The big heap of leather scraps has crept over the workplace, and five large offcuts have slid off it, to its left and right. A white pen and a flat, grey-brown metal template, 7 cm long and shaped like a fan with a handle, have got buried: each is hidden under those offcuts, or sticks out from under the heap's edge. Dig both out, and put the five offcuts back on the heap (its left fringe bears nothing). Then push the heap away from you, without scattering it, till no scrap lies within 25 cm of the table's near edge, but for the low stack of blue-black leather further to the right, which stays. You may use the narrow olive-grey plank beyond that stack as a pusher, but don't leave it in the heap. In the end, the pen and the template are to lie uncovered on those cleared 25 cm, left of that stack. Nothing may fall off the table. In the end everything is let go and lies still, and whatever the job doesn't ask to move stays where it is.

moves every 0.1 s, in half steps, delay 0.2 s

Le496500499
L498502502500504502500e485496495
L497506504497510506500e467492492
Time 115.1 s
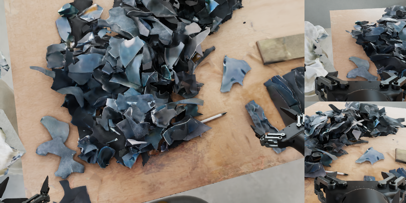C569 R579706321462561569587498550103e615656179 L417705279499557582600499502104e470670144

L495512503496514510500e453488490
L495516505496518511500e441482488
L493522505494520511500e425476489
L493522505491524515500e412470491
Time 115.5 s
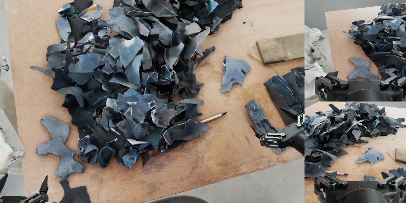C569 R579706321462561569587498550103e615656179 L416705281502558582600504495104e463668143

L491524507491528517500e401462495
L490526508491532517500e392456502
L491530507489534516500e385448511
L493530507489538518500e383440520
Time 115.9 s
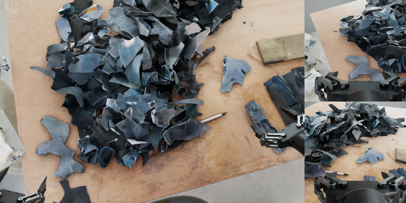C569 R579706321462561569587498550103e615656179 L415709283510562578596515475104e445662142

L492532509488540520500e379434532
L490534508486542520500e379428544
L490534508486544520500e382422559
L490532508486544520500e388420570
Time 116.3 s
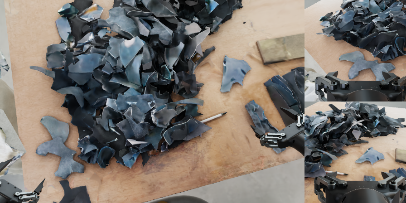C569 R579706321462561569587498550103e615656179 L414714285522569568582525448104e420649148

L492534509484546520500e396416584
L494532511484548520500e404416599
L494530513485548518500e416416609
L496530511485548518500e429418618
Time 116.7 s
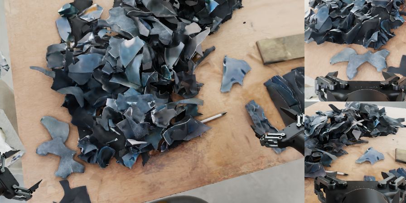C569 R579706321462561569587498550103e615656179 L413719288532579552555530422104e397633163

L494528513485546518500e444420626
L497526516485546518500e457426631
L501524518485546516500e470434637
L501520520485546516500e485438635
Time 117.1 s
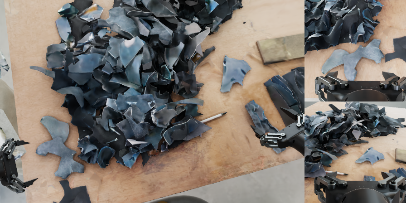C569 R579706321462561569587498550103e615656179 L414724292536588532520526405104e383616188

L502516525487544514500e497446633
L506516521487542514500e509454627
L507516519488538512500e518462621
L510514522488538510500e525468614
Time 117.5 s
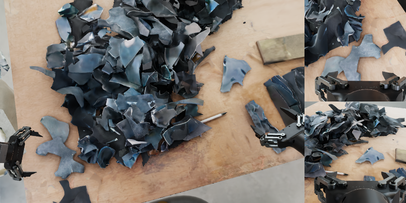C569 R579706321462561569587498550103e615656179 L415727296534593511484517403104e380604216

L513514520488534510500e529476604
L513512518490530510500e531480591
L513510517492526509500e531484576
L512508514493522507500e530488564
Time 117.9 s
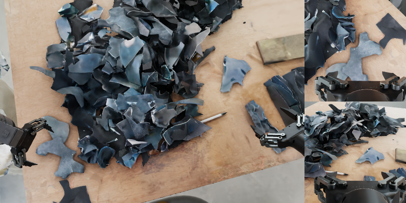C569 R579706321462561569587498550103e615656179 L419730301528596495458507410104e385597238

L508506512493518505500e526492551
L505506507495512503500e518496536
L501504504498506502500e511498518
Le505500507
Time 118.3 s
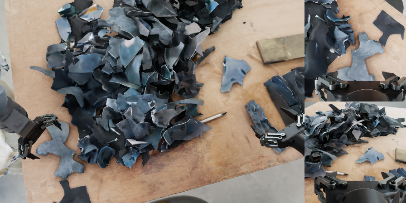C569 R579706321462561569587498550103e615656179 L422731304522597487445501417104e391595250

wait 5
R502500502e502498500
R505496507e511494504
R510494512502502500500e523488510
R515492519e532482514
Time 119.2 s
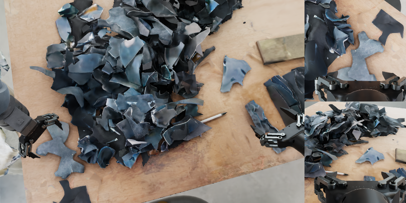C569 R579705321462561569587498550103e615655179 L422731304522597486443500418104e392595253

R518490523502502502500e543476522
R523484532504502503500e552470529
R526484537504504503500e557464536
R527482543504506503500e562458543
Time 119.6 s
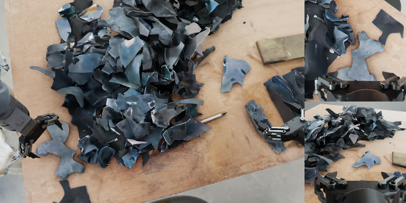C569 R582703326462559571588499548103e623651183 L422731304522597486443501418104e392595253

R528482549502508502500e566454554
R527482555499508504500e568450564
R526480559499508504500e567446572
R527484566499512504500e561444580
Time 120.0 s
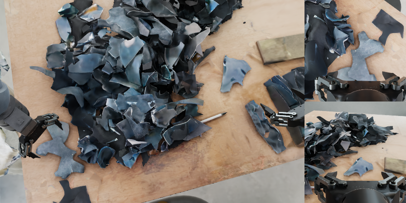C569 R587698336463556574590501544103e635643193 L422731304522597486443501418104e392595253

R523488569497514506500e558444589
R516492572495514507500e552442600
R514496573493516507500e544444607
R510506571489518504500e535446614
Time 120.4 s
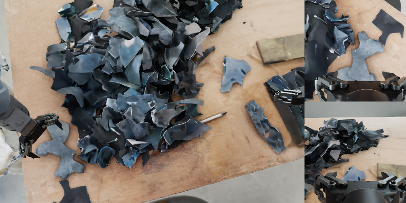C569 R591694350467555577593506535103e648632210 L422731304522597486443501418104e392595253

R502514569487518504500e524450620
R493522564485520506500e515454624
R486532556481522503500e505458625
R478540547477520502500e494464627
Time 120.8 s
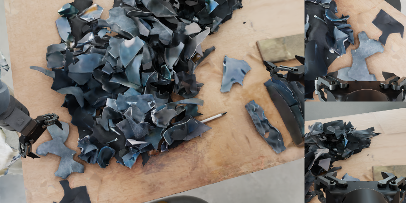C569 R592695364475560576597514521103e654621234 L422731304522597486443501418104e392595253

R472546536477520502500e483470623
R470554523476522500500e475478620
R460562507472520497500e466486616
R454562496472518497500e461490611
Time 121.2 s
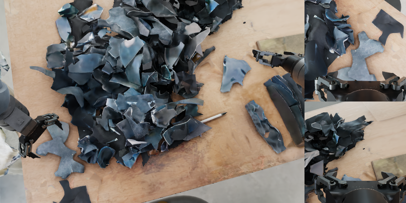C569 R587704373486571569598518502103e652614259 L422731304522597486443501418104e392595253

R454558486472516495500e454492602
R453558476470516495500e452498593
R451556465470514495500e451504583
R454548460475512494500e451506573
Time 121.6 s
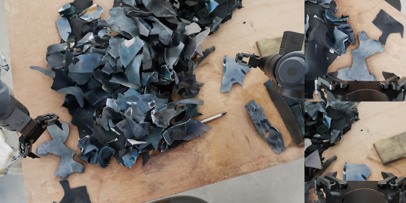C569 R577717370496585553598514485103e644612281 L422731304522597486443501418104e392595253

R457544456475510494500e453508563
R459538454477508494500e456508553
R466530460481508495500e462508544
R474522463485506495500e468508533
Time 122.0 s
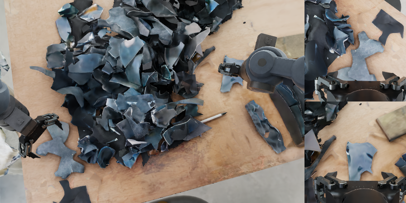C569 R568726361503594535596506474103e635613296 L422731304522597486443501418104e392595253

R482514475489504496500e478506523
R488510486494502497500e485504514
R494504497e493502507
hold
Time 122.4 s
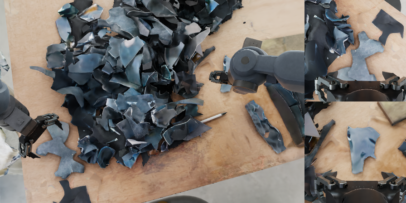C569 R563730354507596525595501470103e629614302 L422731304522597486443500418104e392595253

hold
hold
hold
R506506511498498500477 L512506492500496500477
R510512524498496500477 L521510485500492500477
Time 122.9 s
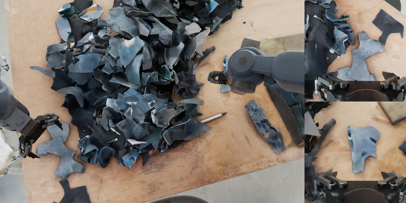C569 R562731354508596525595500470103e628614303 L422731304522597486443501418104e392595252

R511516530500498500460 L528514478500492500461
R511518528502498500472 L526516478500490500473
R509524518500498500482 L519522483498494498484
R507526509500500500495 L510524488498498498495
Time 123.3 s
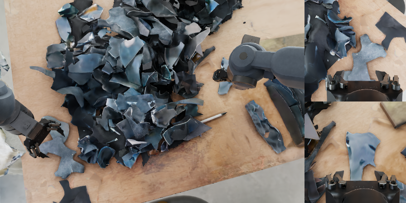C569 R564733358507597525596500472067e627615304 L425733302522597488448501415069e391595252

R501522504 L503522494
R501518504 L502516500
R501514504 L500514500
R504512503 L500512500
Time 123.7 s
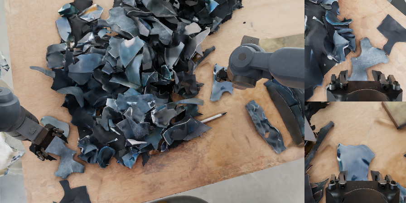C569 R564737360507597525596500472056e626616305 L427738300523596487449501414059e391597253

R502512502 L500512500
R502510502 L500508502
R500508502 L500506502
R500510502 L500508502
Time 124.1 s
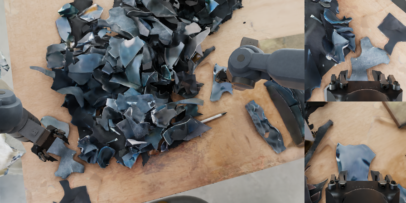C569 R565740361507597525596500472056e625617305 L428740300523596487449501414059e392599254

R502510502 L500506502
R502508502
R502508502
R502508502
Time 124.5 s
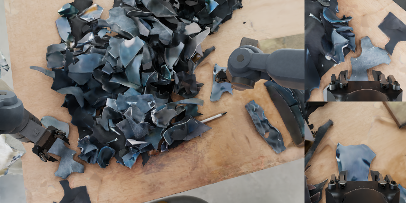C569 R565740361507597525596500472055e625617305 L428741300523596487449501414059e392599254

R502508502
R502508502
R502508500
R502508500
R502508500
R502508500
R502508500
R502508498
R502508498
R492478490
R479448480
R461458469
R453486468
R460506463
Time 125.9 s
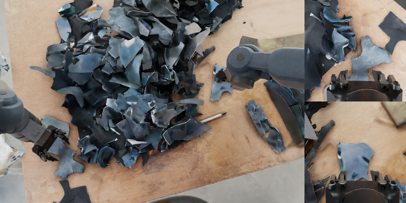C569 R562735359508596525596500471055e626616305 L428741300523597487449501414059e392599254

R469506470
R482512485
R493518495
R500520502
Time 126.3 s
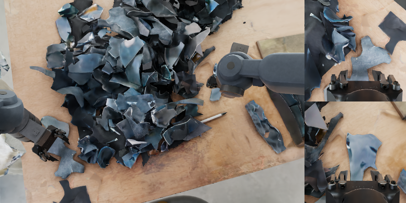C569 R556735353507597525596500472055e623617307 L428741300523597487449501414059e392599254

R502516502
R500514502
R500512502
R500510502
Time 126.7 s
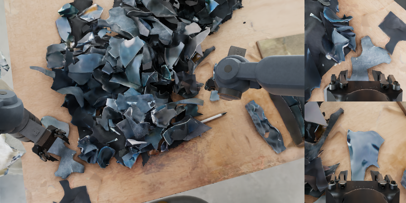C569 R555738353507597525596500472055e622618308 L428741300523597487449501414059e392599254

R502510502
R500510502
R500506502
hold
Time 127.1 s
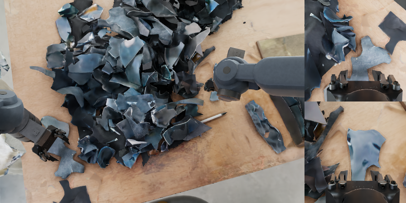C569 R555740353507597525596500472055e621619308 L428741300523597487449501414059e392599254

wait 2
R500500500500498500494 L500500500500500500494
R500500500500498500494 L500500500500500500494
R502500500500500500488 L500500500500500500488
R502500500500500500488 L500500500500500500488
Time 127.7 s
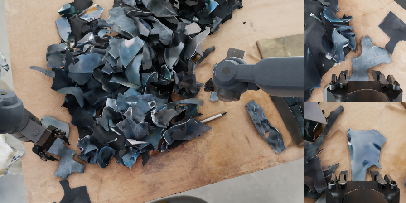C569 R555741353507597525596500473052e621619309 L428741300523597487449501414056e392599254

R500500500500500500488 L500500500500500500488
R500500500500500500488 L500500500500500500488
R500500500500500500488 L500500500500500500488
R500500500500500500488 L500500500500500500488
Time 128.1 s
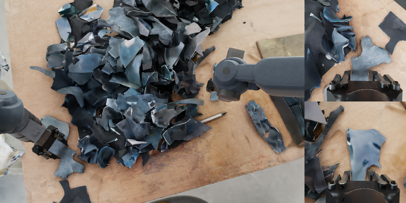C569 R555741353507597525596500473038e621619309 L428741300523597487449501414041e392599254

R500500500500500500488 L500500500500500500488
R500500500500500500494 L500500500500500500494
R500500500500500500494 L500500500500500500494
R500500500500500500494 L500500500500500500494
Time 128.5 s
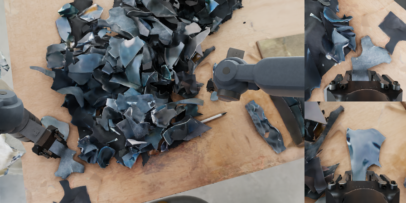C569 R555741353507597525596500473036e621619309 L428741300523597487449501414037e392599254

R500500500500500500504 L500500500500500500504
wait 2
R498456500 L502456502
R494410501 L505414507
R485384507 L516392523
R483386505 L524398526
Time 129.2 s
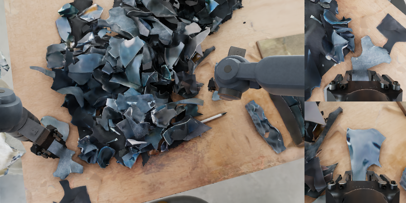C569 R556736353508597524596499472036e622617308 L427736300522597487449500414037e392597253

R476406508 L534428540502494500500
R465426512502496500500e498494502 L540458552502488500500
R466442510500494500500e493500507 L540474550500486500500
R468462509500484502500 L537486555500486500500
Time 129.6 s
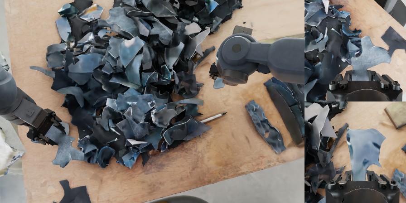C569 R553715354508597525596500472036e625610305 L433719307523597488452500412037e393588251

R474478510502476502500 L541496556500486500500
R476484512504476501500 L539500555500486500500
R474486512502476500500 L539500557500486500500
R468488511502474500500 L540500560500486500500
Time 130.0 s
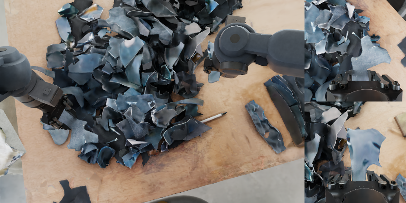C569 R547709356504596526599500485036e624610306 L441716318524597491462500408037e398588259

R469490515502476500500 L541500558500486500500
R467494515502476502500 L541500558500486500500
R464496518504476503500e490508508 L540500560500486498500
R467496517502476500500 L540500560500486498500
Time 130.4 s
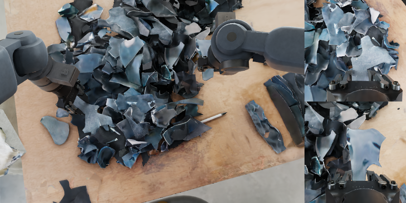C569 R541707358498596527600501503036e623609307 L450716330525597493471500404037e404590268

R463498514502476500500 L538500559500486500500
R462498518502476500500 L540500560500486500500
R465500514502476500500 L539500557500486500500
R462498518502472500500 L537510557500486500500
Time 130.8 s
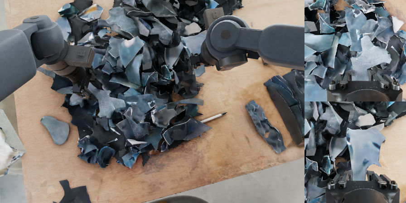C569 R534707361493596528598501521036e620610309 L459716342526597495481500402037e411593276

R457498517502470502500 L539520557502486500500
R467498517502478502500 L529518542500490500500
R465500516502476500500e473474516 L518534527
R454500520502468500500e462466522 L510552524
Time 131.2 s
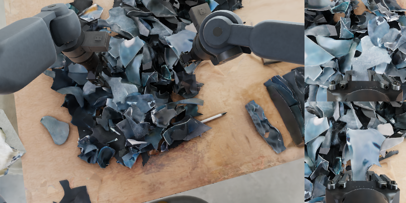C569 R526706364486595527591502540036e616609312 L467718352526597498490500401037e419598283

R449496526504464501500 L507540509
R453496528504464501500 L499512504
R451498524502464500500e427418522 L497496506e489508494
R456494531504464499500e424428519 L497498504e487510494
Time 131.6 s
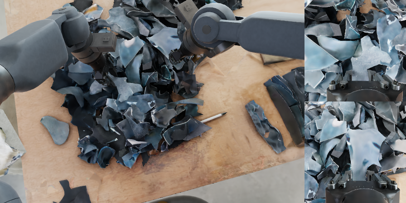C569 R515707367479595523579503561036e609604316 L469726355526597497491500400037e423604287

R458494533504466499500
R454496531504466499500
R453498526504464501500e435474513
R453500526504464501500e429472510
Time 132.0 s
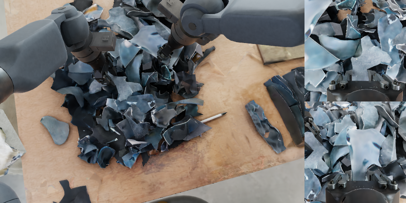C569 R505707371473594518559502581036e595592320 L469726356526597498491500400037e422605286

R460504530504470499500
R465506526504476501500
R479508517502484500500e449482503
R490514510e449478499 Le489510494
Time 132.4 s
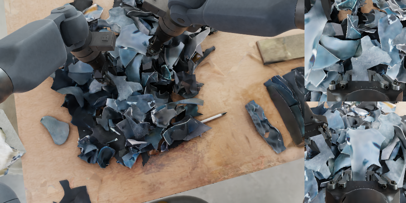C569 R495707375468594512537501593036e583589322 L469725356526597498491500400037e421605286

R492514511 Le489512494
R493516507
R491516505
R493512503e470490499
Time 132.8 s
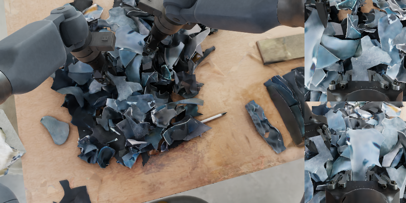C569 R493710377468594511533500594036e575587323 L469725356526597498491500400037e420607286

R493510503e466486498
R495508505
R495508507
R493508503
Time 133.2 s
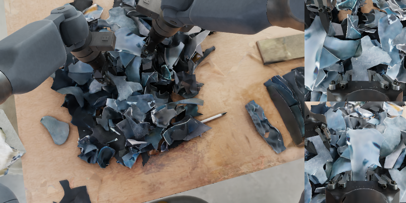C569 R491713377468594511533500594036e571587323 L469725356526597498491500400037e420607286

R496504501500500500517 L498500498500498500517
R496500499500500500517 L500500500500498500517
R498500500500500500513 L502500500500500500513
hold
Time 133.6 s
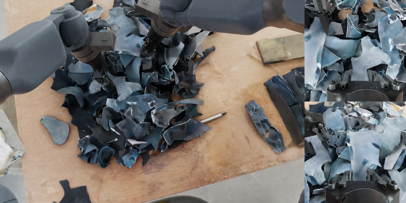C569 R491714378468594511533500594044e569588323 L469725356526597498492500400044e420607286

hold
hold
hold
hold
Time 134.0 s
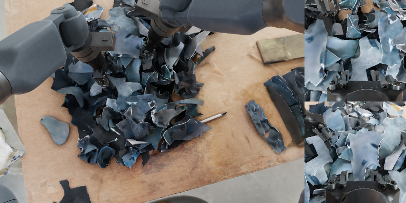C569 R491714378468594511533500594052e570587323 L469725356526597498492500400052e420606285

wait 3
R518468489500506500500 L487468492500504500500
R536434480500510500500 L474436485502508500500
R550452468500510500500 L454454484504512503500
R556490459498512500500e532454477 L446492472502516502500
R564514448496512499500e524460478 L442514462500518502500
R544506469498508498500 L459506479500510502500
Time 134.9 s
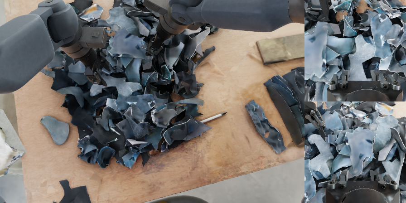C569 R498706374469594514540500592052e577580320 L463718354525597498485502401052e416601282

R542506467498508498505 L463504479500510502505
R553506464498512500505 L452506473502516502505
R565510454496514499500e532472477 L436510469501516504500
R542506467498508500500e509474483 L461506479500510502500
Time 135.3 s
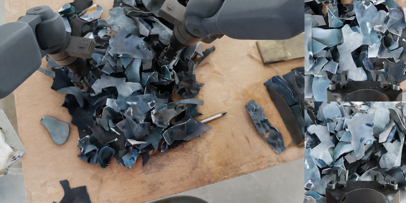C569 R508708368471594516547500588054e582574316 L454720348524597495475501403055e412600279

R540506468498508498500 L465504480500512500500
R551510464498512498500 L449506475502516502500
R562514456498514500500 L436510469501514504500
R540508466498508500500 L463506479500510502500
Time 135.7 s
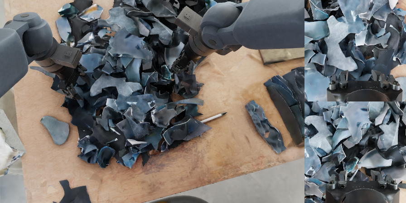C569 R519709362473595517555500584056e587571313 L444721344522597493465501406057e408600275

R540508466498508500505 L463506479500512500500
R549510466500512500505 L449510475502516502500
R562518456496514499500 L436514471502516502500
R538512466496508499500 L465506480500512500500
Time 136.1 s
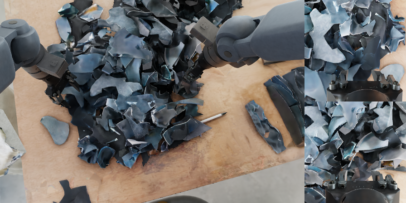C569 R529711356475595520561500579059e594570310 L435723339519598492456501410057e405600272

R538510470498508500500 L465510482502510502506
R549512466500512500500 L451516477502512502506
R562518456498514500500 L441520467500514502500
R538510468498508502500 L461514479500508502500
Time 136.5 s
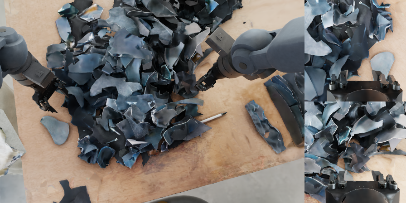C569 R539714351477595520567500574061e601570307 L426726334517598491448501415060e402600269

R538510470498508500500 L465518480500508502500
R548512468500512500500 L455524476502514500500
R558518455498514500500 L443532468500514502500
R536510468498508500500 L461522479500508502500
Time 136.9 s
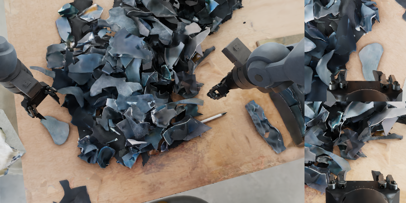C569 R549717345480595522573500568061e608570303 L418729330515598490440501420062e399601266

R536510470498508500507 L487508494
R548512470500512500507
R560518458498514500500 Le492510490
R536510470498508500500 Le492510490
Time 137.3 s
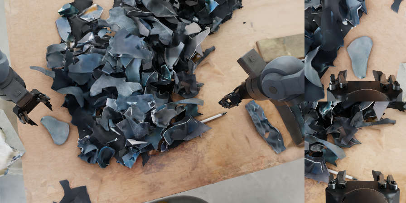C569 R559720339482596523579500562065e615571299 L412733327514598489436501423062e397603264

R535510472498508500500
R548510470500512500500
R560516458498514500500
R533510471498508502500
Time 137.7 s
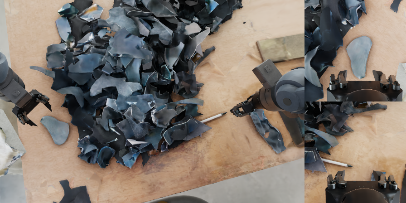C569 R569722333485596523583500555067e621572295 L411733326514598489436501423062e397604263

R535510472500510502500
R546512469500514500500
R554518459498516500500
R535510474500510500500
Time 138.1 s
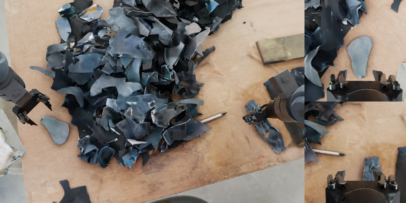C569 R579725327487596524588500548067e626572290 L411733327514598489436501423062e396604263

R526514478498506500506 Le493510493
R519516485500504500506 Le493510493
R519518485
R517514487500504500500
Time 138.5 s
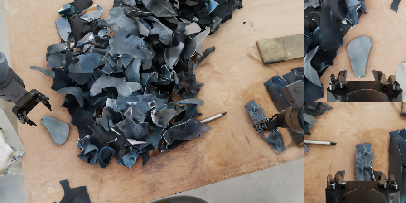C569 R587728322489596524591500542071e629573287 L411733327514598489436500423062e396605263

R514512490
R512510492
R509508493498502502500
R507508495
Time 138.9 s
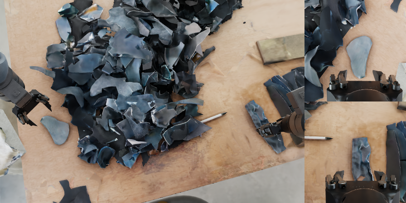C569 R591731319490596525592499540073e630575287 L411733327514598489436501423062e396605262

R509508495
R507508493500502500500
R505506495 Le493510493
R501504496 Le493510493
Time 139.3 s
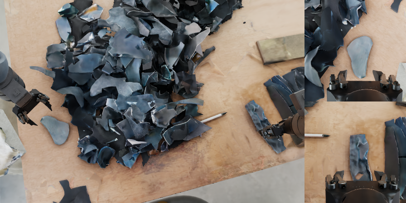C569 R593732318490597524592500538073e630575287 L411733327514598489436501423062e396605262

hold
hold
hold
hold
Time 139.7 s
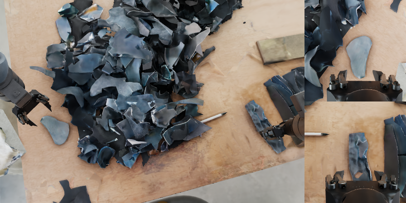C569 R593733318490597524593500538073e631576287 L411733326514598489436501423062e395606261

hold
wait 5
R495508515500492500500 L512512492
R489516527500486500500 L521522485500502500500
R493518531502486500500 L527524482
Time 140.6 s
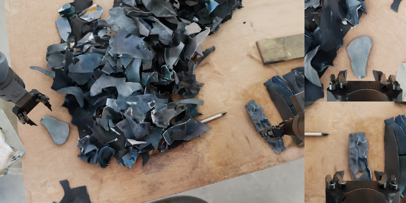C569 R593733318490597524592500539073e631577287 L411733327514599490436501423062e395607261

R495512519502490500500 L518516487500504500500
R498514510 L510514492
R497516508 L507514495
R499514506 L505514497
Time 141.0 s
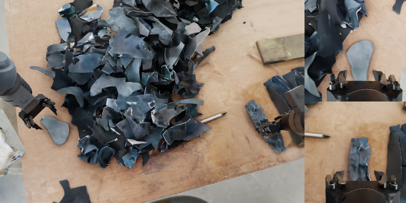C569 R591736323488596524589500547073e631580290 L415737324513599490435501424062e395608261

R499512506 L504512499
R499512504 L502512500
R501510504 L502510500
R501508504 L502510500
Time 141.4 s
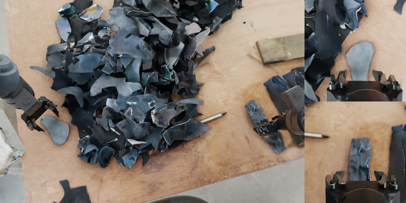C569 R591739323488596524588500547073e632583291 L416739324513599489435501424062e395609262

R500510502 L502510502
R500506500 L500506502
hold
hold
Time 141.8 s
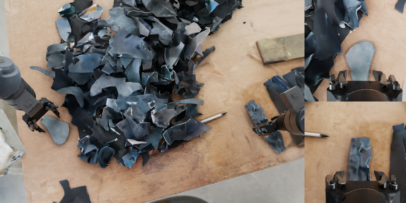C569 R591741324488596523588500547073e632585291 L416741323513599489435501424062e395610262

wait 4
R500500502500498500494 L502500500500500500494
R500500502500498500494 L502500500500500500494
R500500500500500500488 L500500500500500500488
R500500500498500500488 L500500500500500500488
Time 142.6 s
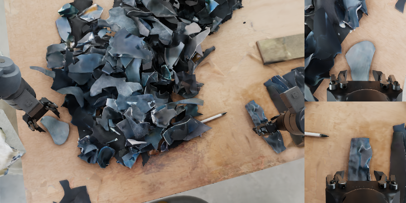C569 R591741324488596524588500547070e632585291 L416741324513599489435501424060e395610262

R500500500498500500488 L500500500500500500488
R500500500500500500488 L500500500500500500488
R500502498500500500488 L500500500500500500488
R500502498500500500488 L500500500500500500488
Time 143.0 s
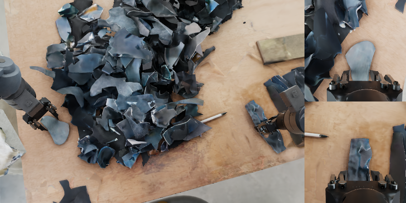C569 R591741324488596523588500547055e632585292 L416741324513599489435501424047e395610263

R500500498500500500488 L500500500500500500494
R500500498500500500494 L500500500500500500494
R500500498500500500494 L500500500500500500494
R500500498500500500494 L500500500500500500504
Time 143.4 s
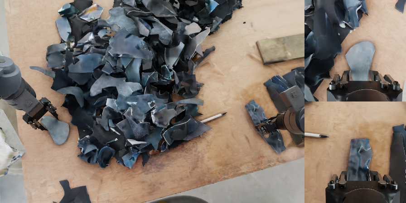C569 R591741324488596523588500547050e632585292 L416741324513599489435501424046e395610262

R500500498500500500504
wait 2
R496454499 L504454503
R492406501 L505408505
R474382512 L511384520
R468386511 L518390523
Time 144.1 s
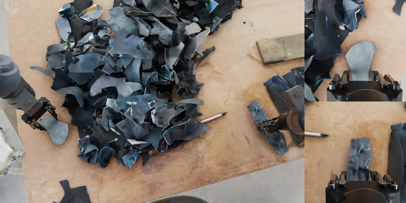C569 R591735323488597523588500547050e630580290 L416736323513598488435500424046e395607262

R452420510502490502500 L531422534500496498500
R439448514502482502500 L537448547500490498500
R437464513502480502500 L536462549500488500500
R430476518502478502500 L535474555502486500500
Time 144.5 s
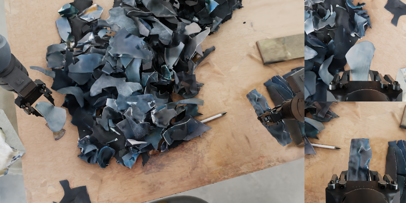C569 R584717325487597523586500550050e623563283 L420717329514598489437501423046e396598260

R426490518502478500500 L541488558502486500500
R426496518502478500500 L541498556500488500500
R453498514502486502500 L524500535500492500500
R453498516502486502500 L524500537500490500500
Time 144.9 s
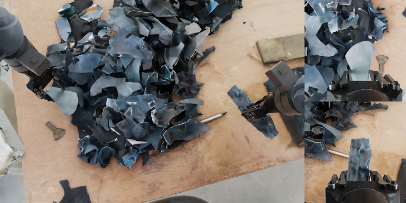C569 R570713327482596521578501563050e619561287 L429713340515598491444501417046e401598268

R440498518502482500500 L535502547500488500500
R426496520502478500500 L547500557500488500500
R453498514502486502500 L524500537500492500500
R451500514502488502500 L522500538500490500500
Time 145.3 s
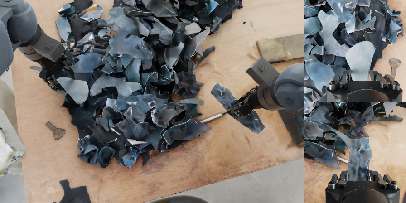C569 R558713329479596519570501572050e614563293 L436713349516598492450501413046e408600275

R438500518502484500500 L533500546500488500500
R425498522502478502500 L547500557500488500500
R451498516502486502500 L526500537500490500500e540508529
R453498516502486500500 L522504536500490500500e538510527
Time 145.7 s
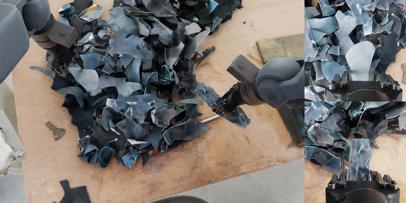C569 R547713332476596517561501579050e608564299 L443713357516598493457501410046e415603281

R436498515502482500500 L525506545500488500500
R423498521504480503500 L541508554500488500500
R451498516502486502500e476510520 L523506534500490500500
R451498516502486502500 L512516522
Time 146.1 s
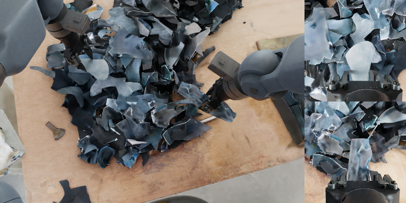C569 R535713334474595515551501586050e600565304 L450714366516598494463501407046e424606288

R436498517502482502500 L505530517
R424498519502478502500 L515540517
R451498516502486500500 L510524512
R451498516502488500500 L501508504
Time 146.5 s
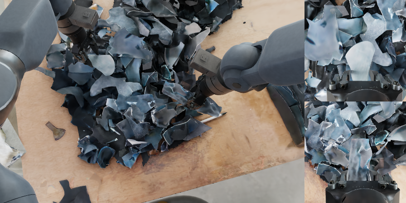C569 R524713336471595511540501592050e593567308 L453718371517598495466501406046e430611291

R434498515502482502500
R421496521504478503500
R450498518502488502500
R449498516502488502500
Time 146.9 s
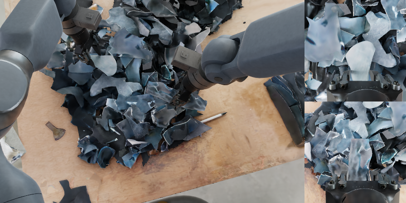C569 R512713338469595509529501596050e585568312 L454720372516599495466501406046e432614293

R436498517502482500500
R420496519502478502500
R446496517502486502500e481520515
R451504516502488502500e485528516
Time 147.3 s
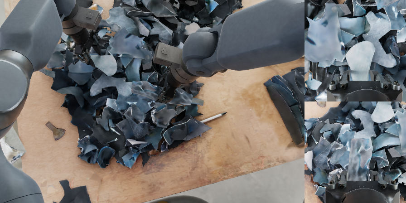C569 R501713340468594505518501598050e577570315 L454720372517598495466501406046e432614293

R445508515502486502500
R443508514502486502500
R455504513502490502500
R470512509e498532514
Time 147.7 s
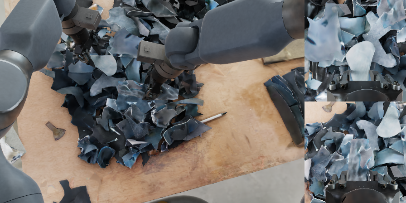C569 R491714342467594502508500600051e571575318 L454720372517598495466501406046e432614292

R479516506e507536515
R485518504
R487512506
R487510504
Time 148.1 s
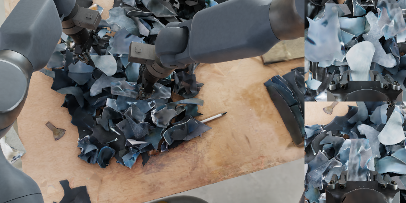C569 R487717344466594502504500600051e569580320 L454720372517598495466501406046e432614292

R487508504
R487508504e507522507
R487508504e509522508
R489508504
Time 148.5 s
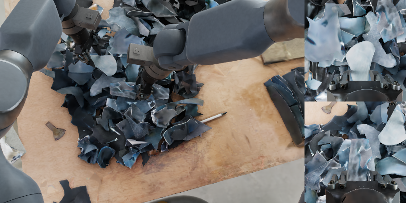C569 R485720344466594502504500600051e568582321 L454720372517598495466501406046e432614292

R491502503500500502517 L500500500500500500517
R493498503502500500517 L500500500500500500517
R493498503502500500513 L500500500500500500513
R492498499
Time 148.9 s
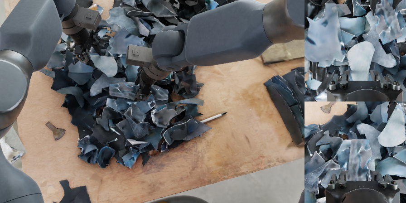C569 R485721344466594502505500600059e569585322 L454720372517598495466501406054e432614292

R492496497
R492498497
R496498499
hold
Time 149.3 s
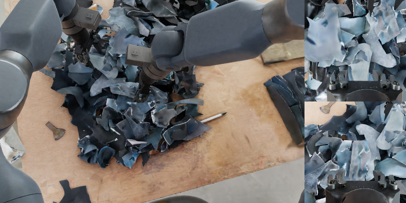C569 R484721345466594502505499600067e569585322 L454720372517598495466501406062e432614292

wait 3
R513462498 L490466490500502500500
R527424497500498500500 L481430481500506500500
R550442494500496500494 L466448472502508500494
R567482487500494498494 L465492457502510500494
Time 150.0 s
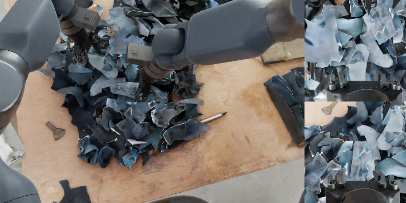C569 R485716344466594502504500600067e571582321 L452717370517598494466500406062e429612291

R578504481499494496495 L459522442498512502500
R574502482498494498493 L460518447498512500494
R574504484498494498494 L459516452500512500494
R574506482499494496500e536482482 L456518452500512500500
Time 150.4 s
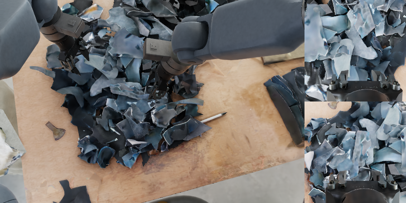C569 R498711342467594501500499600060e581575317 L444714362516598493460501409056e419605285

R572510482501494496494e533484483 L460518450500512500494
R572514484500494498495 L458520450500512500495
R572516482498496498500 L458520452500512500500
R572520484498496498494 L458520452500510500493
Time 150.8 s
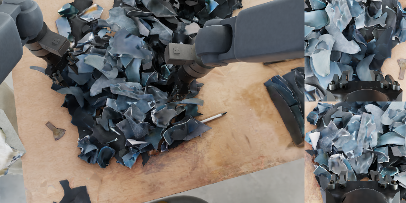C569 R512712340469595500496499600053e589573314 L435719352516598492452501412049e411603279

R570524484498494498494 L459520452500510500494
R570526484 L459520452500512500500
R567526485500496498494 L459522452500512500494
R568528483500494498495 L458522452500510500495
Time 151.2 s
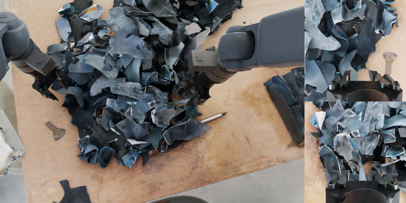C569 R527717337470595498492500600046e596573311 L426723342515598491446501416042e404603272

R568528483498494498500 L459524452500510502500
R567526485498496498493 L459526454500510502494
R567526487501496496494 L463526455500510500495
R559524486500496498500 L462524459500508500500
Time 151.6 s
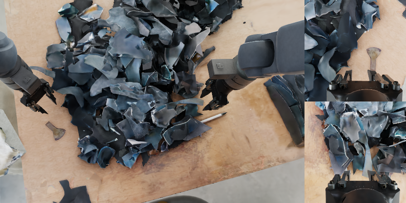C569 R540722335472596497488500599040e602574309 L417728332514598490440500420037e399603266

R539516488 L477518470500506500500
R530518493500498498500 L492508486
R525520496
R525522494
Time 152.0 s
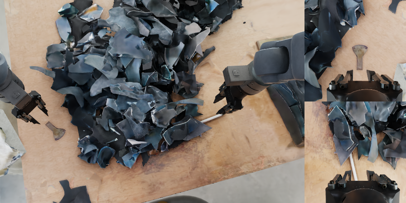C569 R550726333473596496485500599036e606576308 L411732325513599489436500423033e395604261

R523520496
R519516497
R514514498498498500500
R512510500
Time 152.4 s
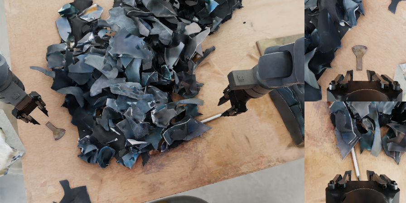C569 R554730332474596496484500599036e607577308 L411732325513599489436500423033e395604261

R512510500 Le495510495
R513510498 Le495510493
R513512498
R510508500
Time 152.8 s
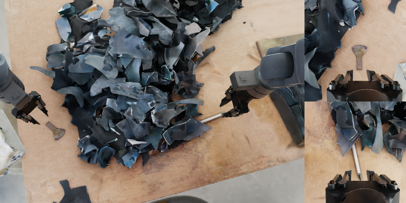C569 R556731331474596495483500599036e608578309 L411732325513599489435500424033e395605261

R506504499
R504502499
R504502501
hold
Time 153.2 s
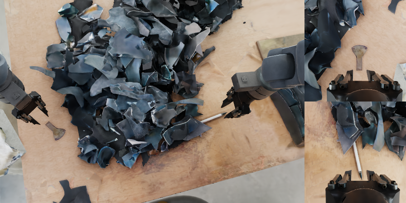C569 R557732331474596495483500599036e608579309 L411732325513599489436500424033e395605261

hold
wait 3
R486502498502486500500 L514518488
R474502496502476500500 L526532480
R476500498500482500500 L526528478
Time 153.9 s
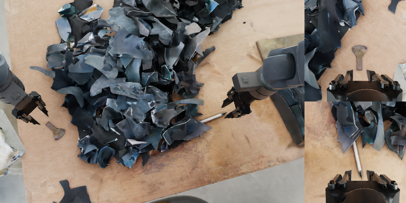C569 R558733331474596495482500598036e608579309 L411733325513599490436500423033e394605260

R480508499500482498500 L514526488
R478514496500478498500 L507528495
R480508497500484500500 L505522495
R492512499 L500508500
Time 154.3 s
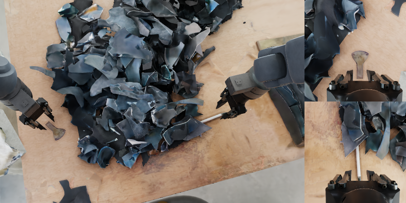C569 R553734330475597492467499595036e603580312 L415739322513599489436500423033e394607260

R496518499 L499504504
R496518499 L499504504
R496514501 L499504504
R496512499 L499502504
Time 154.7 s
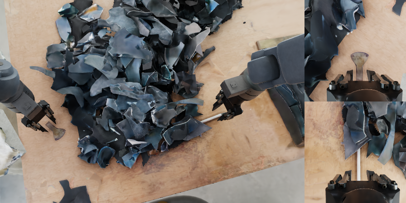C569 R552737330476597491463500593036e600582314 L415741321513598489436500423033e394609261

R496512499
R496508499 L502502502
R496508501
R496508501
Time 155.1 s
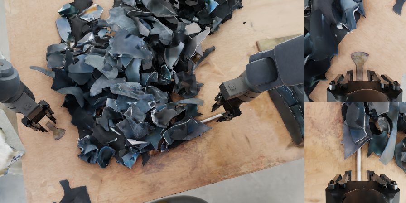C569 R551740330476597491463500593036e599584316 L415741321513599489436500423033e395609261

R498506500
hold
hold
hold
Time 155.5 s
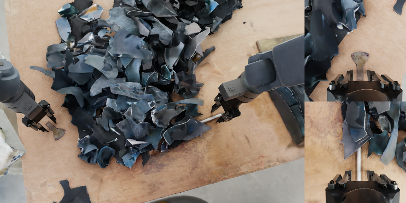C569 R551741330476597491463500593036e599585316 L415741321513599489436500423033e395609261

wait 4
R500500502500500500494 L500500500500500498494
R500500502500500500494 L500500500500500498494
R500500500500500500488 L498500500500500500488
R500500498498500500488 L500500498500500500488
R500500498498500500488 L500500498500500500488
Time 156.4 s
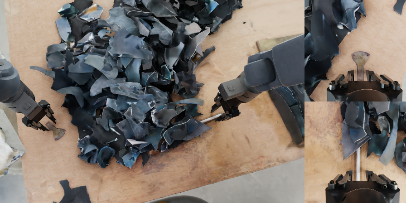C569 R551741330476597491463499593029e599585316 L415741322514598489435501424027e395609261

R500500500500502500488 L500500498500500500489
R500500500500502500490 L500500500500500500491
R500500498500500500492 L500500500500500500494
R500498498500500500494 L500500500500500500494
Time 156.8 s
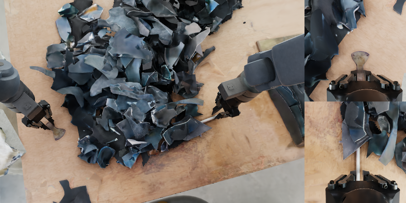C569 R551741330476597491463500593013e599585316 L415742321514599489436501424017e395609261

R500498498500500500495 L500500500500500500504
R500500500500500500495
R500500500500500500495
R500500500500500500504
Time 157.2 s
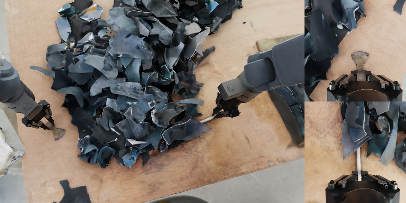C569 R551741330476597491463500593008e599585316 L415742321514599489436501424017e395609261

hold
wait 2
R510500504 L500478478500496500500
R517500507 L500458455500494500500
R515498509 L502462464
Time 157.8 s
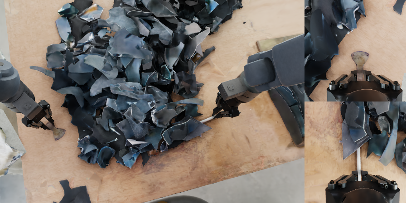C569 R551741330476597491463500593008e599585316 L415741321513599489436501423017e394609260

R522498514 L509480473500484498500
R535498518 L505490470500470500500
R551498523 L501494462498466500500
R552496527 L505496458498466498500
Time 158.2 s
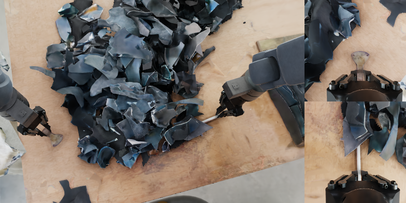C569 R555741331476596490463500593008e601585315 L415736314515599491444501417017e389605252

R556498528 L504496456500466500500
R556498528 L504496456500466500500
R556484514 L509496459500468498500
R555470499 L505496458500468498500
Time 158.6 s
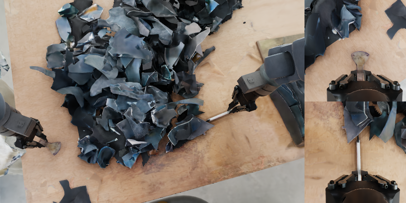C569 R566740335476596490463500593008e605585313 L414736305516599494468500405017e385604241

R539474484500516500500 L505496458500466498500
R523486472500530500500 L507496461500466498500
R516494464500536502500 L506500465500468500500
R517496462500538502500 L506504466502470500500
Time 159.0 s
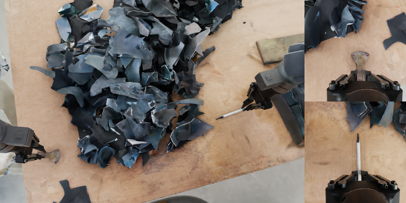C569 R576736335476597493470500596008e612581307 L414735296517598499493500400017e382605229

R519498463500540500500 L505520468502484498500
R517498460498538502500 L506534466
R515500462498538502500 L503528480
R516502468500538500500e527496470 L504514490
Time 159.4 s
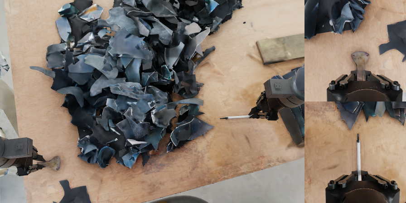C569 R580736328475597500499499600008e621580300 L415738289517598503509501400017e380607220

R514514468500524502500e519506485
R516528466500512502500
R512526478
R502514488
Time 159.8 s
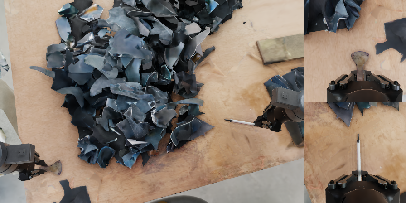C569 R584738322474597506520499598008e626581295 L415741287518598502509501400017e380608220

R498504502500500500517 L500500502500500500517
R499500504500500500517 L500500502500500500517
R501500504500500500513 L500500502500500500513
hold
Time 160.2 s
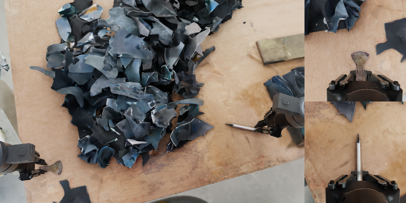C569 R584740319474596506522500598017e628583295 L415741287518598502509501400024e380608221

hold
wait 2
R493462495500502500500 L505464493
R486424489500504500500 L510428488
R471436481502514502494 L531446473503494496519
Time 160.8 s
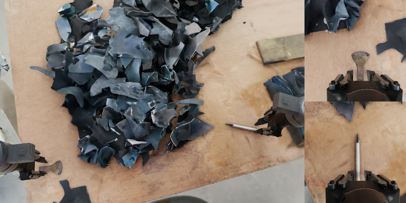C569 R585739320475597506522500597024e628582295 L415740287518598502509500400032e380608219

R466464474502524502494 L548480456503490494519
R467482468500522502495 L545498449499490494513
R463482469499522504492 L547496453501492494519
R461482467499524504493 L547500449503490494517
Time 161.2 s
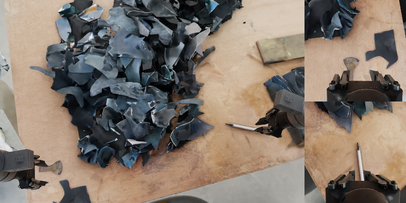C569 R580729317475596510534499594019e628574289 L420732280519598503515500401049e380609207

R461484467499522504500e506498489 L547502449501492494512
R461484469501520504495 L546500455501492494519
R466486472502520502500 L542500458501492494516
R469488470500518502500 L540502458501494494511
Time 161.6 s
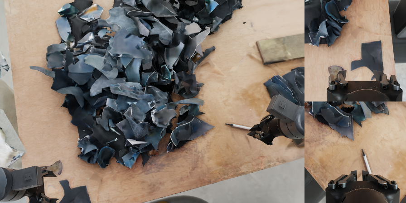C569 R574726312476596515550499587011e630573286 L429733271522597506522501402069e381613195

R472488477500514502500 L532502467501494496500
R473488479499512504495 L519500481
R477490482499512504495 L507498493
R480492484500510502500
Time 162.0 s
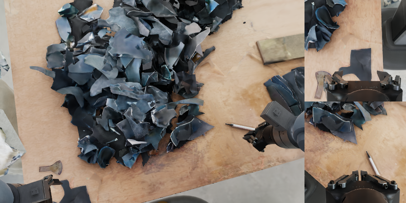C569 R569724308477596519561499580004e632575284 L435733264525596507526500404082e383616187

R482492487500508502500
R484494487500506502500
R486494489500506500500
R486494489500506500504
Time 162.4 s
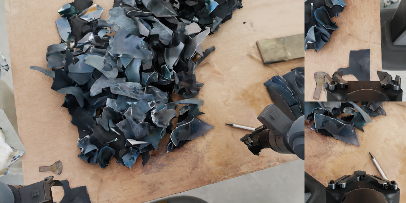C569 R566722306477595521566499575000e634576283 L435733264525596507527500404082e383616186

R486496487500506502500
R490496488
R493498493
R494498497
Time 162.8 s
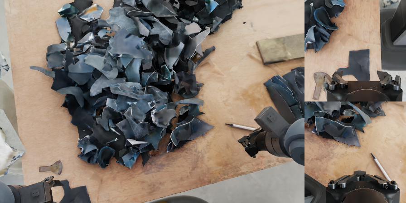C569 R564721305478595522570499572000e635578283 L435733263525596507527500404082e383617186

R496500497
R499500496
R499500496
R496500497
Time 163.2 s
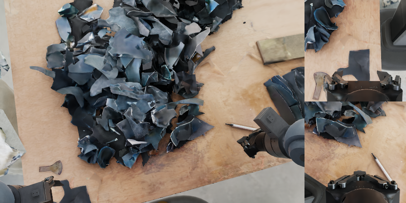C569 R563721304478595522570499572000e635578283 L435733263525596507527500404082e383617186

R498498498
R500500498
hold
hold
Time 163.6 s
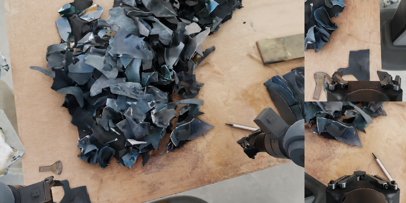C569 R563721304478595522570500572000e635578283 L435733263525596507527500404082e383616186

hold
L513514504
L525524508
L526526500
L518522499
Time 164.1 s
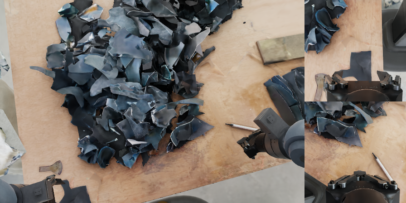C569 R563721304478595522570500572000e635578283 L437734265525596509527501404082e382615189

L511522498
L505520497
L503518496
L502516498
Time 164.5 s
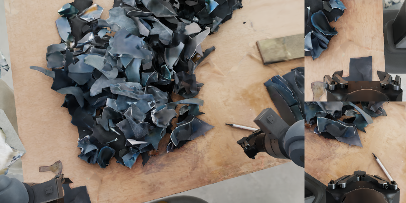C569 R563721304478595522570500572000e635578283 L441738266525596508526501404082e380613199

L501516496
L501512496
L501512496
L500512498
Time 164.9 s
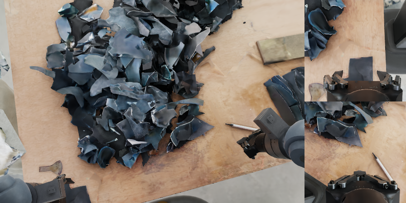C569 R563721304478595522570500572000e635578283 L442741266525596508526501404082e380612203

L498510498
L498506498
L498504498
hold
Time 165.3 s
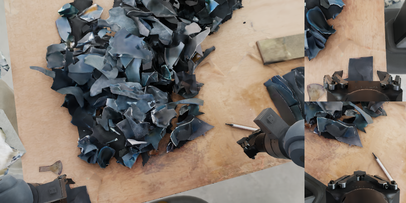C569 R563721304478595522570500572000e635578283 L442742266525596508526501404082e380612204

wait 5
L500500500500500502494
L500500500500500502494
L502498498500502500488
L502498498500502500488
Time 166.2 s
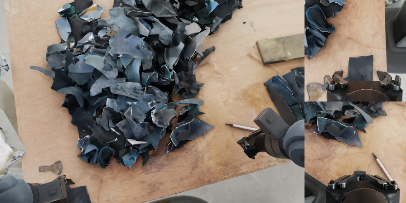C569 R563721304478595522570500572000e635578283 L441743265525597507527501404079e380612205

L500500500500500500488
L498500502500500500488
L496502501500500502488
L496502501500500502494
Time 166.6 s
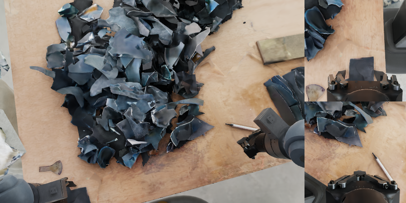C569 R563721304478595522570500572000e635578283 L442742265525596507526500403068e380612205

L496502501500500502494
L496502499500500500494
L496502499500500500504
L496502499
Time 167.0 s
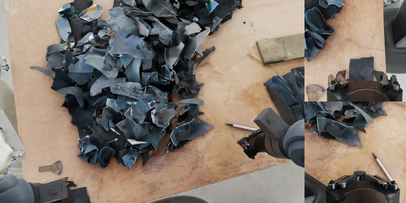C569 R563721304478595522570500572000e635578283 L442742265525596507526500403068e380612205

L496502499
L496502499
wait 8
L499456504
L501410506
L518386525
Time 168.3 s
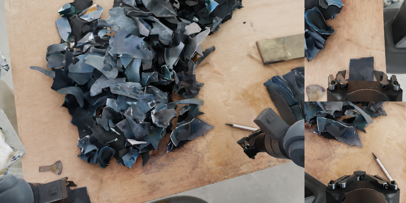C569 R563721304478595522570500572000e635578283 L441741265525597506526499403068e380612204

L525388533
L532418548
L539448557504506499500
L535462555502508502500
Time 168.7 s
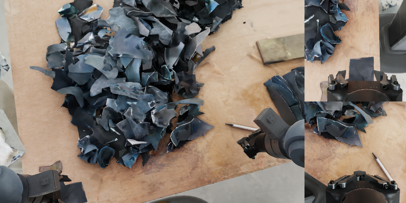C569 R563721304478595522570500572000e635578283 L444722269525597506527499404068e381613194

L533478558502506502500
L538492561502506500500
L538500559500506500500e513454614
L522500536e512462573
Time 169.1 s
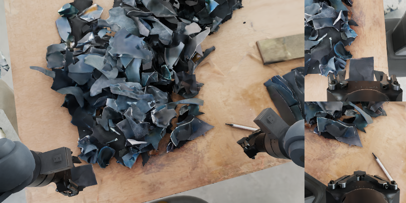C569 R563721304478595522570500572000e635578283 L452715280525597506523500403068e380605212

L518498540502504502500
L532498552500504500500
L540498564500506500500
L522500538e526466563
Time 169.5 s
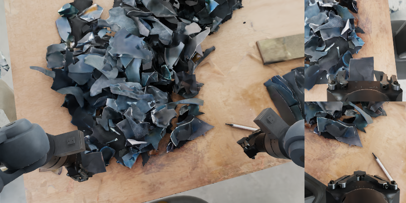C569 R563721304478595522570500572000e635578283 L458715289525597505520500402068e383598229

L524498539500504500500e532460564
L529498554500506502500
L539496568502506500500
L524500539
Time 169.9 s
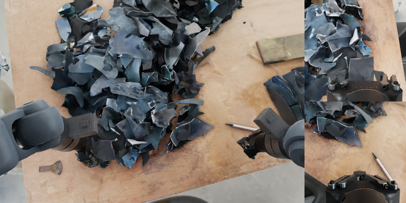C569 R563721304478595522570500572000e635578283 L464715299525597504517500401068e388593244

L524498539500502500500e540468552
L536498551500504500500e555460568
L537494569504508501500
L519498542
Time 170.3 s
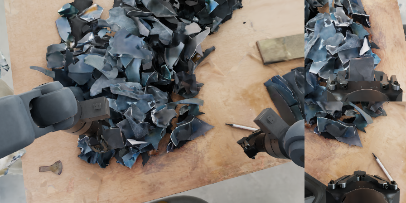C569 R563721304478595522570500572000e635578283 L470716308526597503514499401068e395590256

L524502539e542484542
L536506549498504500500e557484557
L536504563502508502500
L526524551
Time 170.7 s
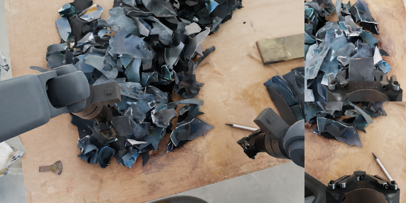C569 R563721304478595522570500572000e635578283 L476716317526596503511500401068e404588266

L524546537
L515534517500498500517e525514529
L507508505500498500517e514496511
L500496502500500500513
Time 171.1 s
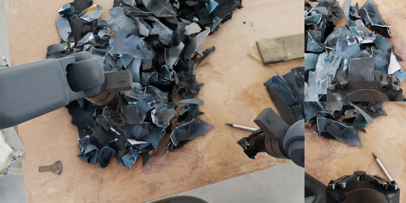C569 R563721304478595522570500572000e635578283 L481722326525597503509500400069e412590276

L504496501
L504496501
L504498499
hold
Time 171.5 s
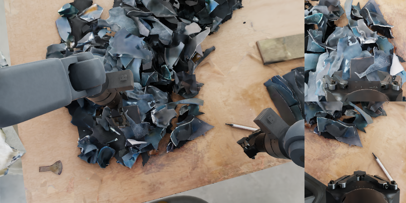C569 R563721304478595522570500572000e635578283 L481722327525597503509501400084e413589276

L494462487
L486426475500498498500
L476442465502482498494
L472478453500468498494e468466448
L468500436498466498488e470470450
L462500439500466500491
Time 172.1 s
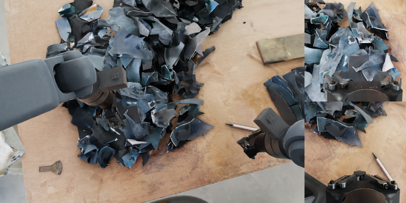C569 R563721304478595522570500572000e635578283 L478712323526596506519501402081e408583268

L463504433498466498488
L465504433498466498492e471482444
L465504435498466498488e483472448
L464502437500466498492
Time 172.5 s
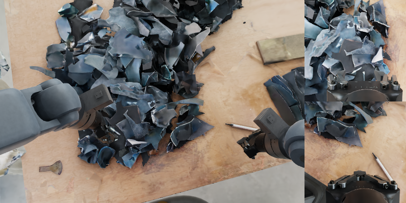C569 R563721304478595522570500572000e635578283 L470713311524596513544501410068e400581256

L466506435500464498488
L469508434500466498492e484486451
L473510434500466498489e495478459
L468512436500466500493
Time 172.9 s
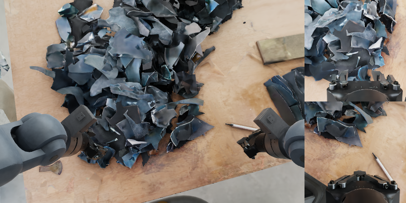C569 R563721304478595522570500572000e635578283 L462714300521596520567501425055e394579244

L473516432498466498490
L475516433498464498493e478514450
L480516440500468498491e483512458
L484514449500474498494
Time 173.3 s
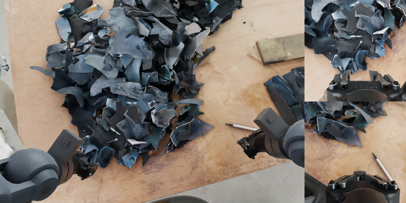C569 R563721304478595522570500572000e635578283 L454716288515595526584501445043e390579234

L489512456498478498500
L496506475500488498500
L497506481500490498494
L491506480500488500494
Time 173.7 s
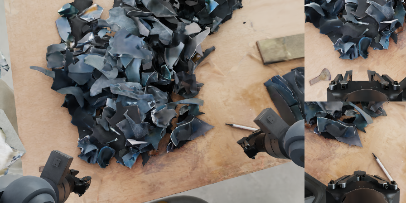C569 R563721304478595522570500572000e635578283 L451719279511595528592501461037e387582227

L494506479500490500500
L497504483500492500500
L496504485500492500500
L498502487500492498500
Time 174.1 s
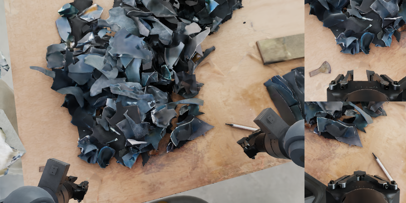C569 R563721304478595522570500572000e635578283 L449720276509595529595501468031e386584223

L498502487500494498500
L496502489500494500500
L498502489
L501502494
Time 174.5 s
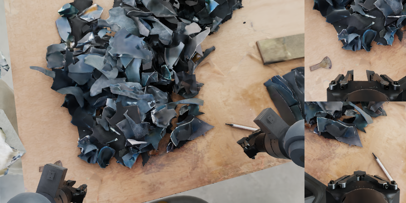C569 R563721304478595522570500572000e635578283 L448721273508595530596501472031e385585221

hold
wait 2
L504500501502498498500e497506493
L509502506505498495500e493516485
L519502509506500491500e488528474
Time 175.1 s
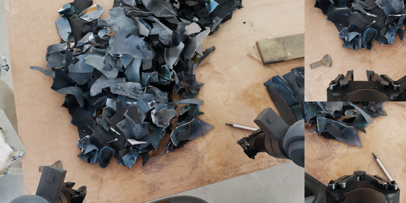C569 R563721304478595522570500572000e635578283 L448721273507595530597501474031e385586220

L526502517510500488500e486540463
L528502525515500486500e484552451
L532502526517500483500e484564438
L533500530519500483500e488574427
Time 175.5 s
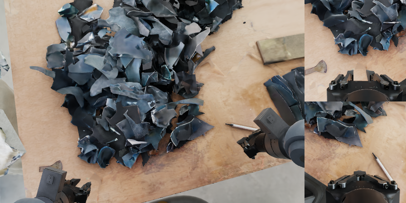C569 R563721304478595522570500572000e635578283 L452721276514592537596496473031e383592213

L531498532521498481500e496582418
L531494532523498482500e506588408
L527494529525496484500e517592401
L526494527527494486500e530596396
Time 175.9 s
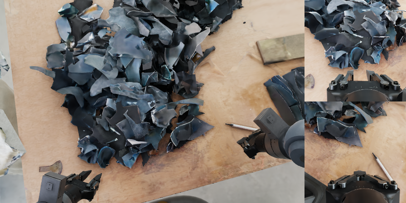C569 R563721304478595522570500572000e635578283 L460720282526583550595488471031e381607198

L524490526527494486500e546602388
L514500513524492490500e560592387
L511502508523492494500e573586393
L513504504521492496500e589582398
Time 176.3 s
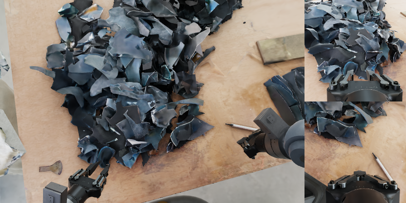C569 R563721304478595522570500572000e635578283 L466718288532568566594485470031e389627176

L510508500518492499500e600576404
L511514494514490500500e611568411
L512518490512490502500e617558421
L514520488510490504500e621548432
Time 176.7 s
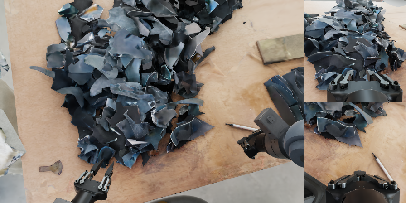C569 R563721304478595522570500572000e635578283 L468718289529556578595488473031e407643156

L513524486507490505500e624538442
L515524486505492505500e622530452
L515526484501492506500e614522463
L515526486499492506500e606516472
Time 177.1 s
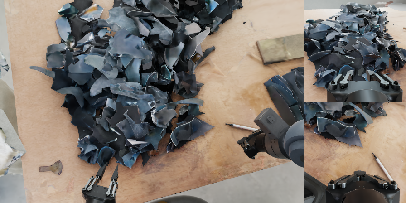C569 R563721304478595522570500572000e635578283 L471721288522551583597494478031e432653142

L517524487497494504500e597510480
L512524488497496504500e582506486
L510520490497496504500e564502491
L508516491e548500494
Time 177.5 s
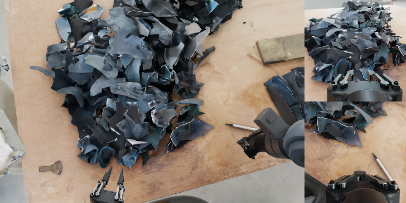C569 R563721304478595522570500572000e635578283 L474726285516552584598499482031e452657137

L507508493e529498497
L503506496e511498498
hold
hold
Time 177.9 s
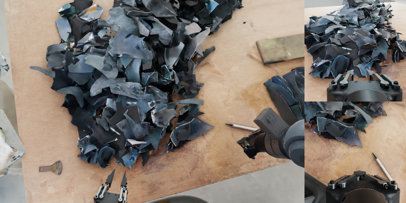C569 R563721304478595522570500572000e635578283 L475728284514553584599500483031e461657136

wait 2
R496500499e504504499
R484502499501500506500e511516494
R466504494502498513500e522532488
R455506492501496518500e532548481
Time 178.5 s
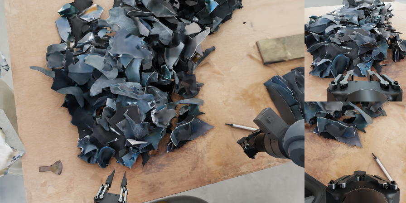C569 R562721304477595522570500572000e636580282 L475728284514553584599500483031e462657136

R443506492502494523500e539562472
R436504495506494525500e545578463
R428502494507496528500e547590453
R426498495509498530500e545600441
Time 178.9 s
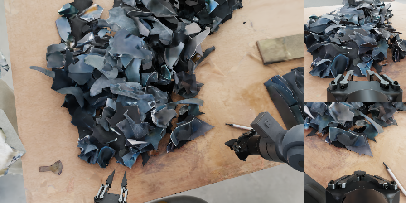C569 R552722303463590523566508575000e642590277 L476728284514553584599500483031e462657136

R427494498509498532500e541606428
R433490501511500530500e533610414
R442488504515502529500e523612400
R446486505516504527500e513612391
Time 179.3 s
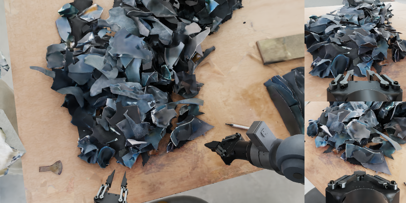C569 R537721302444578528561516578000e651611264 L476728284514553584599500483031e462657136

R460490509516508523500e498608380
R468492509517510521500e483602373
R478496508517512517500e470594369
R490502510516514511500e456584367
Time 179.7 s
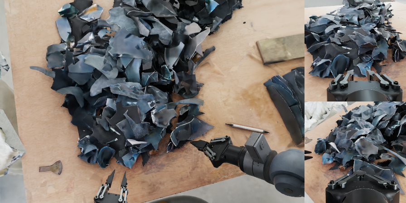C569 R526718303432562539560516579000e652633242 L476728284514553584599500483031e462657136

R499508508515516507500e443572369
R505514505512516502500e435560371
R510520502510516500500e426548378
R516522501509516497500e422536389
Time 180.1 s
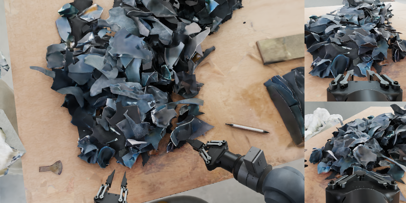C569 R524718305432552552565511575000e643649215 L476728284514553584599500483031e462657136

R519528495505516495500e420524399
R519528493503516494500e422516411
R518528491501512494500e428510425
R518526491499510492500e434506438
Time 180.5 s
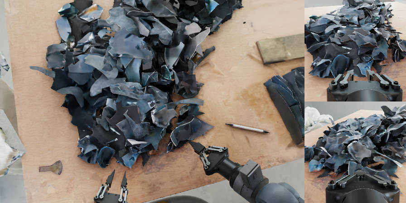C569 R527723305439550562573504568000e628657193 L476728284514553584599500483031e462657136

R515522493499510494500e445502452
R512516492501508496500e459498467
R507510493e477498480
R503506496e489500492
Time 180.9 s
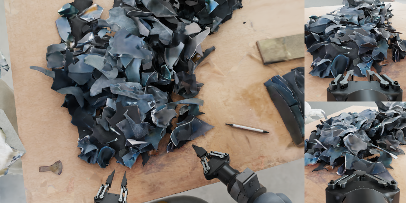C569 R530727303446552566578500563000e616658181 L476728284514553584599500483031e462657136

hold
hold
hold
hold
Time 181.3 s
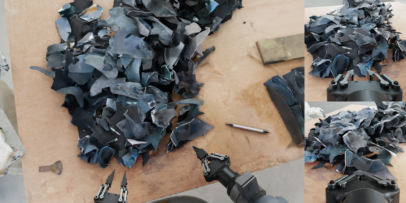C569 R530728302447553567578500562000e613658179 L476728284514553584599500483031e462658136

R501528506 L497528508
R499556508 L496556513
R499566506 L496566513
R500540502e508518522 L499542506e479522517
R499524508e512514522 L499526508e473516514
R494522513498502500500 L498522514
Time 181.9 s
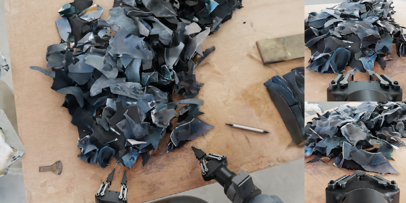C569 R530737304447552567579499562000e611663182 L475737286514553584599500484031e461663139

R493516517 L498514514
R493504517 L498506510
R495500517 L498502510
R495500517500502500500e507512517 L498502510e482508509
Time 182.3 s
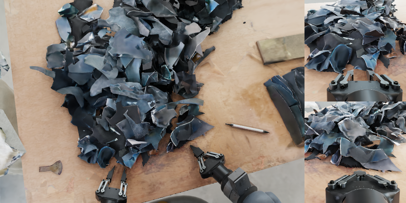C569 R529741307448553567579500561000e612666185 L474740289514553584599500483031e458666142

R491500515e509512518 L498500512e482508509
R488500510 L496500510
R493500505 L497500508
R495500507 L496498510
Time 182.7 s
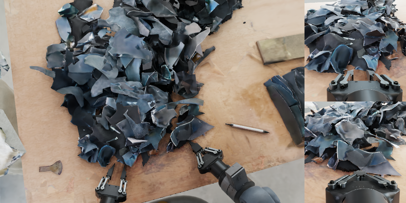C569 R528741310449553568580499560000e612668188 L474741291514553584599500483031e456668143

R492500509500502500500 L496498511
R493500507 L496498511
R493500505e506506511 L494496513
R495500507e508506514 L493496515
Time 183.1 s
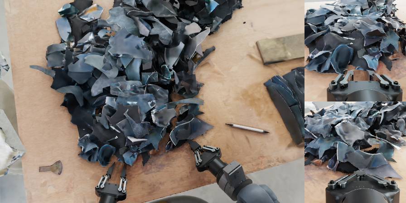C569 R527740311449553568580499560000e612670189 L474741292515553583599499483031e456669144

R495500507 L494496513
R497502504 L494496509
L495496507e489504504
L495496507e489502504
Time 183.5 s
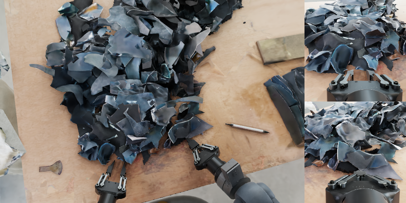C569 R526740312450553568580499560000e612671190 L474741293515553583599499483031e456670145

L495496507
L495496507
L495496507
L495496507
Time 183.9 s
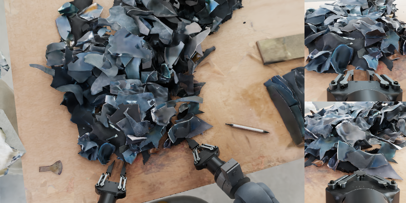C569 R526741312450553568580499560000e612671191 L474741293515553583599499483031e455670145

L495496507
L495496507
L495496507
L495496507
L495496507
L495496507
R497500504500502500500 L495496507
R495500507 L495496507
R492498509 L495496507
R494498511500502500500 L495496507
R494498511 L495496507
R494500509e504506513 L495496507
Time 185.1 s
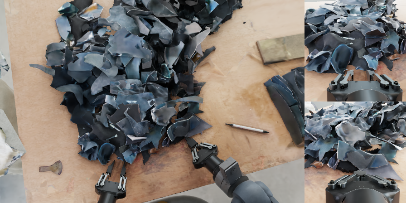C569 R525741314450553568581500559000e611672191 L474741293515553583599499483031e455670145

R497500506e508502512 L495496507
L495496507
L495496507
L495496507
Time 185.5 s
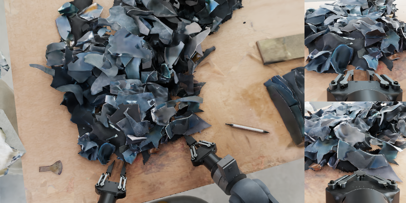C569 R524741315451553569581500559000e611674193 L474741293515553583599499483031e455670145

L495496507
L495496507
L495496507
L495496507
L495496507
L495496507
L495496507
L495496507
L495496507
R499500506 L494496511
R498500510500502500500 L491496515
R498500512 L491494517
R496500511 L491494517
R496498511500502500500 L491492517
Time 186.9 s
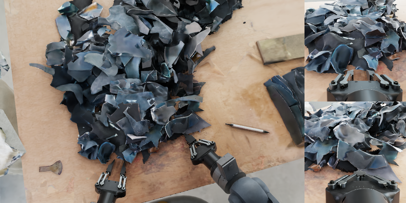C569 R524740317451553569581499558000e611675194 L473741294515553583599499483031e455670146

R496498511 L491490519
R496498511e504506513 L491488519
R496496511502502502500e506506513 L491488519
R496498510 L490486521
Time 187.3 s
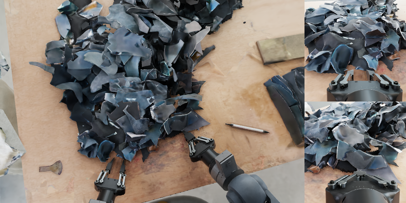C569 R523740319452553569582499557000e610676195 L473741295515554583598499483031e454672147

R497500508 L490486523
R498500510500502500500 L490484523
R498500510 L490484523
R496500510 L492484525
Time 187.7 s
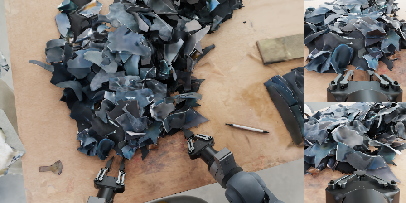C569 R523739321452552570582500557000e610677197 L472741297515555582598499483031e454673148

R496500510 L492484525
R496500510 L491484527
R497500508498502500500e504506513 L491484527
R496500510e504506515 L491484527
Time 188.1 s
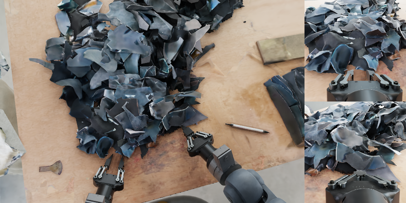C569 R522739323452552571583499556000e610679198 L472741298515555582598499483031e454674149

R496498511 L491484527
R496498513 L491484529
R496502513 L491484529
R495502515 L493484529
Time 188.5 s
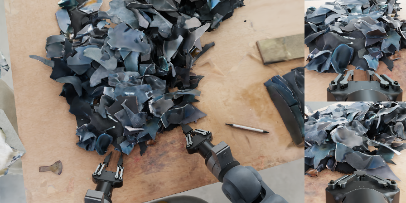C569 R522739325453553571583500555000e610680201 L471741301515555582598499483031e453676151

R495502515 L493484531
R495502517 L492484533e488516520
R495502517 L492484533e486516522
R495502519 L495484532
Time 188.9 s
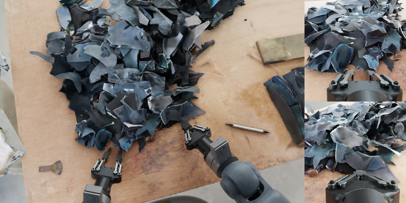C569 R521739328453553571583500555000e609682203 L470741304514555582599500483031e453678154

R495502519e504510523 L495484532
R495504519e504508525 L494484534
R495504517 L494484534
R495502517 L494484534
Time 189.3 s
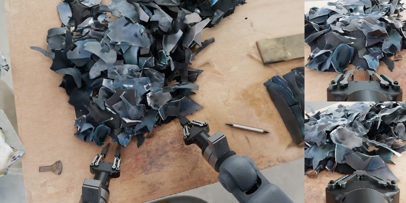C569 R520739332453553571583500555000e608684207 L468741308514555582599500483031e451681157

R495502517 L497484532
R495502519 L497484532
R495502519 L497484532
R495502519 L497484532
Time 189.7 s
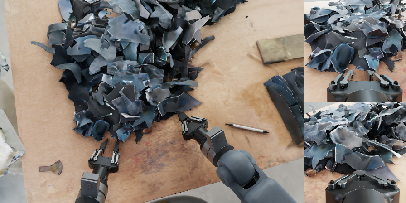C569 R519739336453553571583500555000e607686211 L467741312514555583599500483031e451683160

R495502519 L499484532
R495502519e504506525 L499484532
R495502519e503506527 L501484531e486512522
R495502519 L501484531e484510522
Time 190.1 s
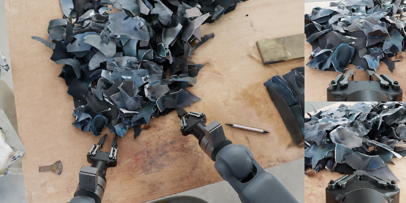C569 R518739339453553571583500555000e606688214 L466741316514555583599500484031e450686164

R494502521 L501484529
R494502521 L501484529
R494502521 L501484529
R496502522 L503484529
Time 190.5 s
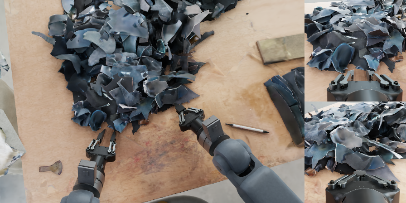C569 R517739343453553570583500556000e606689218 L464741320513555583599500484030e448688167

R496502522 L503484529
R496502524e502506527 L505484529
R496502524e503504527 L505484529
R496502524 L505484529
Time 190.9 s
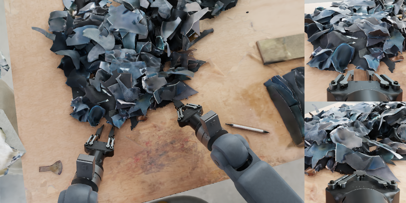C569 R515739346453553570583500556000e605691221 L463741323513555583599501484030e447690171

R498502524 L507484530e486508524
R498502524 L507484528e484508524
R496502524 L507484528
R496502524 L505484527
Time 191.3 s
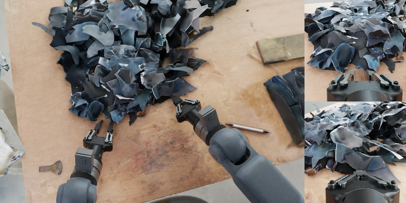C569 R514739350453553570583500556000e605692226 L462741327513555583599501484030e446691175

R496502524 L505484527
R498502522e503502527 L508484526
R499502520e506500525 L510484524
R501502518 L511484520
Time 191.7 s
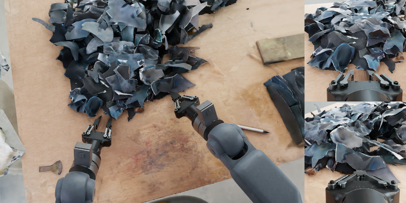C569 R513739354453553570583500556000e604693229 L460741331513554583599501484030e445693178

R501502518 L511484520
R501502518 L511484520e485502516
R501502518 L513484520e483502517
R500502514 L511484516
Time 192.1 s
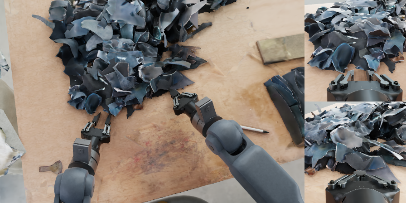C569 R512739356453553570583500556000e604693232 L460741334513555583599501484030e444693181

R500502510e506498513 L512484512
R501502506e508498512 L513484508
R503502507 L513484508
R503502505 L513484508
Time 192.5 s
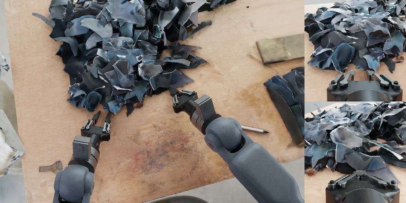C569 R512739358453553570583500556000e604693234 L459741335513554583599501484030e442693182

R503502505 L513484506
R503502505 L513484506
R503502505 L513484508
R503502505 L513484506
R503502505 L513484506
R503502505 L513484506
R503502505 L513484506
R503502505 L513484506
R503502505 L513484506
R507496485 L514486488
R512492466 L513488470
R514480456502500500514 L511480457502502498511
R513466462502500500513 L500480451500500502511
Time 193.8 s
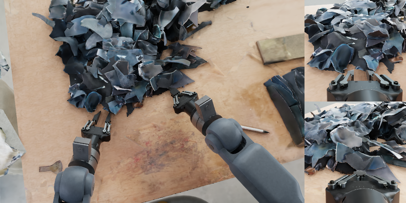C569 R513739356453553570583500555000e606692233 L461740334514553584599500484030e442693181

R516450468502500500533 L499458459500500500529
R517442472500500500525e537478486 L500446464500500500523
R516438476500500500538e540476493 L499436469502500500536e475472469
R514438476502500500526 L501440468500502500525e471470469
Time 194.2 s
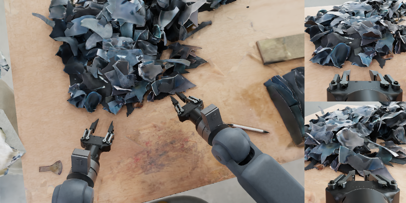C569 R516733348453554570583500555026e610689227 L461734326514553584599500484052e441688172

R515438474502500502538 L500440467500502500537
R517440472502500502526 L500438467500500500526
R511460486502500500516e528480501 L501462480500500500516
R501486494e519488509 L503482494502502500505e485488493
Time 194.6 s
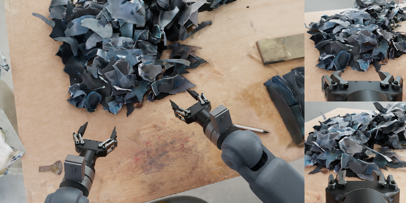C569 R520721343453553571583500555070e616685225 L460723319514553584599500484093e438684167

Le486492498
L501502496
hold
L501502496
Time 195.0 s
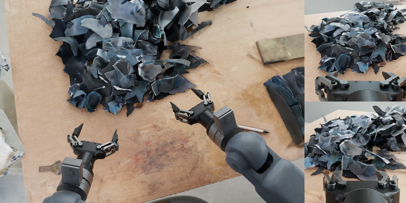C569 R521718342453553571583500555080e620683225 L460719318514553584599501483103e436682165

hold
hold
hold
hold
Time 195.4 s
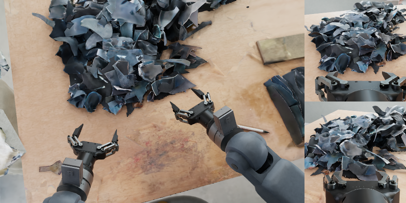C569 R521718342453553571583500555080e620683225 L460720318514553584599501483103e436682165

hold
hold
hold
hold
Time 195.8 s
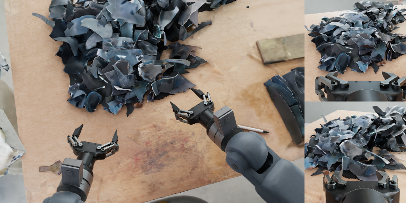C569 R521718342453553571583500555080e620683225 L460720317514553584599501483103e436682165

hold
hold
hold
hold
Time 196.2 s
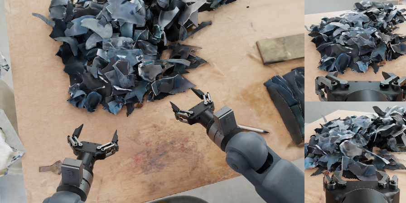C569 R521718342453553571583500555080e620683225 L460720317514553584599501483103e436682165

hold
hold
hold
hold
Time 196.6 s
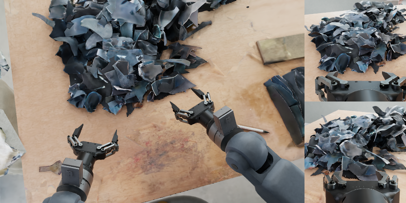C569 R521718342453553571583500555080e620683225 L460720318514553584599501483103e436682165

done
